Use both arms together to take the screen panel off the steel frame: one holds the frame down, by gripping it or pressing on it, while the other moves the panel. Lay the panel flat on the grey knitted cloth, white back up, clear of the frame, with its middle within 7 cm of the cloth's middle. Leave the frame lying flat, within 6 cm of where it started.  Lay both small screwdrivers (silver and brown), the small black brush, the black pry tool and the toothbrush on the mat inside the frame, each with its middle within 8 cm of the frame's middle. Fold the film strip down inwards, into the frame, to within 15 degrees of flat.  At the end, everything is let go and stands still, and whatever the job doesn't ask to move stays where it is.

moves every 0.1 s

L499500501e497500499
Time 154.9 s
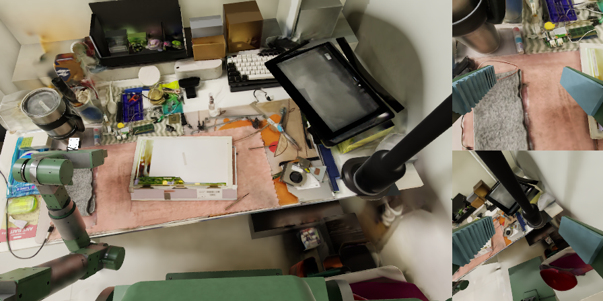C561 R616626289497564577587540471086e603583151 L396692353499582557600500503086e404709281

L497499504502499499500e490501497
L496499508504499497500e481503493
L495500510505499495500e471503489
L496500511505500494500e462503486
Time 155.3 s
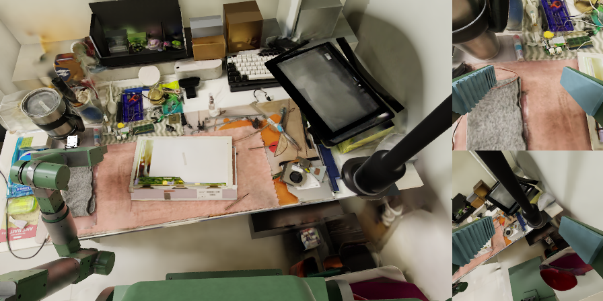C561 R616626289497564577587540471086e603583151 L395692357503578562600494503086e395710276

L497500510505500492500e455501483
L500499508505500489500e450499479
L505500504504501487500e447495476
L509500499502501485500e444490475
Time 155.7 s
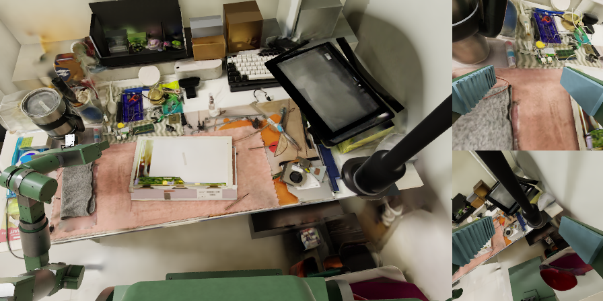C561 R616626289497564577587540471086e603583151 L397692360517571568597475501086e374709266

L512500494499501483500e443485475
L515499489496501481500e443480475
L518498483493501479500e445475475
L518496479491500478500e448472476
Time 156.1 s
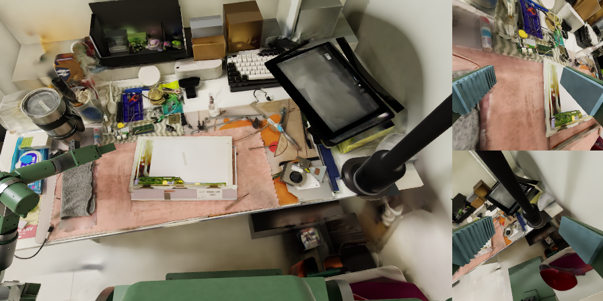C561 R616626289497564577587540471086e603583151 L406692355540566563584446503086e351701254

L518495477489499479500e452469478
L517494476487499480500e457467482
L515492476486498481500e462466484
L513491479486497483500e468468487
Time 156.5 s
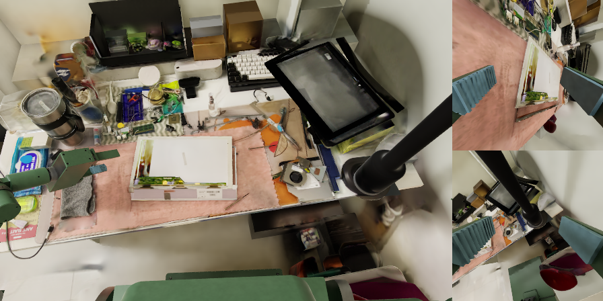C561 R616626289497564577587540471086e603583151 L415689344560561552563424517086e334688246

L511492482487497485500e474471490
L508493485489497488500e480475492
L505494489491498492500e486481496
L502495495495499496500e492489499
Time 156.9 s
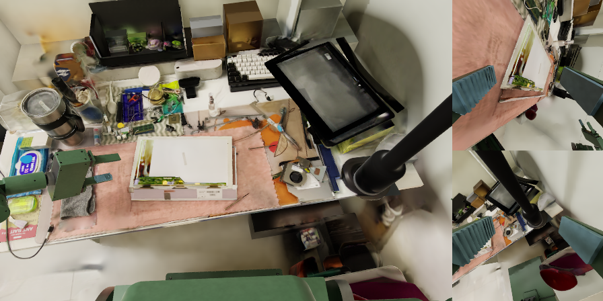C561 R616626289497564577587540471086e603583151 L419687339568557546549418531086e326679242

L499497499e497496499
L499498500
hold
L499499501
L499498501
L498498501
hold
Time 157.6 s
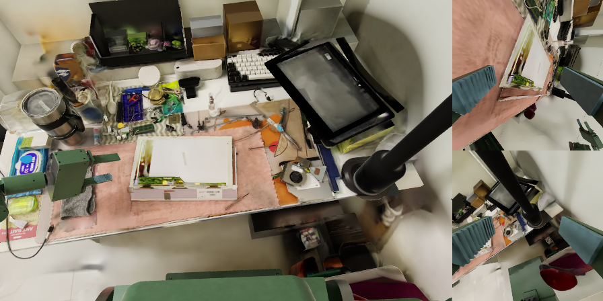C561 R616626289497564577587540471086e604583151 L418686338568557546548418532086e326677243

hold
hold
R485506504498492496500 L505503503498503506500
R469512507496484492500 L511507506496507512500
R456518511493477490500 L514506511495511517500
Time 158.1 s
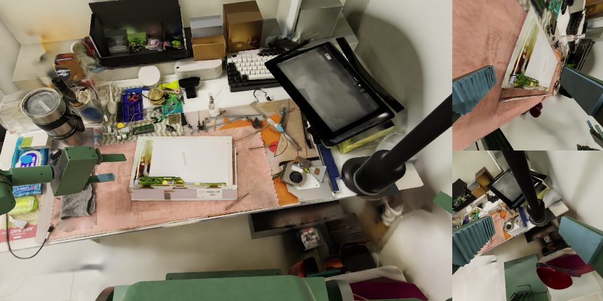C561 R607629291490567574593532484086e611578155 L422689340564568537560427532086e326673256

R449521515492473488500 L517507513494513520500
R448525517492473487500 L519506514494513522500
R449527519492473488500 L520506514494513522500
R450529520492474488500 L520505514494513521500
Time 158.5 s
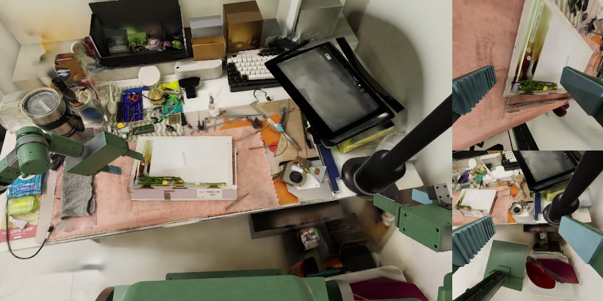C561 R585639299477577559597512521086e626551184 L429694345543589516585455525086e337666289

R452531521492475488500 L520506513494513521500
R454532522491476489500e497442626 L517505511495512517500
R455533523491477489500 L515504509495510514500
R456534525492477489460 L508502505497505508500
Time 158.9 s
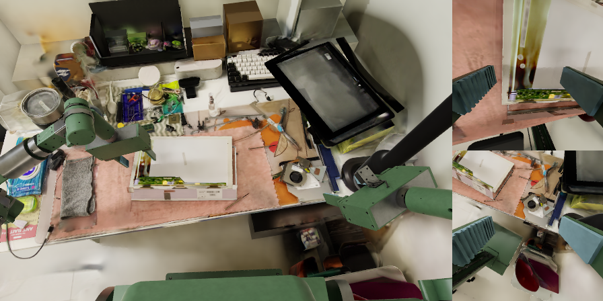C561 R564652309473587541584500554077e621529233 L435697349521598503597478514086e353661308

R458534526493477490460 L503499502
R459534526493478490460 Le504509498
R460535528493479489478 Le505511498
R461535529493479490493
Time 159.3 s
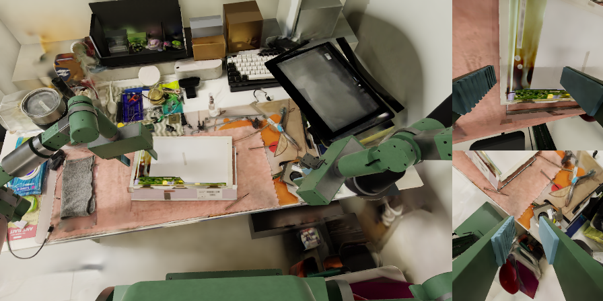C561 R546666321477594525561494579032e602529273 L435697350521598503597479514086e356662309

R462535529494480490500
R463536529494480490500
R463536530494480491500
R464536531494482491500
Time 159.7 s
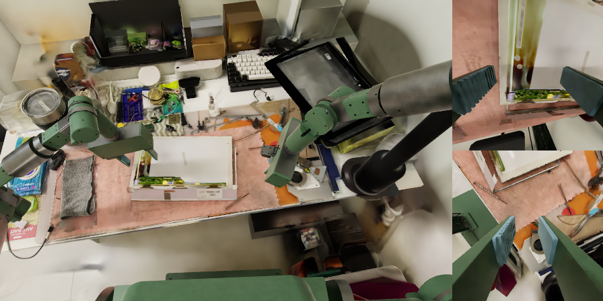C561 R530680335486598512533494594031e584543298 L435697350521598503597479514086e356662309

R465536531494482491500
R466536531495482492500 Le503506498
R467536533495483492500 Le503507498
R473531526495486493500
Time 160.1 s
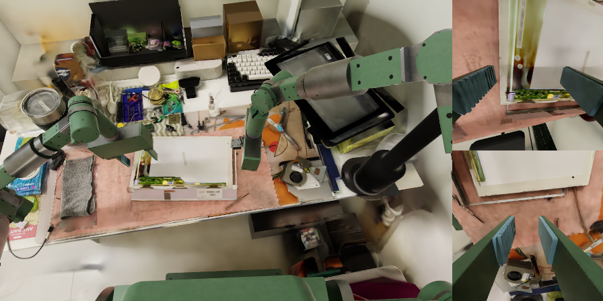C561 R516695349496600503507497600031e568561315 L435697349521598502597479514086e357663309

R478525521496489494500
R488514510498494497500
R496504501
hold
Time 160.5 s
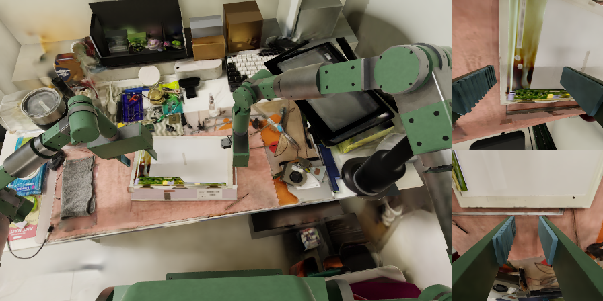C561 R511700353500600500499500600031e562570319 L435697349521598503597479514086e357664309

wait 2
R497507498 L498509502
R494515496 L496518504
R496514497 L496516502
R499510499 L498511501
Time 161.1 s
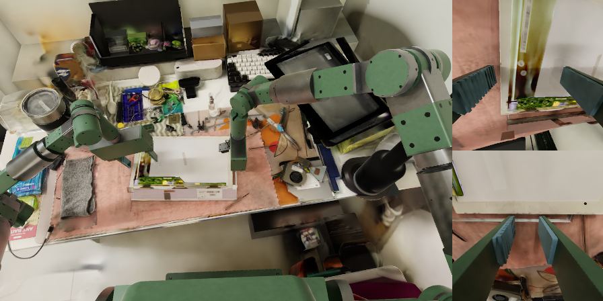C561 R509704351500600500499500600031e560572320 L434702351521598503597479513086e356666307

R500505500 L499508501
L499508500
L500504499
hold
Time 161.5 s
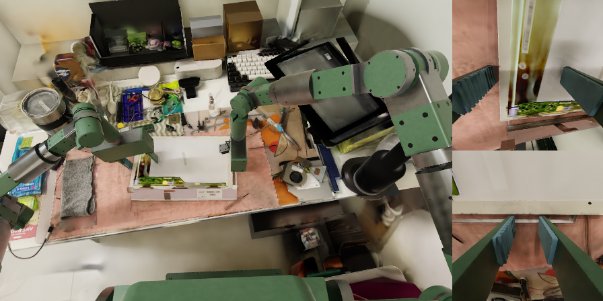C561 R509705351500600500499500600031e560573320 L434705351521598503597479513086e356667306

hold
hold
L500501500
L500502500
L500503500
L500500500
L500500500
L500500500
L500499500
hold
hold
R500502499
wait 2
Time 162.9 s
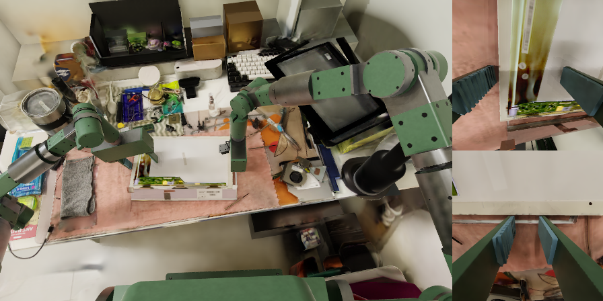C561 R509705351500600500499500600031e560573320 L434705351521598503597479513086e356668306

hold
R500505500
R500507500
R500503500
hold
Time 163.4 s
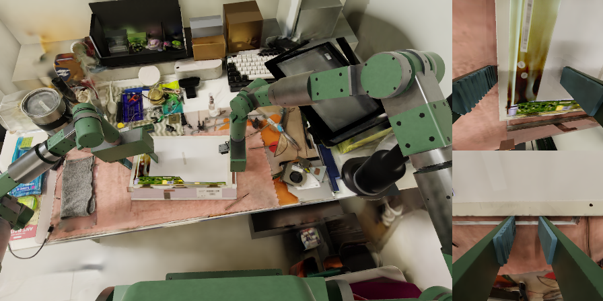C561 R509706352500600500499500600030e559574321 L434705351521598503597479513086e356668306

hold
R500500500
hold
R500499500
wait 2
L501499500
L503499500
L505500500
L505499500
L504499499
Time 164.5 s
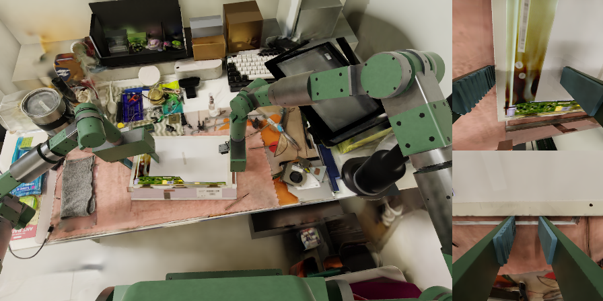C561 R509706352500600500499500600030e559574321 L435705351520598503597480513086e357668307

L503499500
L503500500e506506500
L504500500e506507500
L504500500
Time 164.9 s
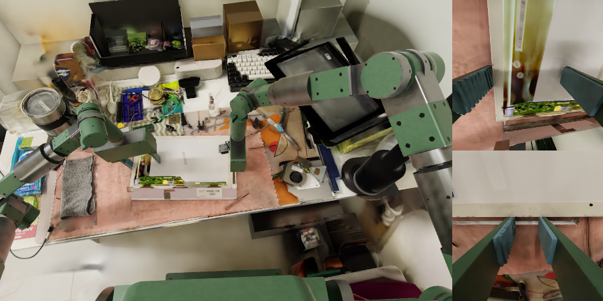C561 R509706352500600500499500600030e559574321 L436705351520598503597480513086e359669307

L503500500
R500500500 L504500500
L503499500
L502499500
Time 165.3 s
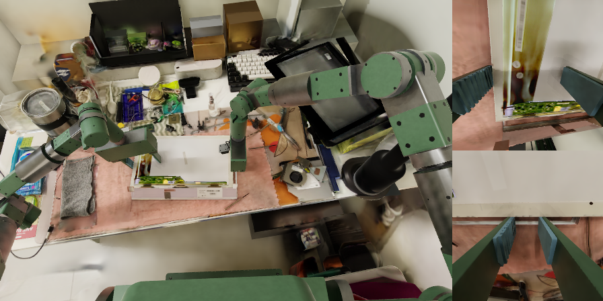C561 R510706352500600500500500600030e559574321 L436705351520598503597480513087e359670307

L502499500
L502500500
R500501500
hold
L502499500
L502499500
R500500500
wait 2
L502500500
R500499500
L502499500
L502499500
hold
L501497499501500494500
R500500500 L501495500502499489500
L499493499501499486500
L499491499501500484500
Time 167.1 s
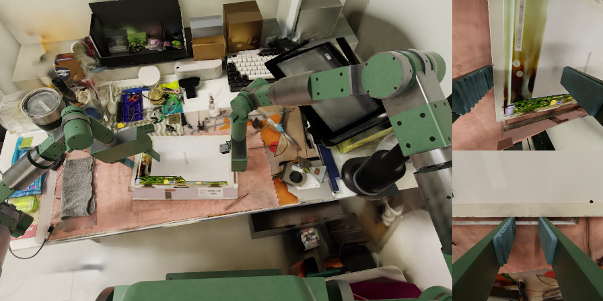C561 R510706352501600500499500600030e560574321 L436703351536593505592464512087e353672300

L498490499501499483500
L497490499501499482500
L497490499502499482500
L496490499502499482500
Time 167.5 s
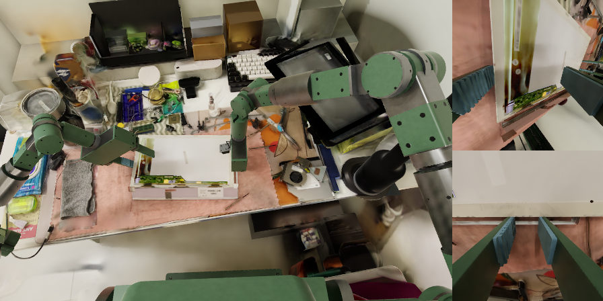C561 R510706352501600500499500600030e560574321 L435698351559580509579440510087e345677288

L496490499501500482500
L496491499501500482500
L496491499501499482500
L496491498500499482500
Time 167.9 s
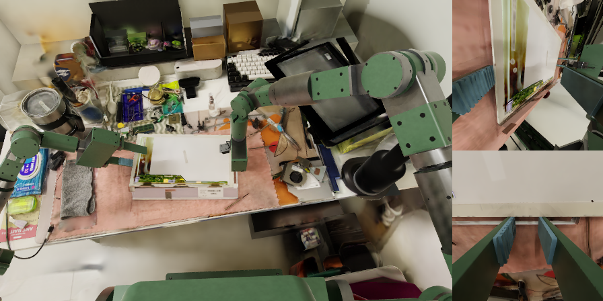C561 R510706352501600500499500600030e560574321 L433694350579561512560421507087e341684275

L495491498501500482500
L495491498501500481500
R499499500 L495490499501499481500
L495490499501499482500
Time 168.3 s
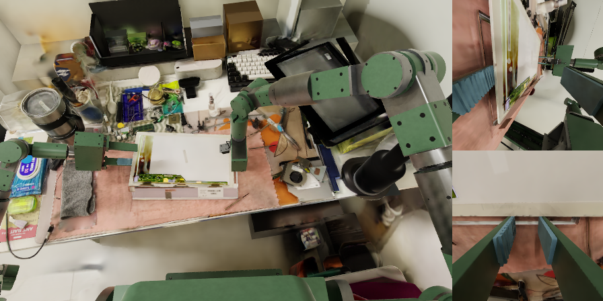C561 R510706352501600500499500600030e560574321 L431689350592536514536407504087e343691265

L495489498501500482500
L495488499501500481500
L497494499500500489500
L500498499
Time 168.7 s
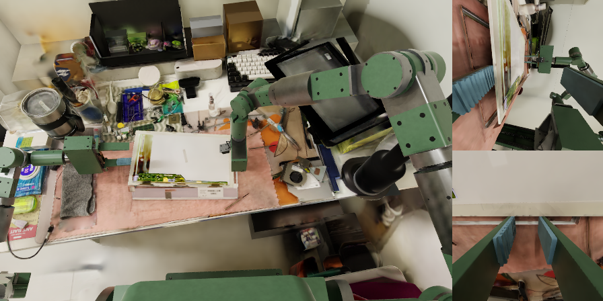C561 R510706352501600500499500600030e560574321 L429686349597517514517402502087e348697260

L501499500
R500500500
L500500500
R500501500
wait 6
L508502501
L515503501500500501500
L518502501
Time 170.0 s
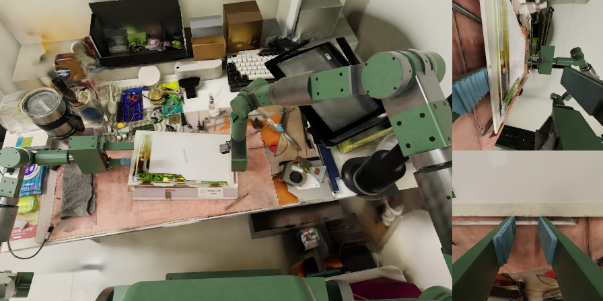C561 R510706352501600500499500600030e559574321 L433687350597518514518402502087e350698261

L518502502
R500501500 L513502502500500500460
L508501501500500500460
L503500501500500502460
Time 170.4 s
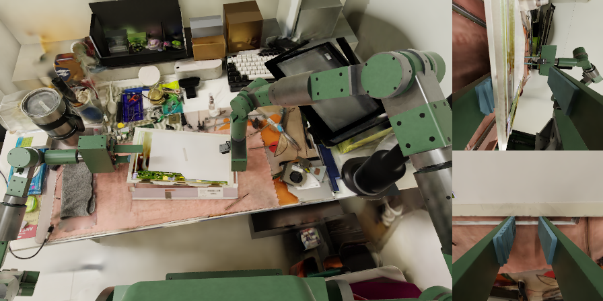C561 R510706352501600500499500600030e559574321 L438688351597519514518402502045e352699263

R500500500 L500500500501501503460
L499500500501501503462
R500500500 L499500501501500503479
R500499500 L500500500500500504500
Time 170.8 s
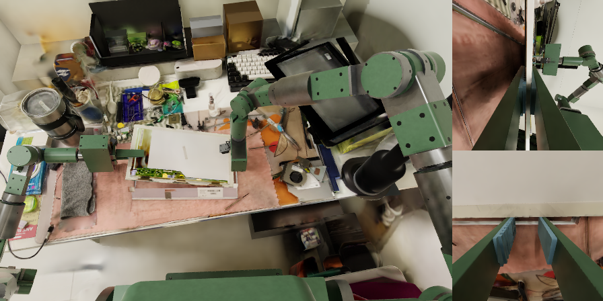C561 R510706352500600501499499600030e559574321 L438689350596524513524403501004e350698264

L500499500500500503500
L499500501501500503500
L499500500501500504500
hold
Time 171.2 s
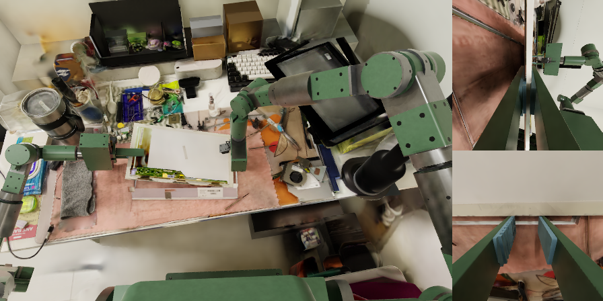C561 R510706352500600501499499600030e559574321 L438687350595527513527404500003e349696265

R500500499
R500501500
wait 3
L487495500499498497498
L474490499499496494498
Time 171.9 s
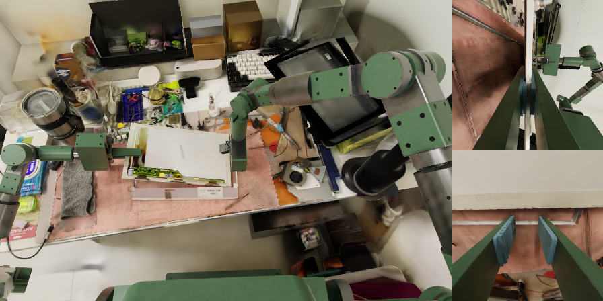C561 R510706352500600501499500600030e559574321 L434686350596525515525403502003e348696262

L471490491500493493498
L472490484500491494498
L472494467501486495498
L473497453502481494498
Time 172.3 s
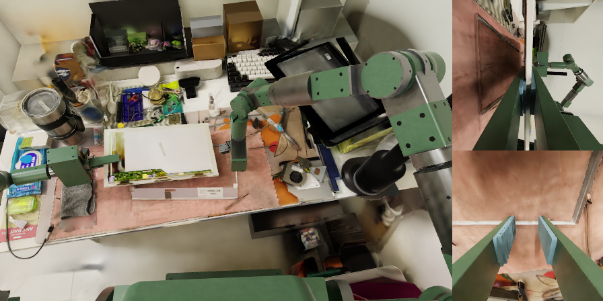C561 R510706352500600501499500600030e559574321 L421682340593516534516401503003e348699238

L473501446502480494498
L472501445502479495498
L471502445502477494498
L472504445502476494498e570490392
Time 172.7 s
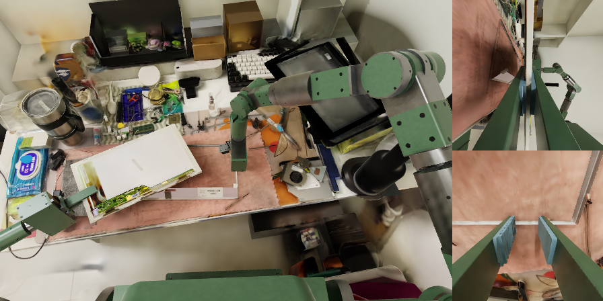C561 R510706352500600501499500600030e559574321 L410682317578507563507400503003e369701194

L471507446501474495498e588478399
L470509446501471495498
L473514452501469496498
L475518458501469498498
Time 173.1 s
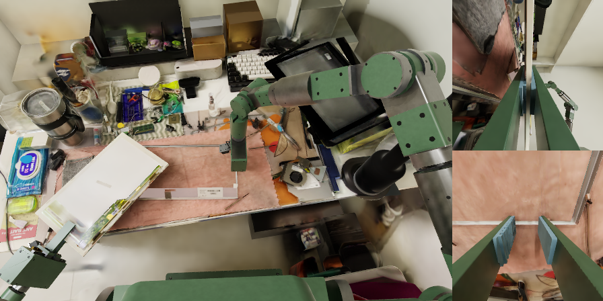C561 R510706352500600500499500600030e559574321 L398687295543502590502400502003e414689164

L478520467501469499498
L482521473500470499498
L486522482500476498498e566470506
L489524490501483498498e535479504
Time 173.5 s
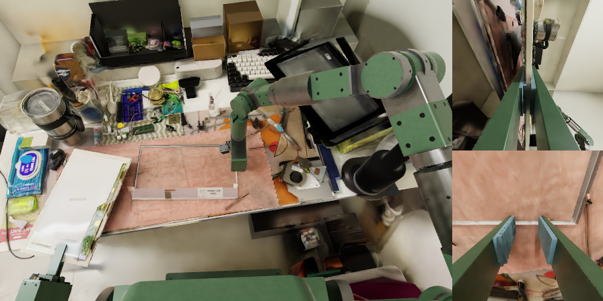C561 R510706352500600500499500600030e559574321 L391697284505502600501400502003e451676164

L494524500500489500498
R500501500 L499522509500493500498
L500516508501496500498e492501495
L500512503e483499488
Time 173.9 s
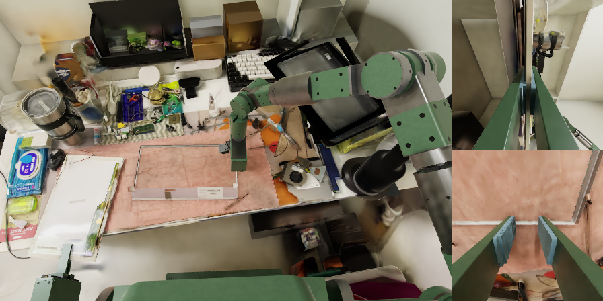C561 R510706352500600500499500600030e559574321 L390705287496501600501400501003e454675166

L501506500
hold
R500500500
hold
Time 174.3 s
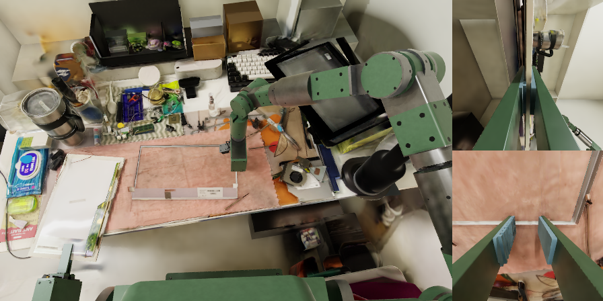C561 R510706352500600500499500600030e559573320 L390705287496500600502400500004e451675164

hold
R498485497 L500501500500500499531
R497469494 L500503500500500499531
R488470478500500500470 L500502500500500501517e482495486
R480478462500500500470 Le476493482
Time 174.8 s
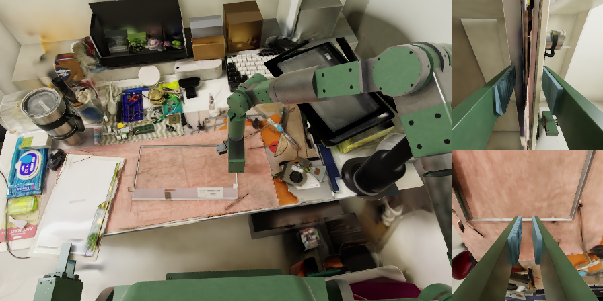C561 R507697344501600500499500600007e558566315 L390707287496501600500400501034e449673161

R475485454500499500486 L500500484
R475488453 L500500469
R478495457 L500495466500502500500e491471479
R480500463 L500488468500504500500e478468473
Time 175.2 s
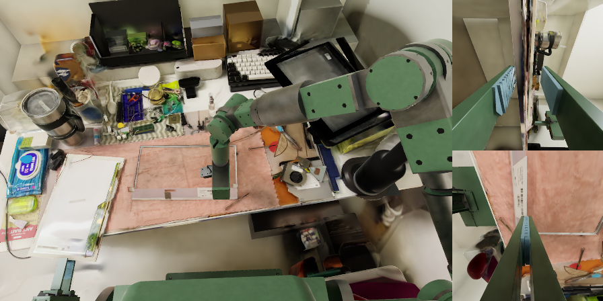C561 R497693325500600500499500600000e550560305 L391705275498500600500400500034e443665153

R489512481e490507500 L501467482499512500500
R498523499e497517514 L502446497500520500500
R500520507 L506452511498527504500
R500513511 L510464520496531507500
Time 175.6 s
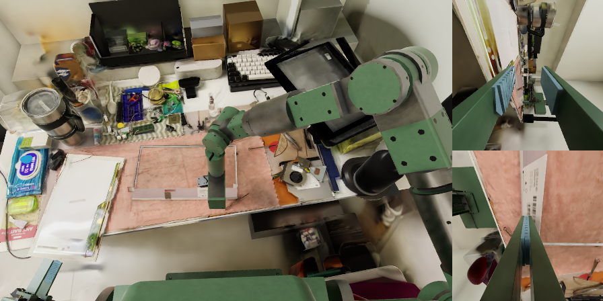C561 R495700323500600499499501600000e548564307 L392687275530504595503400503034e412654143

R500511510 L512478523494533510500
R500512507 L512490523493535513500
R500511505e504513512 L513495527493536514500
R500510503e506512513 L513498530493535515500
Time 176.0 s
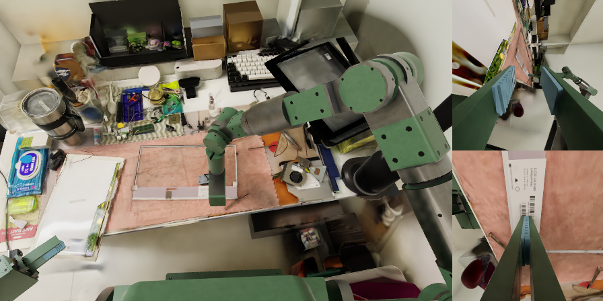C561 R495705326501600500499500600000e548569311 L396682286571523567523403509034e355650158

R500506501 L514499531493536515500
L514500531492536514500
R503492499500496500522 L514499531493536514500e429476630
R506484497500492500522 L514499532493536514500e451464638
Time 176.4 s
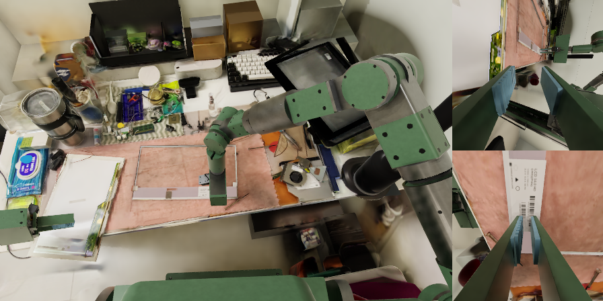C561 R496704326500600500494500600016e550569313 L401683300587545519546411503034e316639207

R513488494501484500511e521492505 L515499538493529517500
R520494491501476500500e526495509 L517499542495523521500
R520501490500474500500 L519500549498511527500
R519506491500474500500 L522501557501500532500
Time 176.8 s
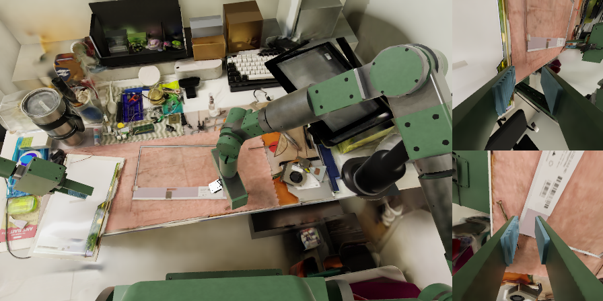C561 R504702323501600501459500591021e558567315 L407684320567574494574433498034e314616258

R515508492500478500500 L523501558504498532500
R512508493500483500500 L523501558504498532500
R507505496500492500500 L521502558503499533500e582425585
R502501500 L520503559502499534500e600433576
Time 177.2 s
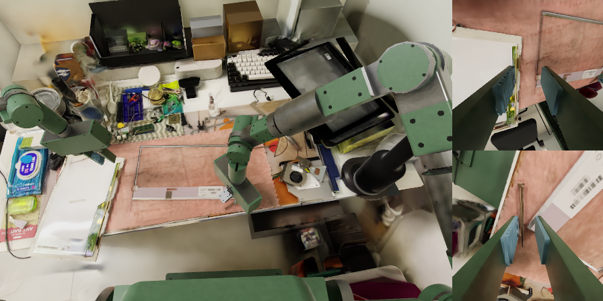C561 R508705320501600501442500581021e561568318 L415684347524597498597476501034e339589294

L515505560502498535500
L510508560503498535500
Re505504504 L501513560508496524500
Re505504505 L495516559514495512500
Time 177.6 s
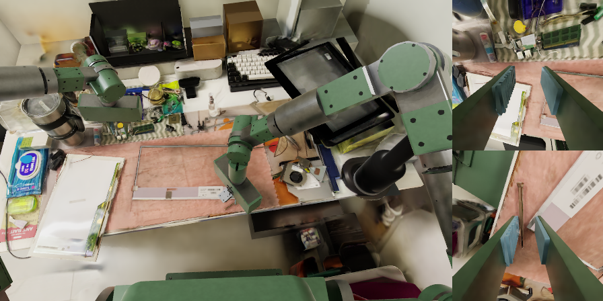C561 R508705320501600501442500581021e562568318 L416688374482598507598517509034e377579316

L485520556516494506500
L479522554516494504500
L479520544513496503500
L481517535511497503500
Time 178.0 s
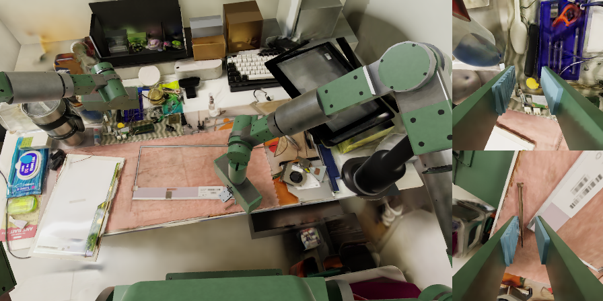C561 R508705320501600501442500581021e562569318 L406697395474593526595521522034e382584321

L489509518505498502500
L498502503
hold
hold
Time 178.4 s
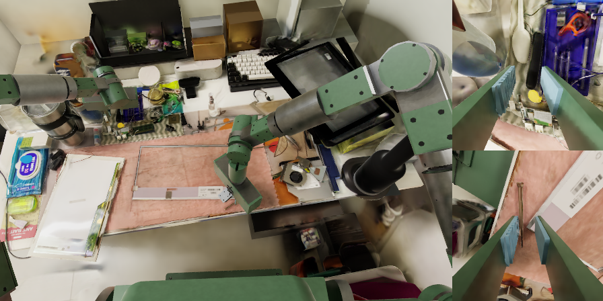C561 R508705320501600501442500581021e562569319 L404699398472592528595522524034e383586322

hold
R499500499500500500495
R499500498500500500495
R499500498
R498501498
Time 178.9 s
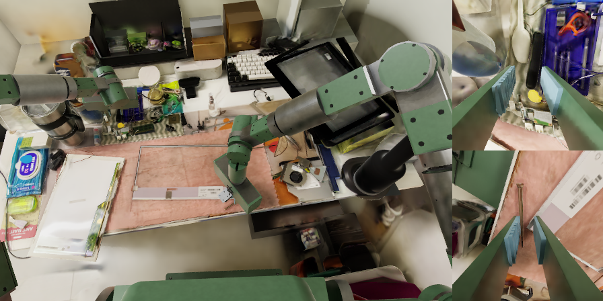C561 R508705320501600501442500582017e562569319 L404699398472592528595522523034e383586322

R498501497
R498500497
R498500498e503503503
R499500498e504504504
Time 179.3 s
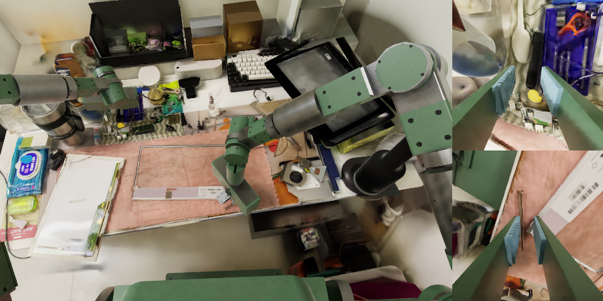C561 R507705319500600501442499582017e562569319 L404699398472592528595522523034e383586322

R498500498
R498500498
R499501497
R498501498
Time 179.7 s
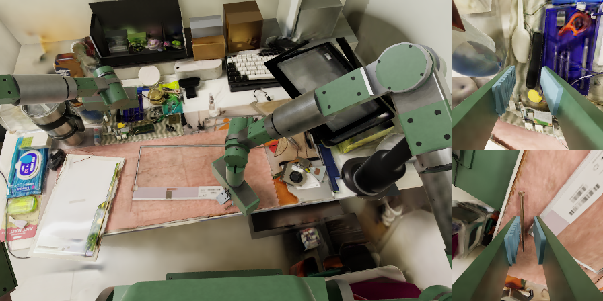C561 R507705318501600501442500582017e562570319 L404699398472592528595522523034e383586322

R498500498
R498500497
R498500498
R499500498e503503503
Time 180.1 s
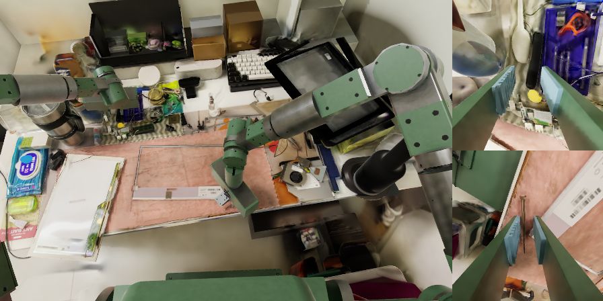C561 R506705317501600501442500582017e561570319 L404699398472592528595522523034e383586322

R499500498e503504503
R498501497
R498500497
R498500498
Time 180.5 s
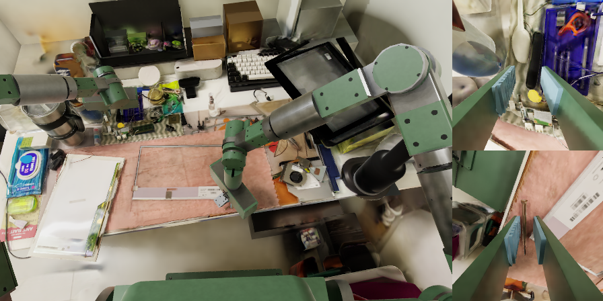C561 R505705316501600501442500582017e561571319 L404699398472592528595522523034e383586322

R498500498
R498500498
R498500498
R499501498
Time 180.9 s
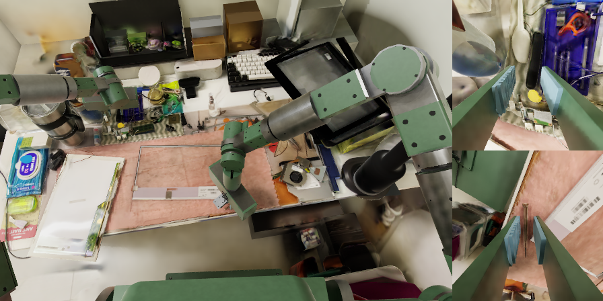C561 R505706316501600501442500582017e561571319 L404699398472592528595522523034e383586322

R500502499e503505504
R500502499e504506505
R499502499
R499502499
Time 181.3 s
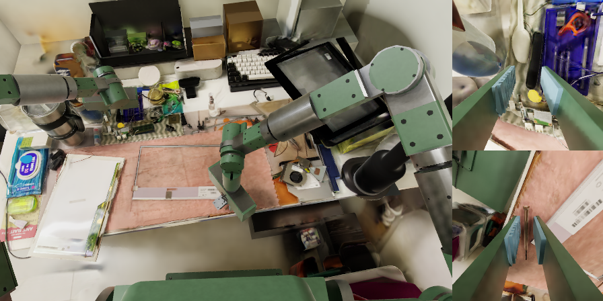C561 R504706315500600501442500582017e561572320 L404699398472592528595522523034e383586322

R500503499
R500503500
R500503500
R500503500
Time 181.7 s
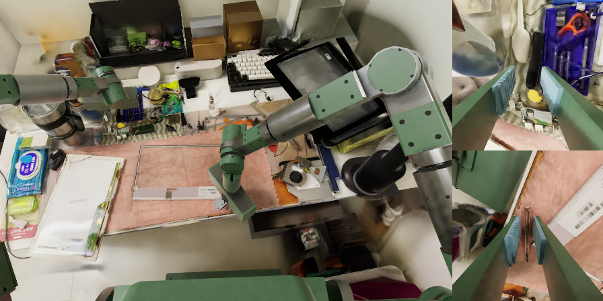C561 R505707315501600501442500581017e561573321 L404699398472592528595522523034e383586322

R500503500e503505504
R500502499e504506505
R500500500
hold
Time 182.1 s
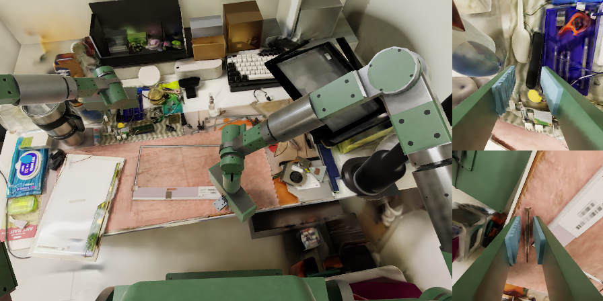C561 R505708315501600501442500581017e562575322 L404699398472592528595522523034e383586322

R500500499
R501499499
R500498500
hold
R500499500500500500483
R500500500500500500483
R500500500500500500495
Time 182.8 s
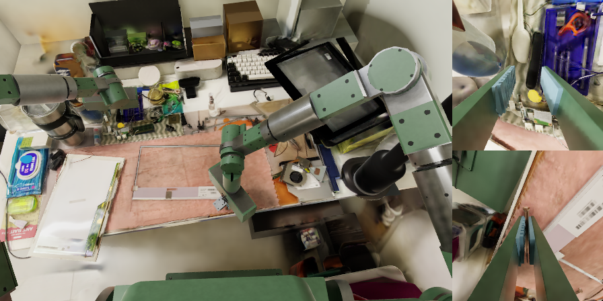C561 R505708315500600501442500582005e562574322 L404699398472592528595522523034e383586322

R500500499500500500495
R500500499500500500495
R500495500
R500489500
R500485501
R500483500
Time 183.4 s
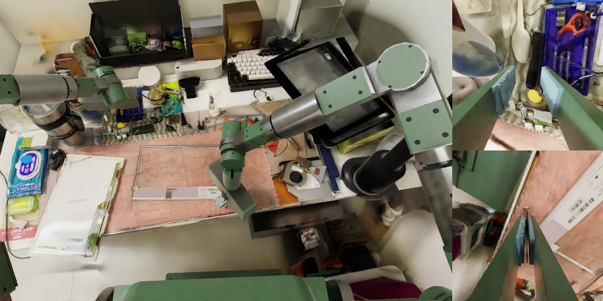C561 R505703315501600501442500582005e564572321 L404699398472592528595522523034e383586322

R500490500
R500497500
hold
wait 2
R488500510500508500495
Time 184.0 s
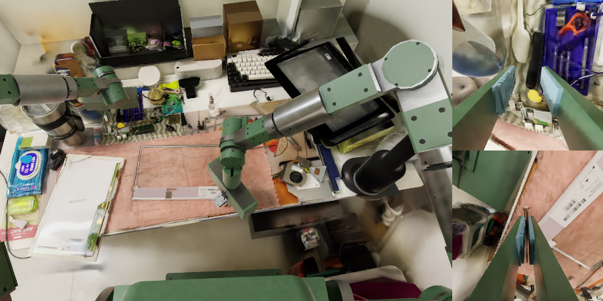C561 R504701316501600501444500583005e563571321 L404699398472592528595522523034e383586322

R476500520500515500495
R465500528500521500496
R459501533500526500496
R458503532500524501496
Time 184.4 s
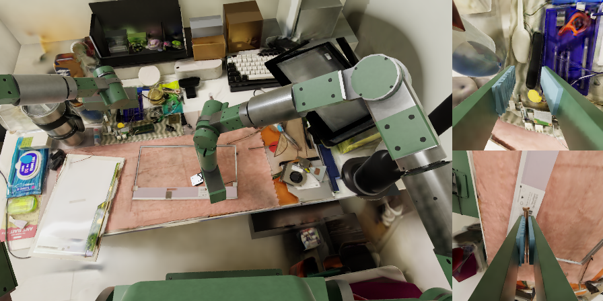C561 R488700329500600501475499597004e555577321 L404699398472592528595522523034e383586322

R460505530499521500496
R470507523499517500496
R479509515500512500496
R490512507500506500496
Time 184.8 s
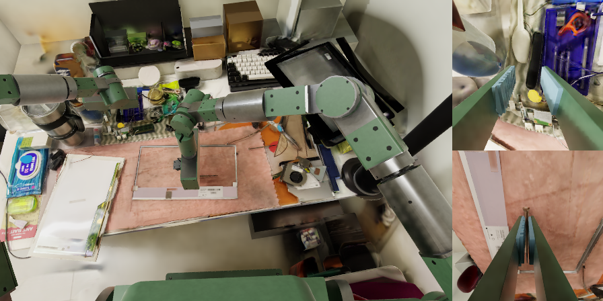C561 R476703338500600501497499600004e546586320 L404699398472592528595522523034e383586322

R496515501e499517506
R499509500e502512506
R499503499
hold
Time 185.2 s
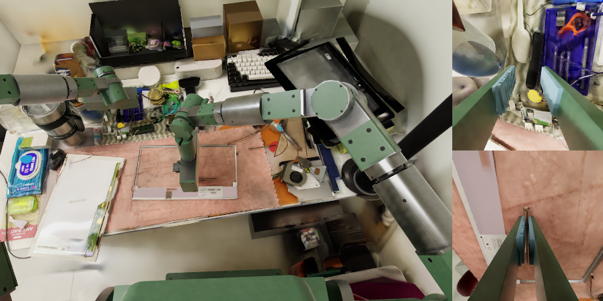C561 R476707337500600500498500600005e545590322 L404699398472592528595522523034e383586322

hold
hold
R500500500500500500514
R500500500500500500511
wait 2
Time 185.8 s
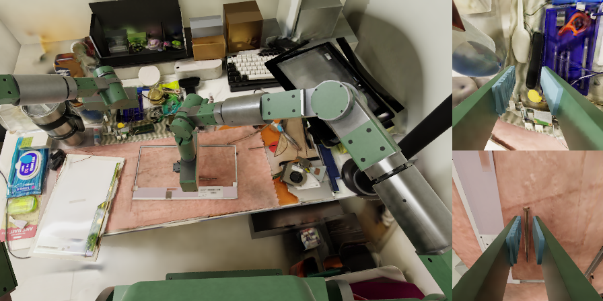C561 R476707337500600500498500600015e545590322 L404699398472592528595522523034e383586322

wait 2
R500490500
R500480500
R509478505501498499506
R519481509502497498506
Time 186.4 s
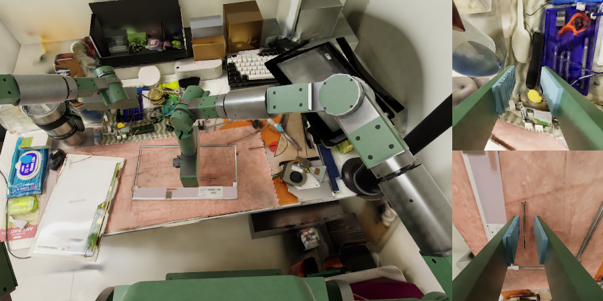C561 R478700339501600501497499600020e548585321 L404699398472592528595522523034e383586322

R535490517504495496500
R548497524505493495500
R552501527505493495500e531490508
R551503528505494496500
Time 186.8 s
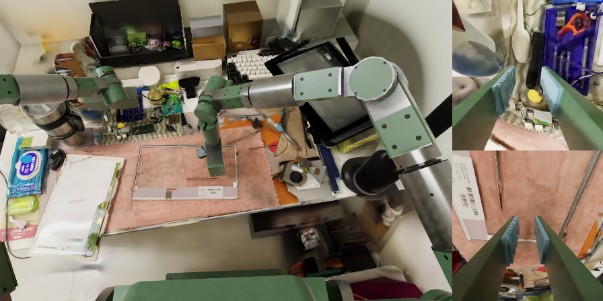C561 R498699349507599509486493599021e559581324 L404699398472592528595522523034e383586322

R550505528500496497500
R550506528496497496500
R549508528493499496500
R548510528491501497500
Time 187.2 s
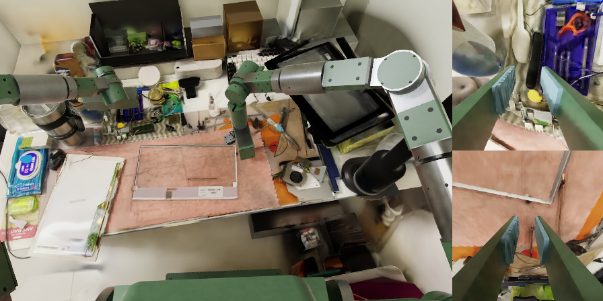C561 R519701362513599503481499598021e572584330 L404699398472592528595522523034e383586322

R540509524493501498500
R532508518494500498500e514512507
R517504509497500499500e505505502
R504502502
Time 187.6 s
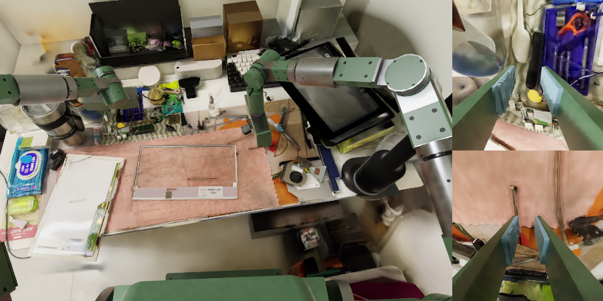C561 R530704369516599497482506598021e578589333 L404699398472592528595522523034e383586322

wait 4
R500500499
R500500498
R500501497500499500500
R500501497
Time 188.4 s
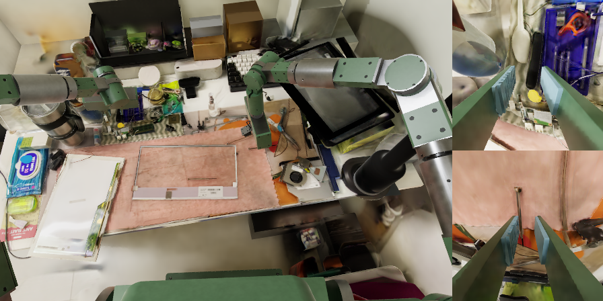C561 R530704368516599496481507598021e578589333 L404699398472592528595522523034e383586322

R500501498500499500500
R500501498
hold
R500500498500499500500
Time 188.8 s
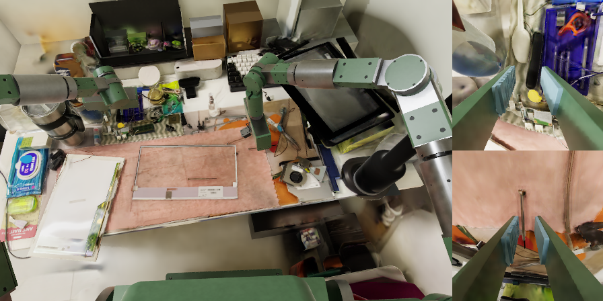C561 R529705367516599496480507598021e578589333 L404699398472592528595522523034e383586322

R500500497
R500500498500498500500
R500501498
R500501498
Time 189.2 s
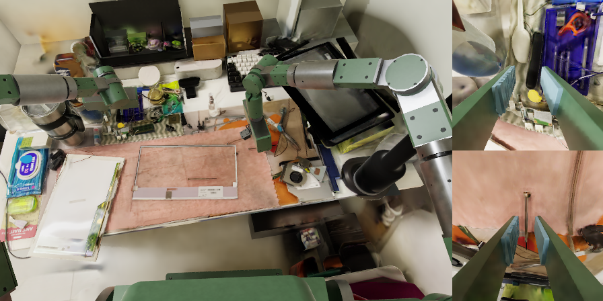C561 R529705366516599496478507597021e578588333 L404699398472592528595522523034e383586322

R500500498
hold
R500501500
R500503500
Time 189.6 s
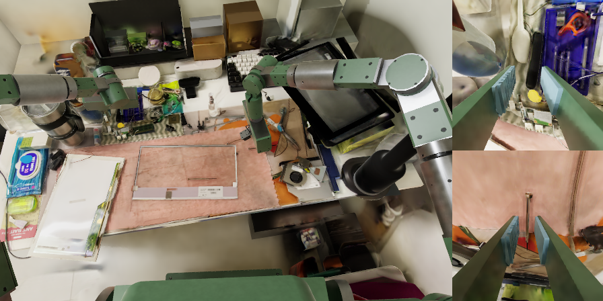C561 R529705365516599496478507597021e578588333 L404699398472592528595522523034e383586322

R500503500
R500502500
R500503500
R501503500
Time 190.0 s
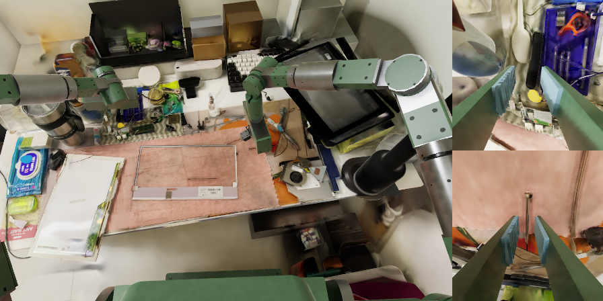C561 R529706365516599496478507597021e578589333 L404699398472592528595522523034e383586322

R501503499
R500503499
R500502500
R500502500
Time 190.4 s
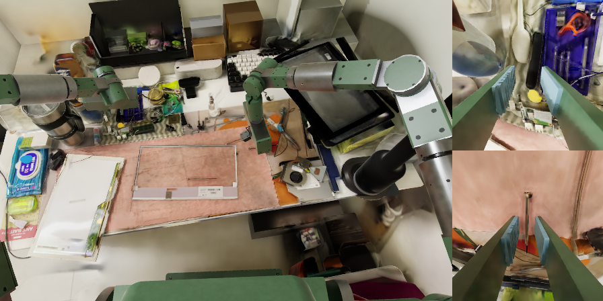C561 R529707366516599496478507597021e578589333 L404699398472592528595522523034e383586322

R500503500
R500500500
R500500500
R500500500
R500499500
R500499499
R500499500
R500499500500500500478
R501500500500500500478
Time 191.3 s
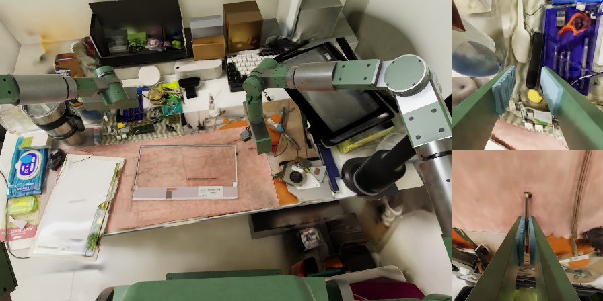C561 R529707366516599497478507597004e578589333 L404699398472592528595522523034e383586322

R500500500500500500494
hold
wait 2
R500495500
R500490500
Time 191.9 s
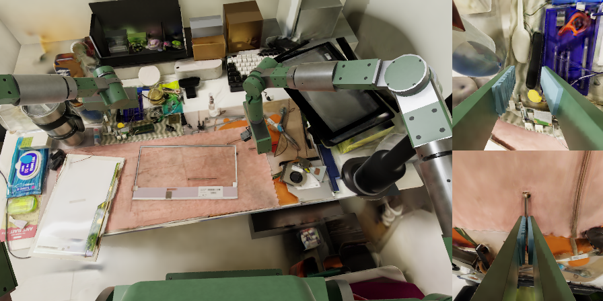C561 R530706366516599497478507597003e578588333 L404699398472592528595522523034e383586322

R500485500
R500482500
R500489501
R500497501
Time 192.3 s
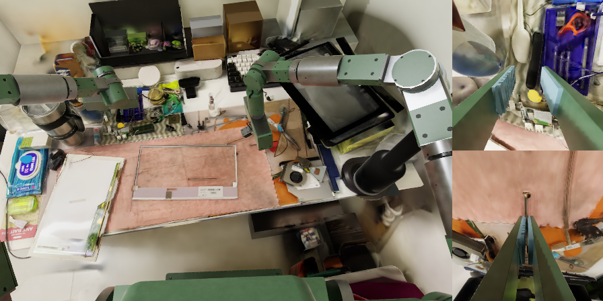C561 R530701366516599497478507597003e578585332 L404699398472592528595522523034e383586322

hold
hold
R484499494500502500497
R469498488500504500497
R454498482500505500497
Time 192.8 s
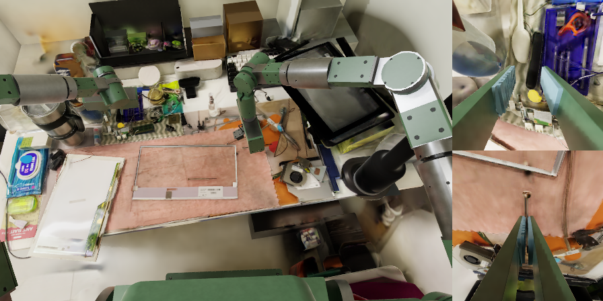C561 R521700362516599496483506598003e572586330 L404699398472592528595522523034e383586322

R446499479500506500497
R443500478500505500497
R443501478500505500497
R444504477500505500497
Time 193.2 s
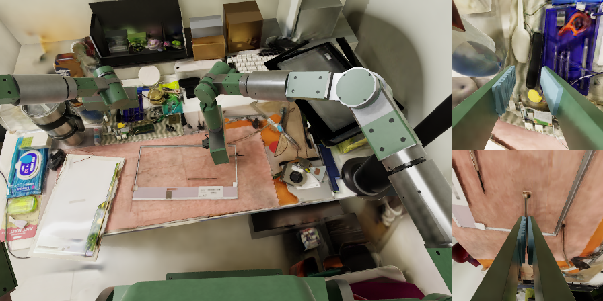C561 R497700352516599495492506600003e554590326 L404699398472592528595522523034e383586322

R447506478500505500497
R459507483499504500497
R470508488499503500497
R485512493
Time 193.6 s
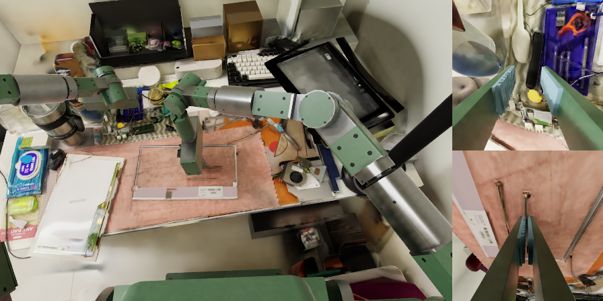C561 R481703345515599493498507600003e541596321 L404699398472592528595522523034e383586322

R495516497
R499509499
R500502500
hold
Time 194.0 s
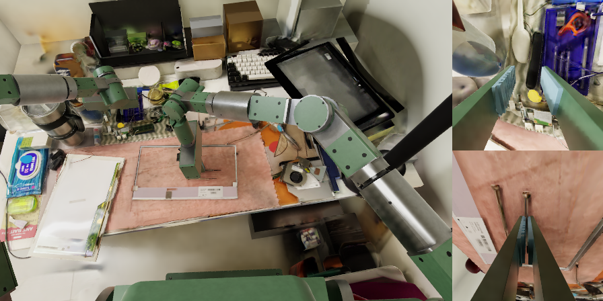C561 R481706345515599493498508600003e540599321 L404699398472592528595522523034e383586322

hold
R500500500500500501514 L500506503500505500500
R500500500500500500513 L501512505500510500500
R500490500 L501512503500507500500
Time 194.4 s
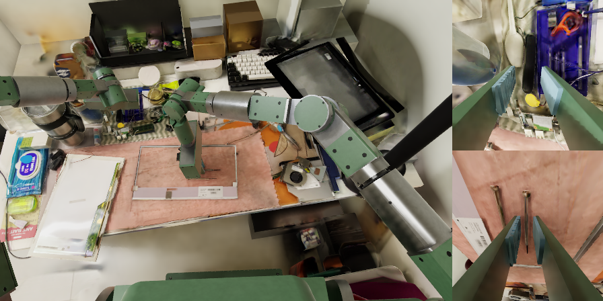C561 R481706345515599493498507600016e541598322 L405701399475592530597521515034e382587322

R500480500 L500510501500503500500
R505478501503504504540 L500508501
R511479501505508508540 L500508500
R523484502508516514540e558459511 L500505500500500500467
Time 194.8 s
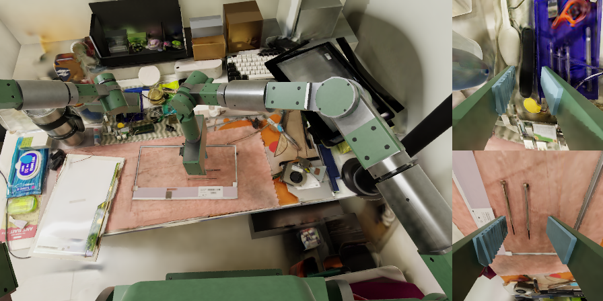C561 R484698344505600497508502600060e550586322 L405704399476592531597521513026e382589323

R531491503511523519533e570454507 L499501500500500500467
R535492504511523521517 L500500500500500500483
R534492502511523521500 L500500500500500500483
R534491503512523520500 L500500500500500500483
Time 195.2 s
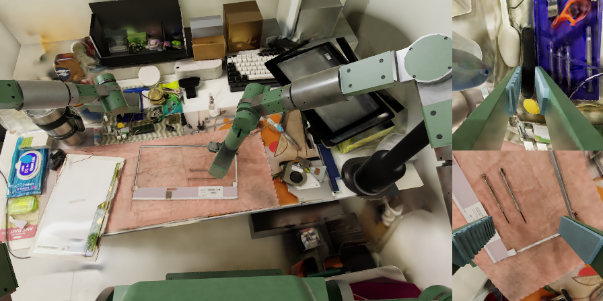C561 R498695346476596516545496589085e570567319 L405704399476592531597521513018e382589323

R535491503512523520500
R534492504512523520500 L501493499
R533494505513523520500 L502487497
R530495507513523519500 L503485496
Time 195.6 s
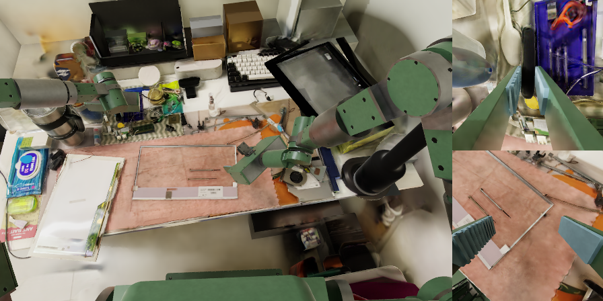C561 R511693347457579544574503567085e551554298 L406702399475592531597522513018e382588322

R532496509513524519500e467523501 L503484497
R537500513510526512500e490521515 L502491499
R543504517506530505500 L501497500
R543507526505531498500
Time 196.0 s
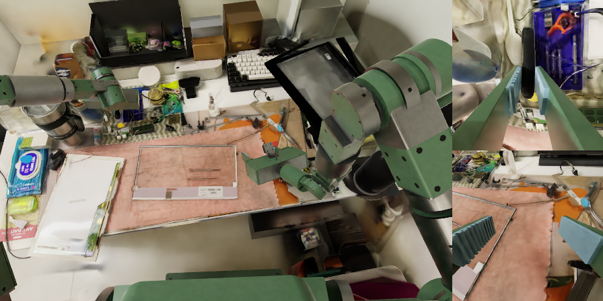C561 R527693355472566570595508531085e539562298 L406698398475592531597522513018e381585321

R543510533503532493500e482512496
R541512536502532492500e499512511
R541515538501533493500
R536513530500523496500
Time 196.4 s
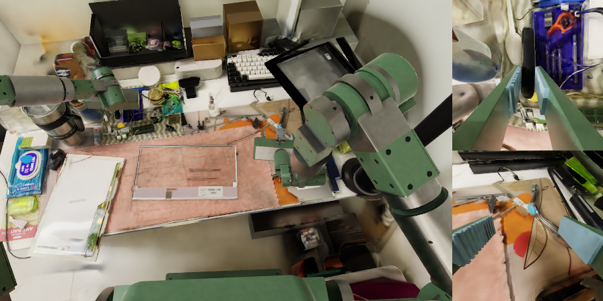C561 R545698372513564576599496486085e535569300 L406698398475592531597522513018e381585321

R531510522500512499500e517511523
R519505511500505499500e517505519
R506501502
hold
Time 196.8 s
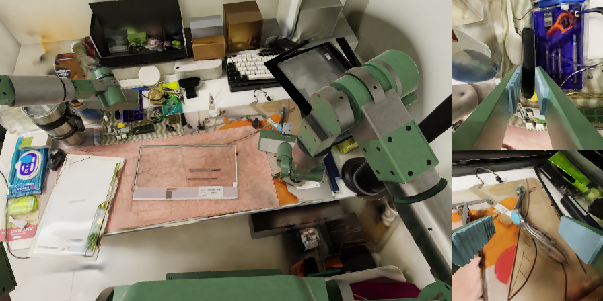C561 R551700377520564575597495478085e538571305 L406698398475592531597522513018e381585321

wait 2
L508498489500510500490
L517495478500521500490
L523492470500529499490
L526492466501534499490
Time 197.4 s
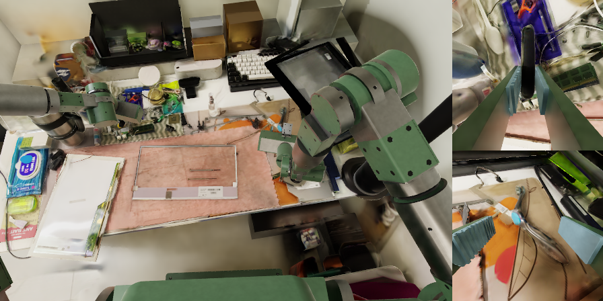C561 R551700377520564575597495478085e538571305 L415697387488592537595521478018e374581316

L526493466501535500490
L525494467500535500490
L528496463500534499490
L531498459500534499490
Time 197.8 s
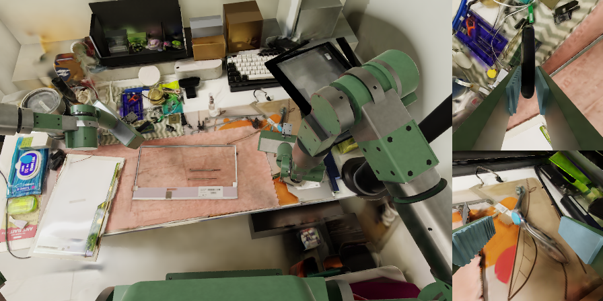C561 R551700377520564575597495478085e538571305 L428695371509592537570521431018e364578310

L532503456500535500490
L532507456500534500490
L531510458500534500490
L529511461500534499490
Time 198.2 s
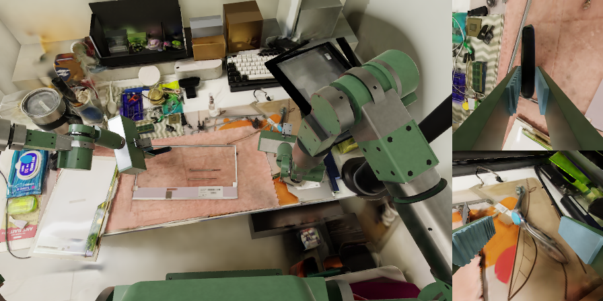C561 R551700377520564575597495478085e538571305 L443697354528592528524522405018e361579309

L521511471499526499490
L514511480499518500490e512498505
L508513488500509500490
L503516496
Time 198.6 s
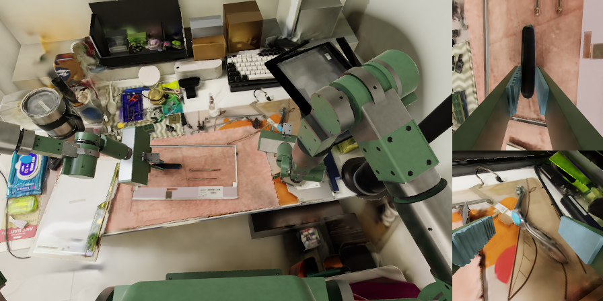C561 R551700377520564575597495478085e538571305 L449703346534592520501521402018e364580312

L501510498
L500503499
hold
hold
L500500500500500500516
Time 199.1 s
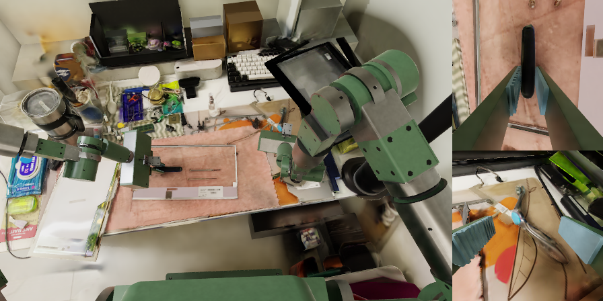C561 R551700377520564575597495478085e538571305 L449705345534592520501521402021e364583313

L500500500500500500516
L500500500500500500509
hold
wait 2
L500490500
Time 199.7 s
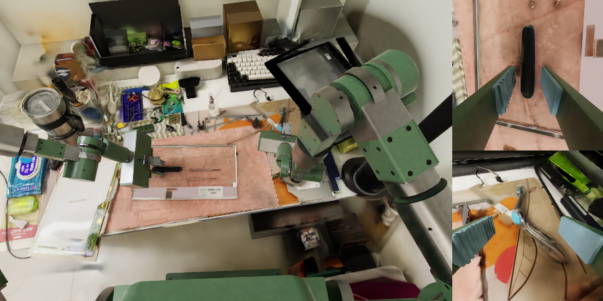C561 R551700377520564575597495478085e538571305 L448704345534592520501520402034e364582312

L500480500
L502478507500494500500
L504480512499489499500
L507488522498480498500
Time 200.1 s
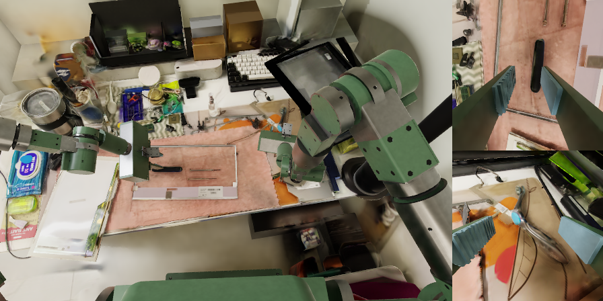C561 R551700377520564575597495478085e538571305 L449696350532592523516519403034e367575310

L509496531498470497500
L510500534498469497500
L511501534497470497500
L512502537497469497500
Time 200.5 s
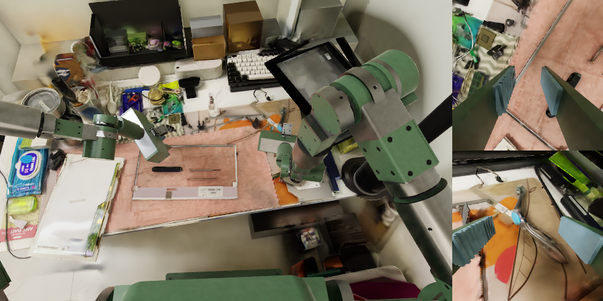C561 R551700377520564575597495478085e538571305 L453695365523591533561514422034e376577315

L513504540497469497500
L512506534497469497495
L510505529498468497495
L509505528497469497500
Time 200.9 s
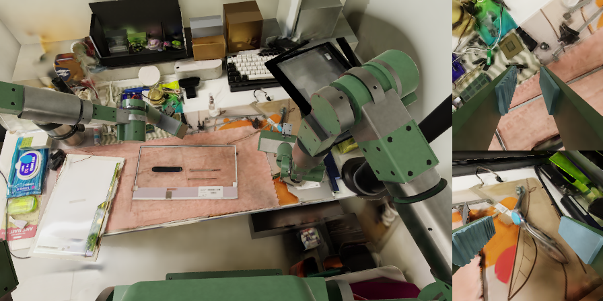C561 R551700377520564575597495478085e538571305 L457697381510592538591507460030e392580321

L509506528497469497500
L510508528497469497500
L510508529497469497500
L509507524497474498500
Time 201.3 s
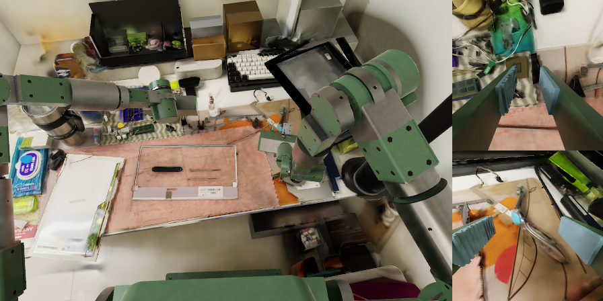C561 R551700377520564575597495478085e538571305 L460699394496593536600502506030e406586325

L508507519498479498500
L505505509499489499500
L502502501
hold
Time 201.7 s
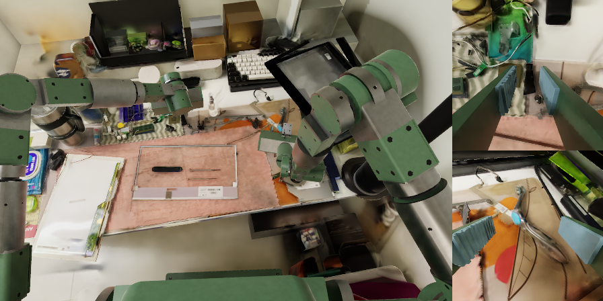C561 R551700377520564575597495478085e538571305 L462701398493594534598500520030e413591327

hold
hold
L502506500500500500470
L503512500500500500471
L502512499500500500488
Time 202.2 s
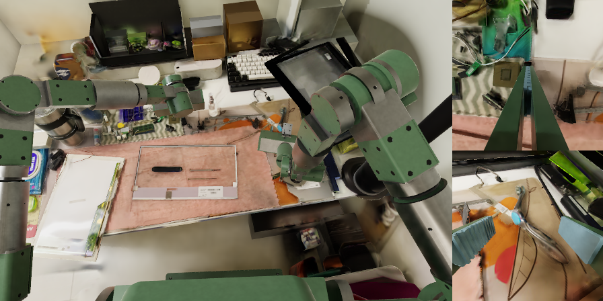C561 R551700377520564575597495478085e538571305 L462704397493594533598500520000e413592327

L501509500
L501507500
L500507500
L500504500
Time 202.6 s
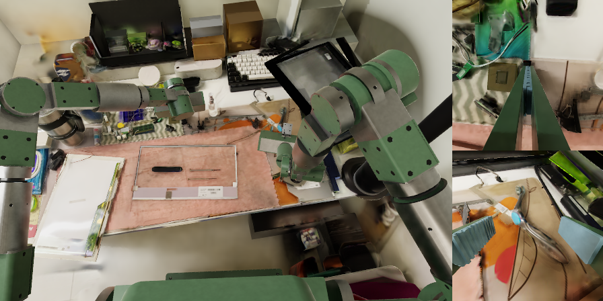C561 R551700377520564575597495478085e538571305 L462706398493594534598500520000e414594327

L500502499
L504502501
L508502501
L509502501
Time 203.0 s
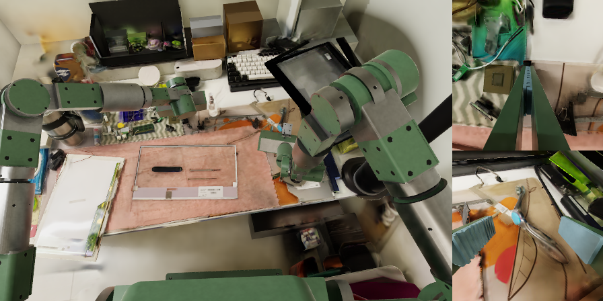C561 R551700377520564575597495478085e538571305 L464706399492593535598500521000e416595328

L509502501
L510502500
L510501500
L506502500
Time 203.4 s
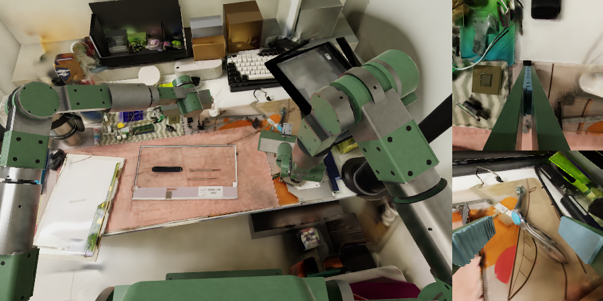C561 R551700377520564575597495478085e538571305 L468706400492594535598500521000e419596328

L502502499
L499497498
L498493498
L499493499500500500528
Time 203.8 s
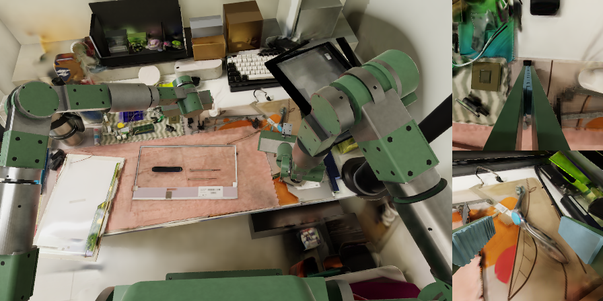C561 R551700377520564575597495478085e538571305 L468705399493594534598500520006e419596328

L500494500500500500528
L500497500500500500515
hold
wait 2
L501504497500499500500
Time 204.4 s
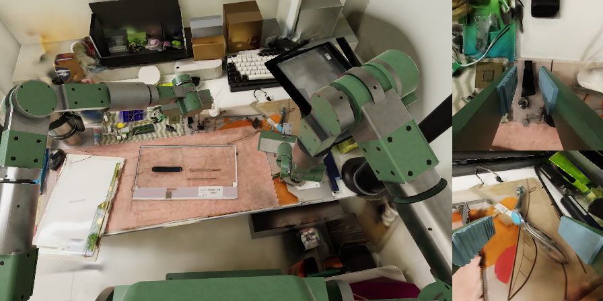C561 R551700377520564575597495478085e538571305 L468705399492594533598500521028e419595327

L502508494500498500500
L502509495
L500509499
L500506500500500500472
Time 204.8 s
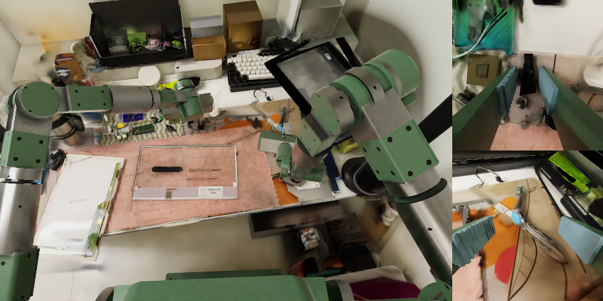C561 R551700377520564575597495478085e538571305 L468707398492594534598500522020e419596328

L500502500500499500472
L500501500500499500489
L500501500500500500489
L500500500500500500489
L500493499
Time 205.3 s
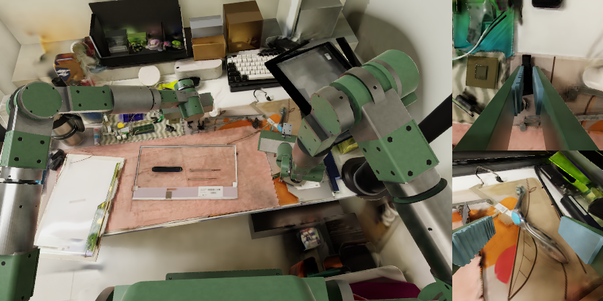C561 R551700377520564575597495478085e538571305 L468707398492594534597500523012e420596327

L500487499
L500485500
L500484501
L500490501
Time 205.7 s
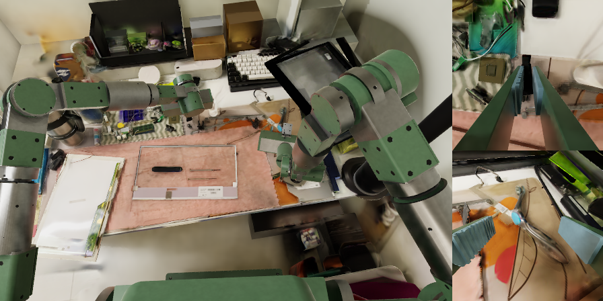C561 R551700377520564575597495478085e538571305 L468702398492594534597501523012e419593327

L500497501
hold
hold
L497497487500511500490
L494494475500521500490
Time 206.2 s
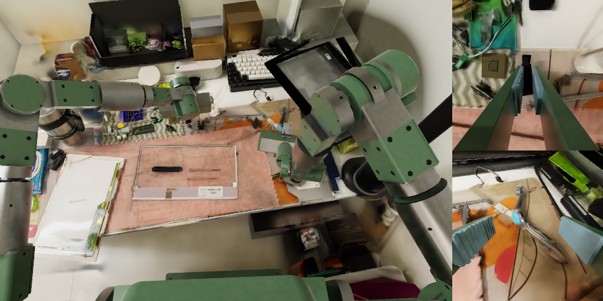C561 R551700377520564575597495478085e538571305 L468702393495594534599501511012e414590326

L491491468500529500490
L490491463500534500490
L490493463500535499490
L491494464500535499490
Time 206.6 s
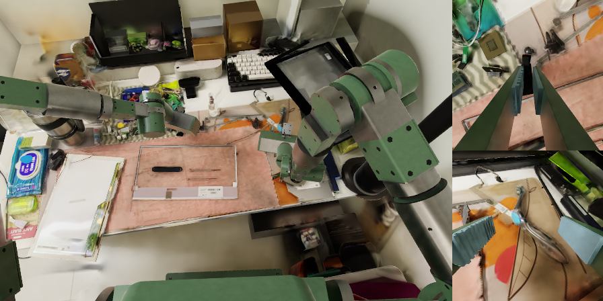C561 R551700377520564575597495478085e538571305 L464699377513594531591501459012e394583323

L489496459500534500490
L488497454500535500490
L487501453500535499490
L487505452499534499490
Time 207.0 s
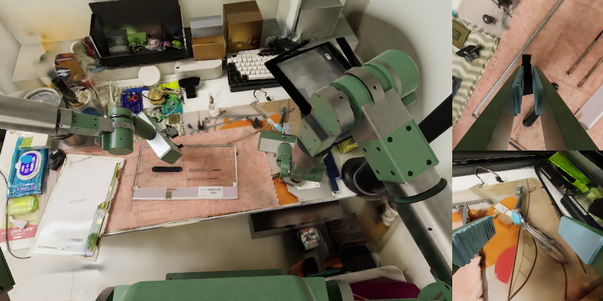C561 R551700377520564575597495478085e538571305 L460698357527594520556501417012e376584318

L489508455499534500490
L490510457500533499490
L492510467499526499490
L493510478499519500490
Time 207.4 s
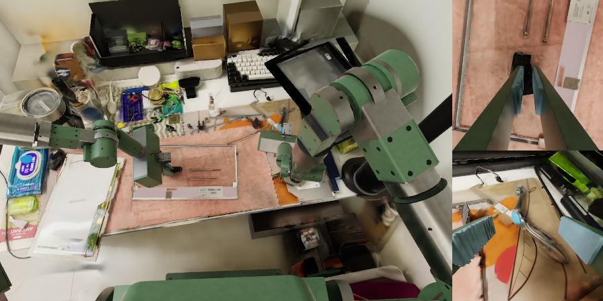C561 R551700377520564575597495478085e538571305 L457702340534594505513501401012e364590316

L497513488500509500490
L499516495
L499509498
L500502499
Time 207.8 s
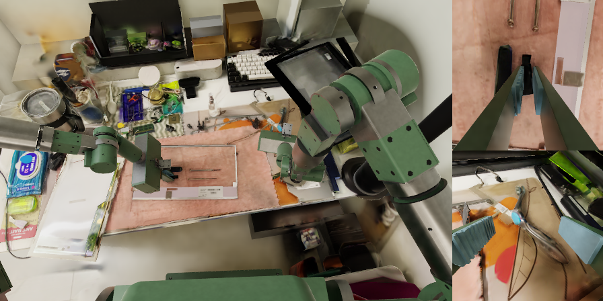C561 R551700377520564575597495478085e539571306 L456706338534594503508500400012e364593317

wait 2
R500501500
R501502500
R502503500500501500500e516502513
R502502500e521502517
R502503500500502500500
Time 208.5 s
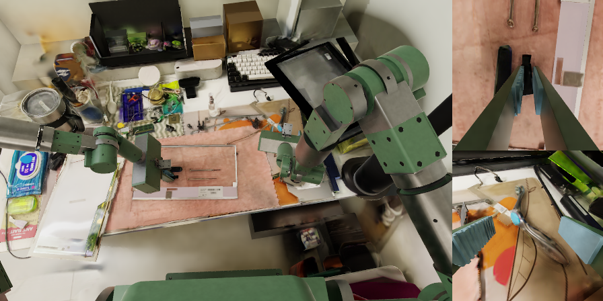C561 R552700377521564574597495477085e544572310 L456706338534594503509500400012e364593317

R502503500
R501503500e522503516
R502502500500501500500e529504520
R503502500
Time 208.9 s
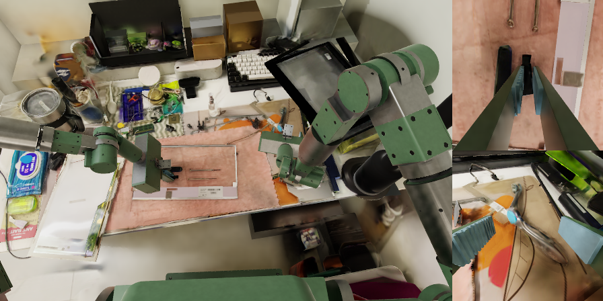C561 R553701377522563574597494476085e550573315 L456706338534594503509500400012e364593317

R501502500
R501503500e518506513
R502503500500501500500e523507516
R503503500
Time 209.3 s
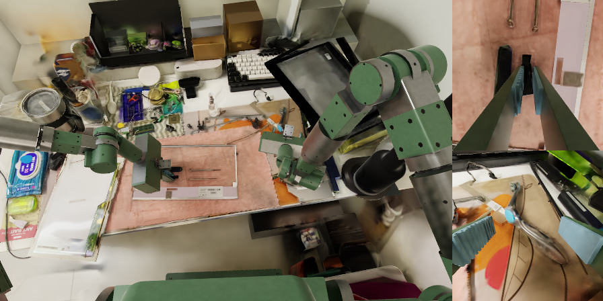C561 R553702377522564574597495475085e556575319 L456706338534594503509500400012e364593317

R501503500500501500500
R501502500e512506509
R502502500500501500500e517507511
R503503500
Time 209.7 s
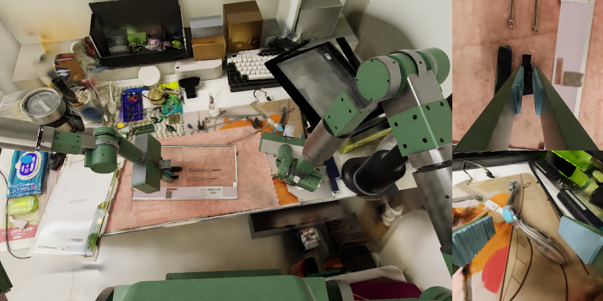C561 R554703377524563574596494474085e559577322 L456706338534594503509500400012e364593317

R501502500
R500502500
R500503500e510507507
R500503500e512508508
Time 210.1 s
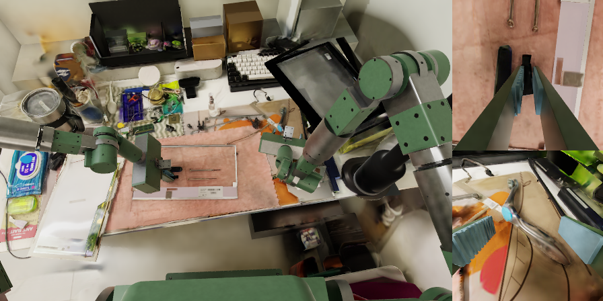C561 R554704377524563574596494474085e561578323 L456706338534594503509500400012e364593317

R501503499
R501503500
R500503500
R500503500
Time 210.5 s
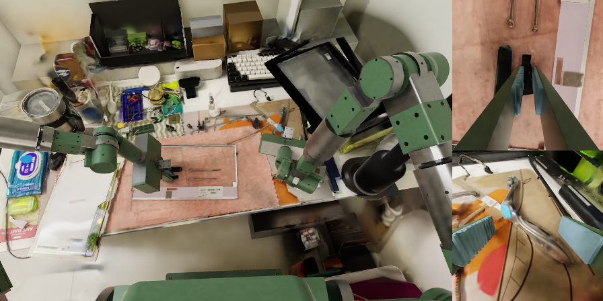C561 R554705377524564573596494474085e563579324 L456706338534594503509500400012e364593317

R500503500e508507506
R500503500e509508507
R500504500
R500500500
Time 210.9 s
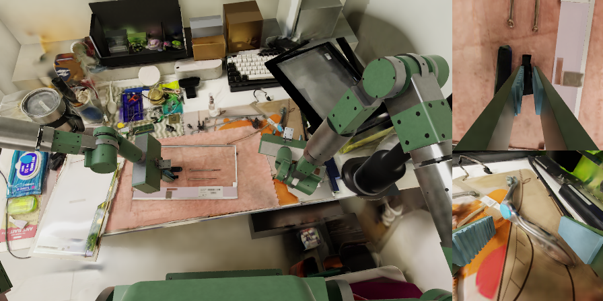C561 R554706377524563574596495473084e565581326 L456706338534594503509500400012e364593317

R500500500
R500499499
R500498498
hold
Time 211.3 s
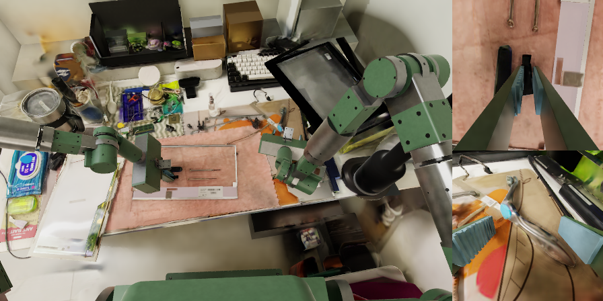C561 R554705377524563574596495473085e565581326 L456706338534594503509500400012e364593317

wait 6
R496500501501497500500 L500500500500500500514
R492499502501493500500 L500500500500500500513
R492500502500492500500 L500490500500500500505
R493501501500492501500 L500480500
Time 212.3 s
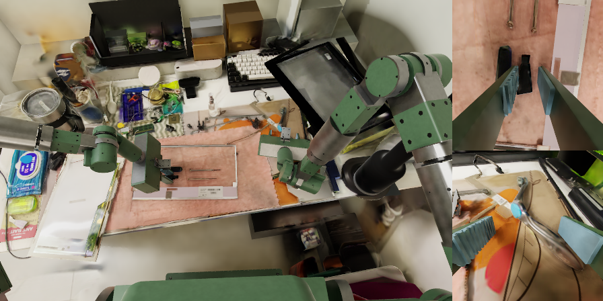C561 R550705377516563576599495484085e566581326 L456704338534594503509500400025e362592316

R492501501500491501460 L492471500
R493501501500491500460 L484467498
R493500500500491500460 L464471495
R493500500500491500460 L447476492
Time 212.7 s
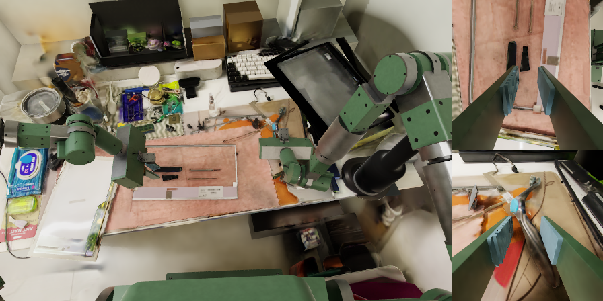C561 R547705377505563578600495498029e569581327 L445691335534594503508501400025e351587306

R496500501500495500463 L442478492
R500501500500499500479 L443478492
R500501500500500500480 L451481493
R500500500500501500480 L460484494
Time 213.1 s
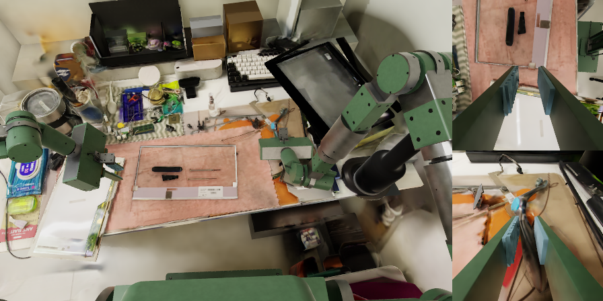C561 R546705378503562578600495501020e570581327 L423683331534594503508500400025e332590288

R500500500500500500480 L479491497
L495497500
hold
hold
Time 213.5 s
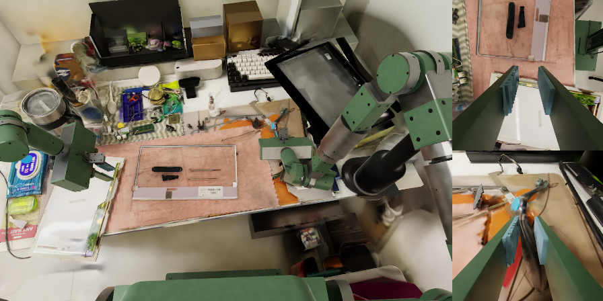C561 R546705378502562578600495501020e570580327 L419682330534594503509500400025e328591283

R499494498
R498487496
R498485497
R498485497
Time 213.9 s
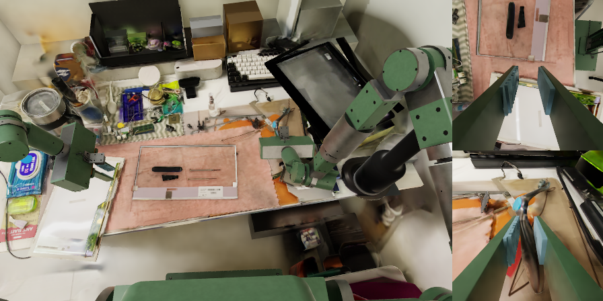C561 R546701376502563578600495501019e570576325 L419682330534594503509500400025e328591283

R499491498
R499497500
hold
hold
R488496499503491500490
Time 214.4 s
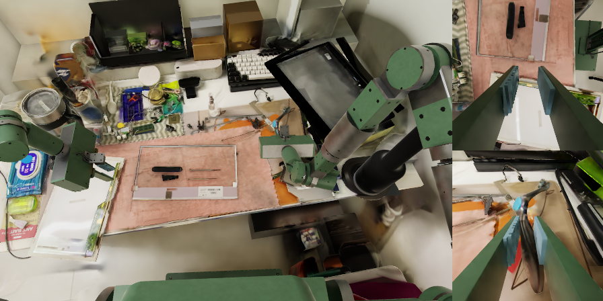C561 R545699376500562578600495503019e571575325 L419682330534594503509500400025e328591283

R476493497506481499490
R467491495508473499490
R462491494509468499490
R461492494510466499490
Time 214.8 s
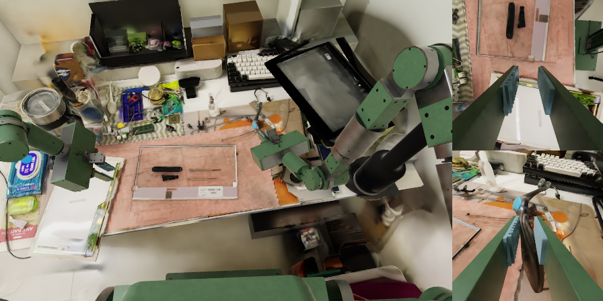C561 R529695372466552578589492544019e575577326 L419682330534594503509500400025e328591283

R463493494510467500490e509507504
R465494493510467500490e508506504
R466495493510466499490
R457497490504467497490
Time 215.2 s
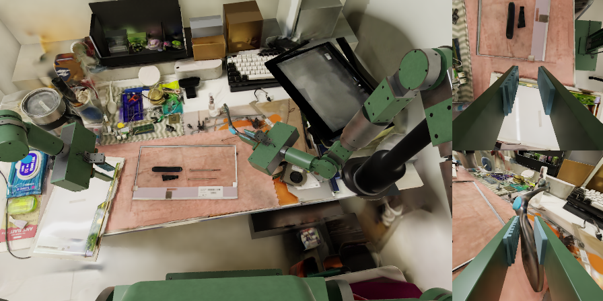C561 R513693369431543558557483581019e578579328 L419682330534594503509500400025e328591283

R449499488498468494490
R447503486495467492490
R450509486494466491490
R454513485494466491490
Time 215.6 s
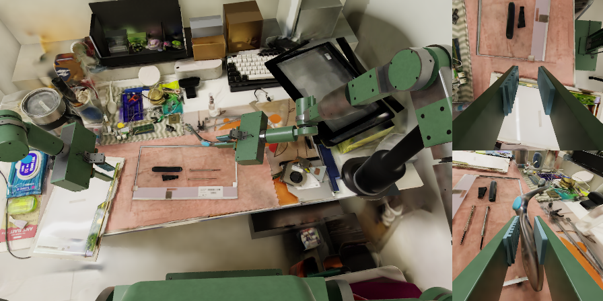C561 R492695363418555515510488599019e571578326 L419682330534594503509500400025e328591283

R456515485494468491490
R467515486496474493490
R478514489497481495490
R489516494498491497490
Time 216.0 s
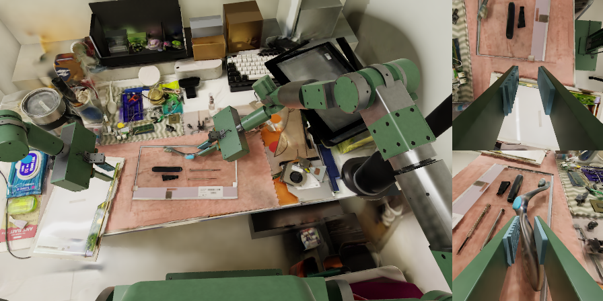C561 R479701358424563485476495597019e554587325 L419682330534594503509500400025e328591283

R495518497e503515507
R498510499e508508506
R501502500
hold
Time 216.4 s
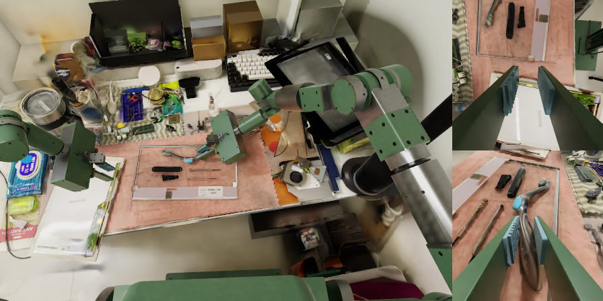C561 R479704357424563483475495597019e555591326 L419682330534594503509500400025e328591283

hold
R500500500500500500514
R500501500500500500511
R500500500500500500505
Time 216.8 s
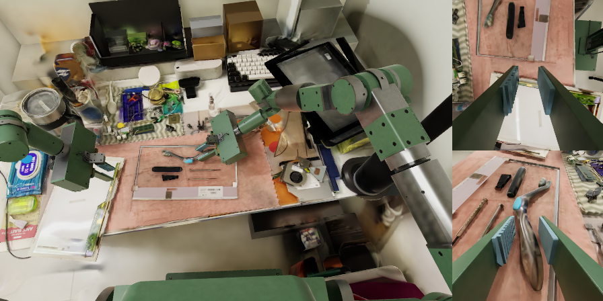C561 R479704357424563483475495597031e555590326 L419682330534594503509500400025e328591283

hold
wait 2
R500490500
R500480500
R509481506501499496500
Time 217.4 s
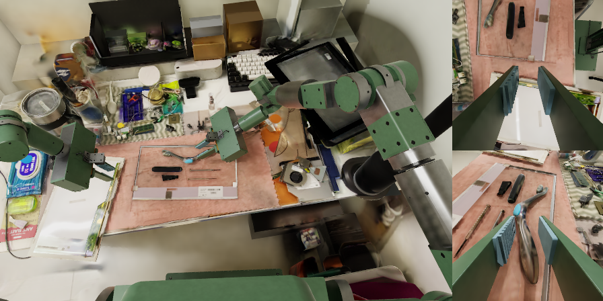C561 R479700358425564483475495597030e555587325 L419682330534594503509500400025e328591283

R518485512502498493500
R533496520502498488500e502491496
R546507527503498484500e502499500
R549510529503496483487
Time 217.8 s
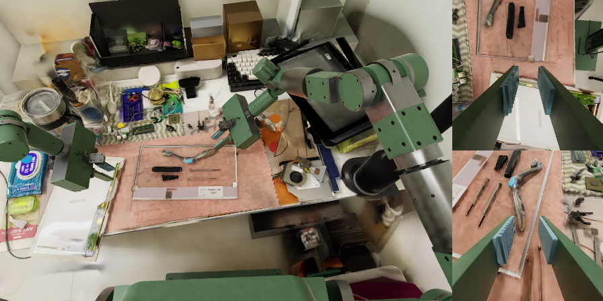C561 R495699368439578484471497596026e554584323 L419682330534594503509500400025e328591283

R549510529503496481487
R541510524503497484500
R532508519502497487500
R517505509501499493500
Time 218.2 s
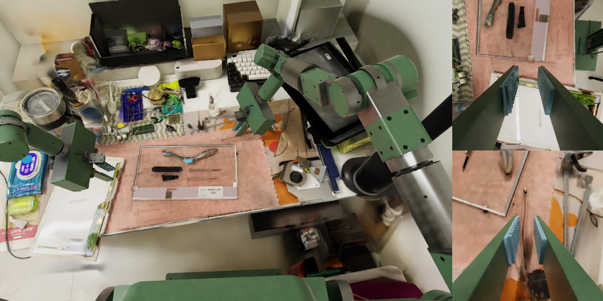C561 R511702378458590486467499594018e552587323 L419682330534594503509500400025e328591283

R503501502
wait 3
R500501499
R499502498
R499501498
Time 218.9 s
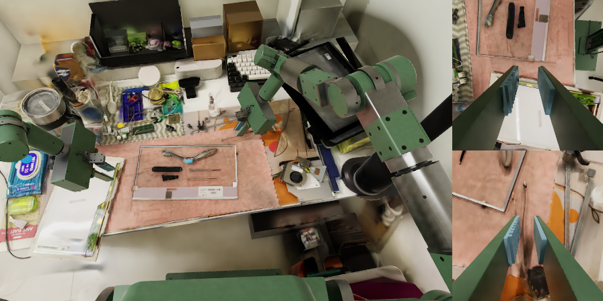C561 R512703378459590486467500594018e552588323 L419682330534594503509500400025e328591283

R500502498
R499502498500499500500
R499502498e508499503
R499502498e509498504
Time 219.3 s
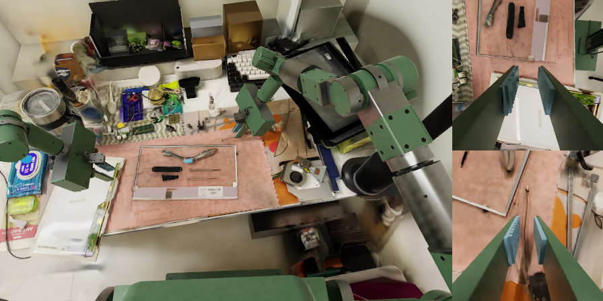C561 R510703377459590485465499594018e552587323 L419682330534594503509500400025e328591283

hold
R500502499
R500503500
R500503500
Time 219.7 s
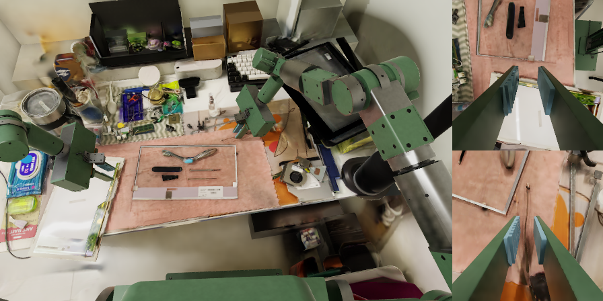C561 R510704377459590485466500594018e553587324 L419682330534594503509500400025e328591283

R500503500
R500503500
R500503499
R500503500e506501503
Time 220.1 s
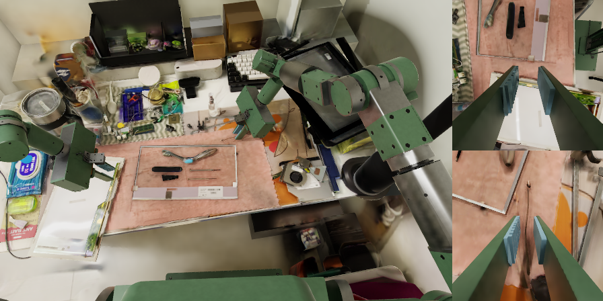C561 R510706377459590485466500594018e553588324 L419682330534594503509500400025e328591283

R500503500e506501503
R501503500
R500503500
R500503500
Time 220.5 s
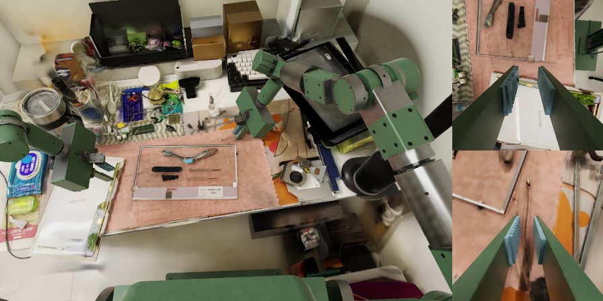C561 R510706377459590485466500594017e555588325 L419682330534594503509500400025e328591283

R500500500
R500500500
hold
R500500500
R501499500
hold
R500500500500500500483
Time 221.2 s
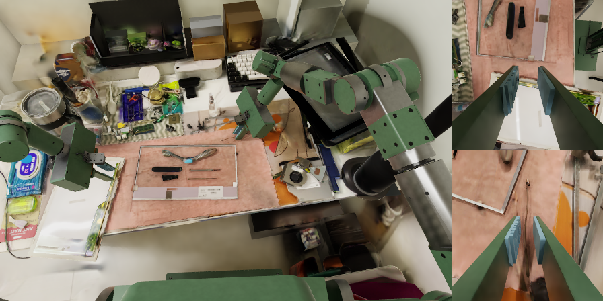C561 R510706377459590485466500594009e555588325 L419682330534594503509500400025e328591283

R500500500500500500483
hold
hold
hold
hold
R500499500
R500498500
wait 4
R500501500
R499502501
hold
hold
R503500498500498500500
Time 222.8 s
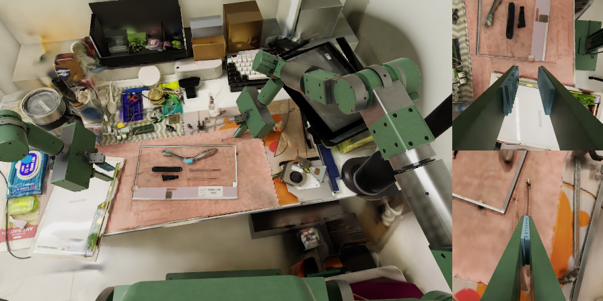C561 R511706377459590485465500594000e555588325 L419682330534594503509500400025e328591283

R506501497500496500500
R507501498500496500500
R508500498500497500500
R508500498500497500500
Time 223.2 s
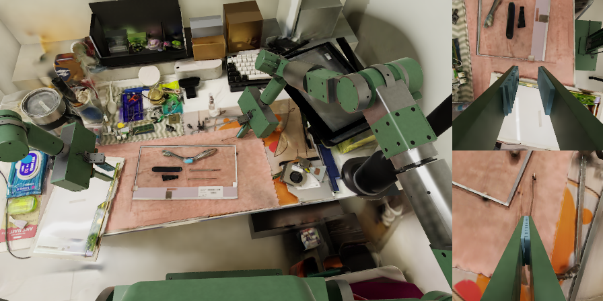C561 R513706376459590483460499592000e556588326 L419682330534594503509500400025e328591283

R507500498500496500500
R504500499
hold
hold
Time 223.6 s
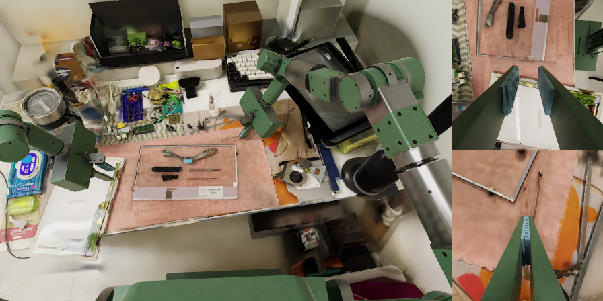C561 R515706376460590482458499591000e556588326 L419682330534594503509500400025e328591283

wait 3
R492495500500501498500
R484490500501502497500
R474494500502504494500
R468498501503506491500
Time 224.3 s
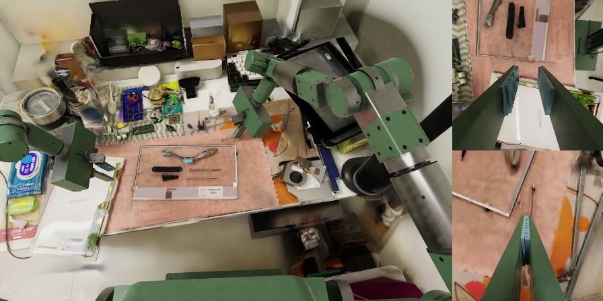C561 R507705375466593485463501593000e549588322 L419682330534594503509500400025e328591283

R466501500504505490500
R466501500504505490500
R473502499503504492500
R479503499502503494500
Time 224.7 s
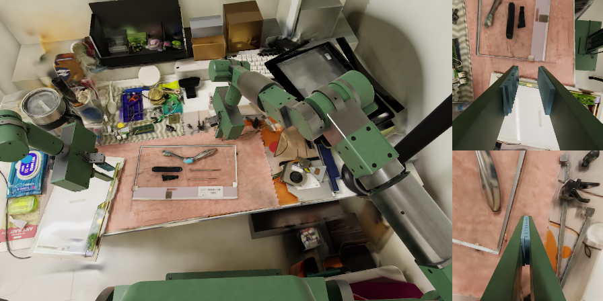C561 R494704375477597493470500595000e535590314 L419682330534594503509500400025e328591283

R489506500501501497500
R497509499
R499505500
hold
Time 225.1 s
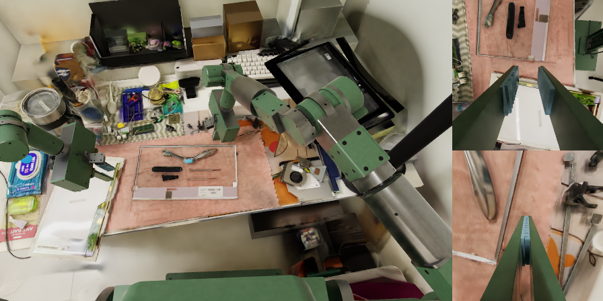C561 R492707375478597493471500596000e533593313 L419682330534594503509500400025e328591283

R502500498
R503500496
R503500495
R503500496
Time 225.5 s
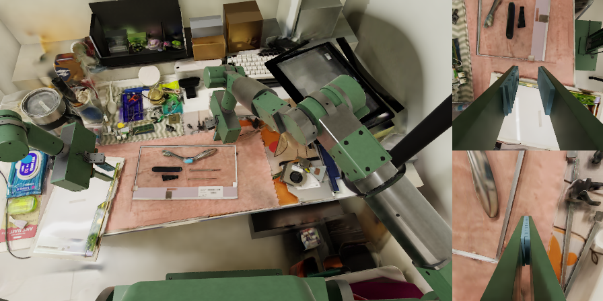C561 R493707374478597494471499596000e533591313 L419682330534594503509500400025e328591283

R504500496
R504499496
R503499496
R503500496
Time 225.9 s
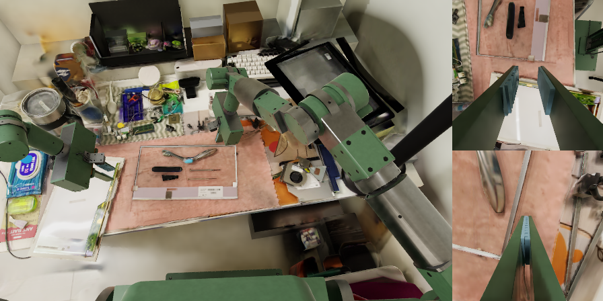C561 R495707373479597494471499596000e533590312 L419682330534594503509500400025e328591283

R502500497
hold
hold
hold
R503486498
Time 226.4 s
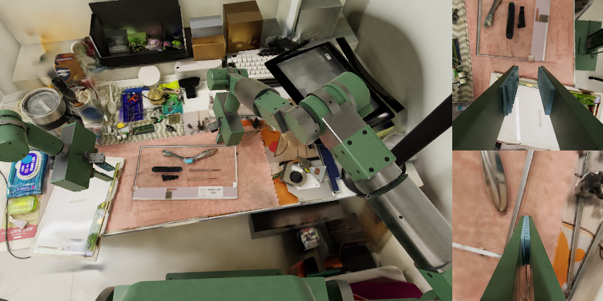C561 R496706371479598494471500596000e534587311 L419682330534594503509500400025e328591283

R505472495500500502500
R515466485499500506540
R524465474498501508540
R527465472498501508526
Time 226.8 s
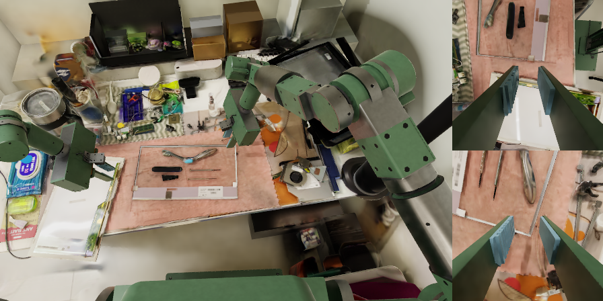C561 R504693363471595490470500595036e541572307 L419682330534594503509500400025e328591283

R528465472498501508506e540453490
R523470476499501507500e540461493
R519475482499500506500
R510487491499500503500
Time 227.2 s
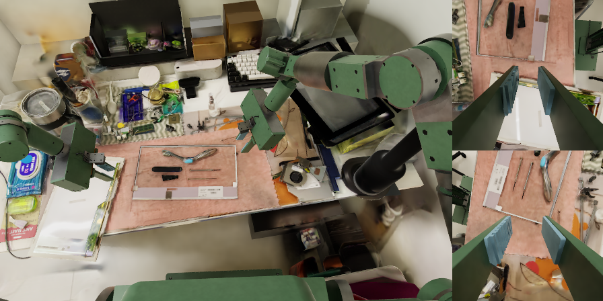C561 R514682354462592488470500595040e554557305 L419682330534594503509500400025e328591283

R502496499
hold
hold
hold
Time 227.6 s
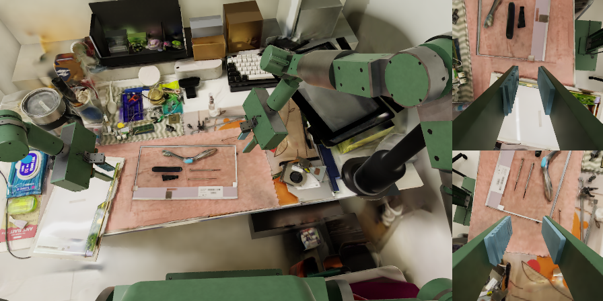C561 R514681353462592488470500595040e555557304 L419682330534594503509500400025e328591283

hold
hold
hold
hold
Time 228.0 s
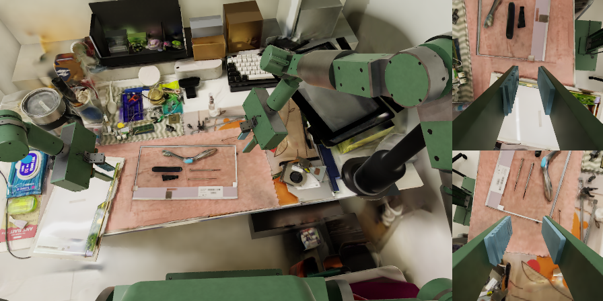C561 R514681353462592488470500595040e555557304 L419682330534594503509500400025e328591283

hold
hold
hold
hold
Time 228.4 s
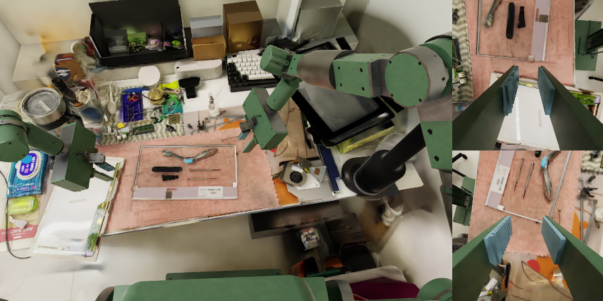C561 R514681353462592488470500595040e555557304 L419682330534594503509500400025e328591283

done
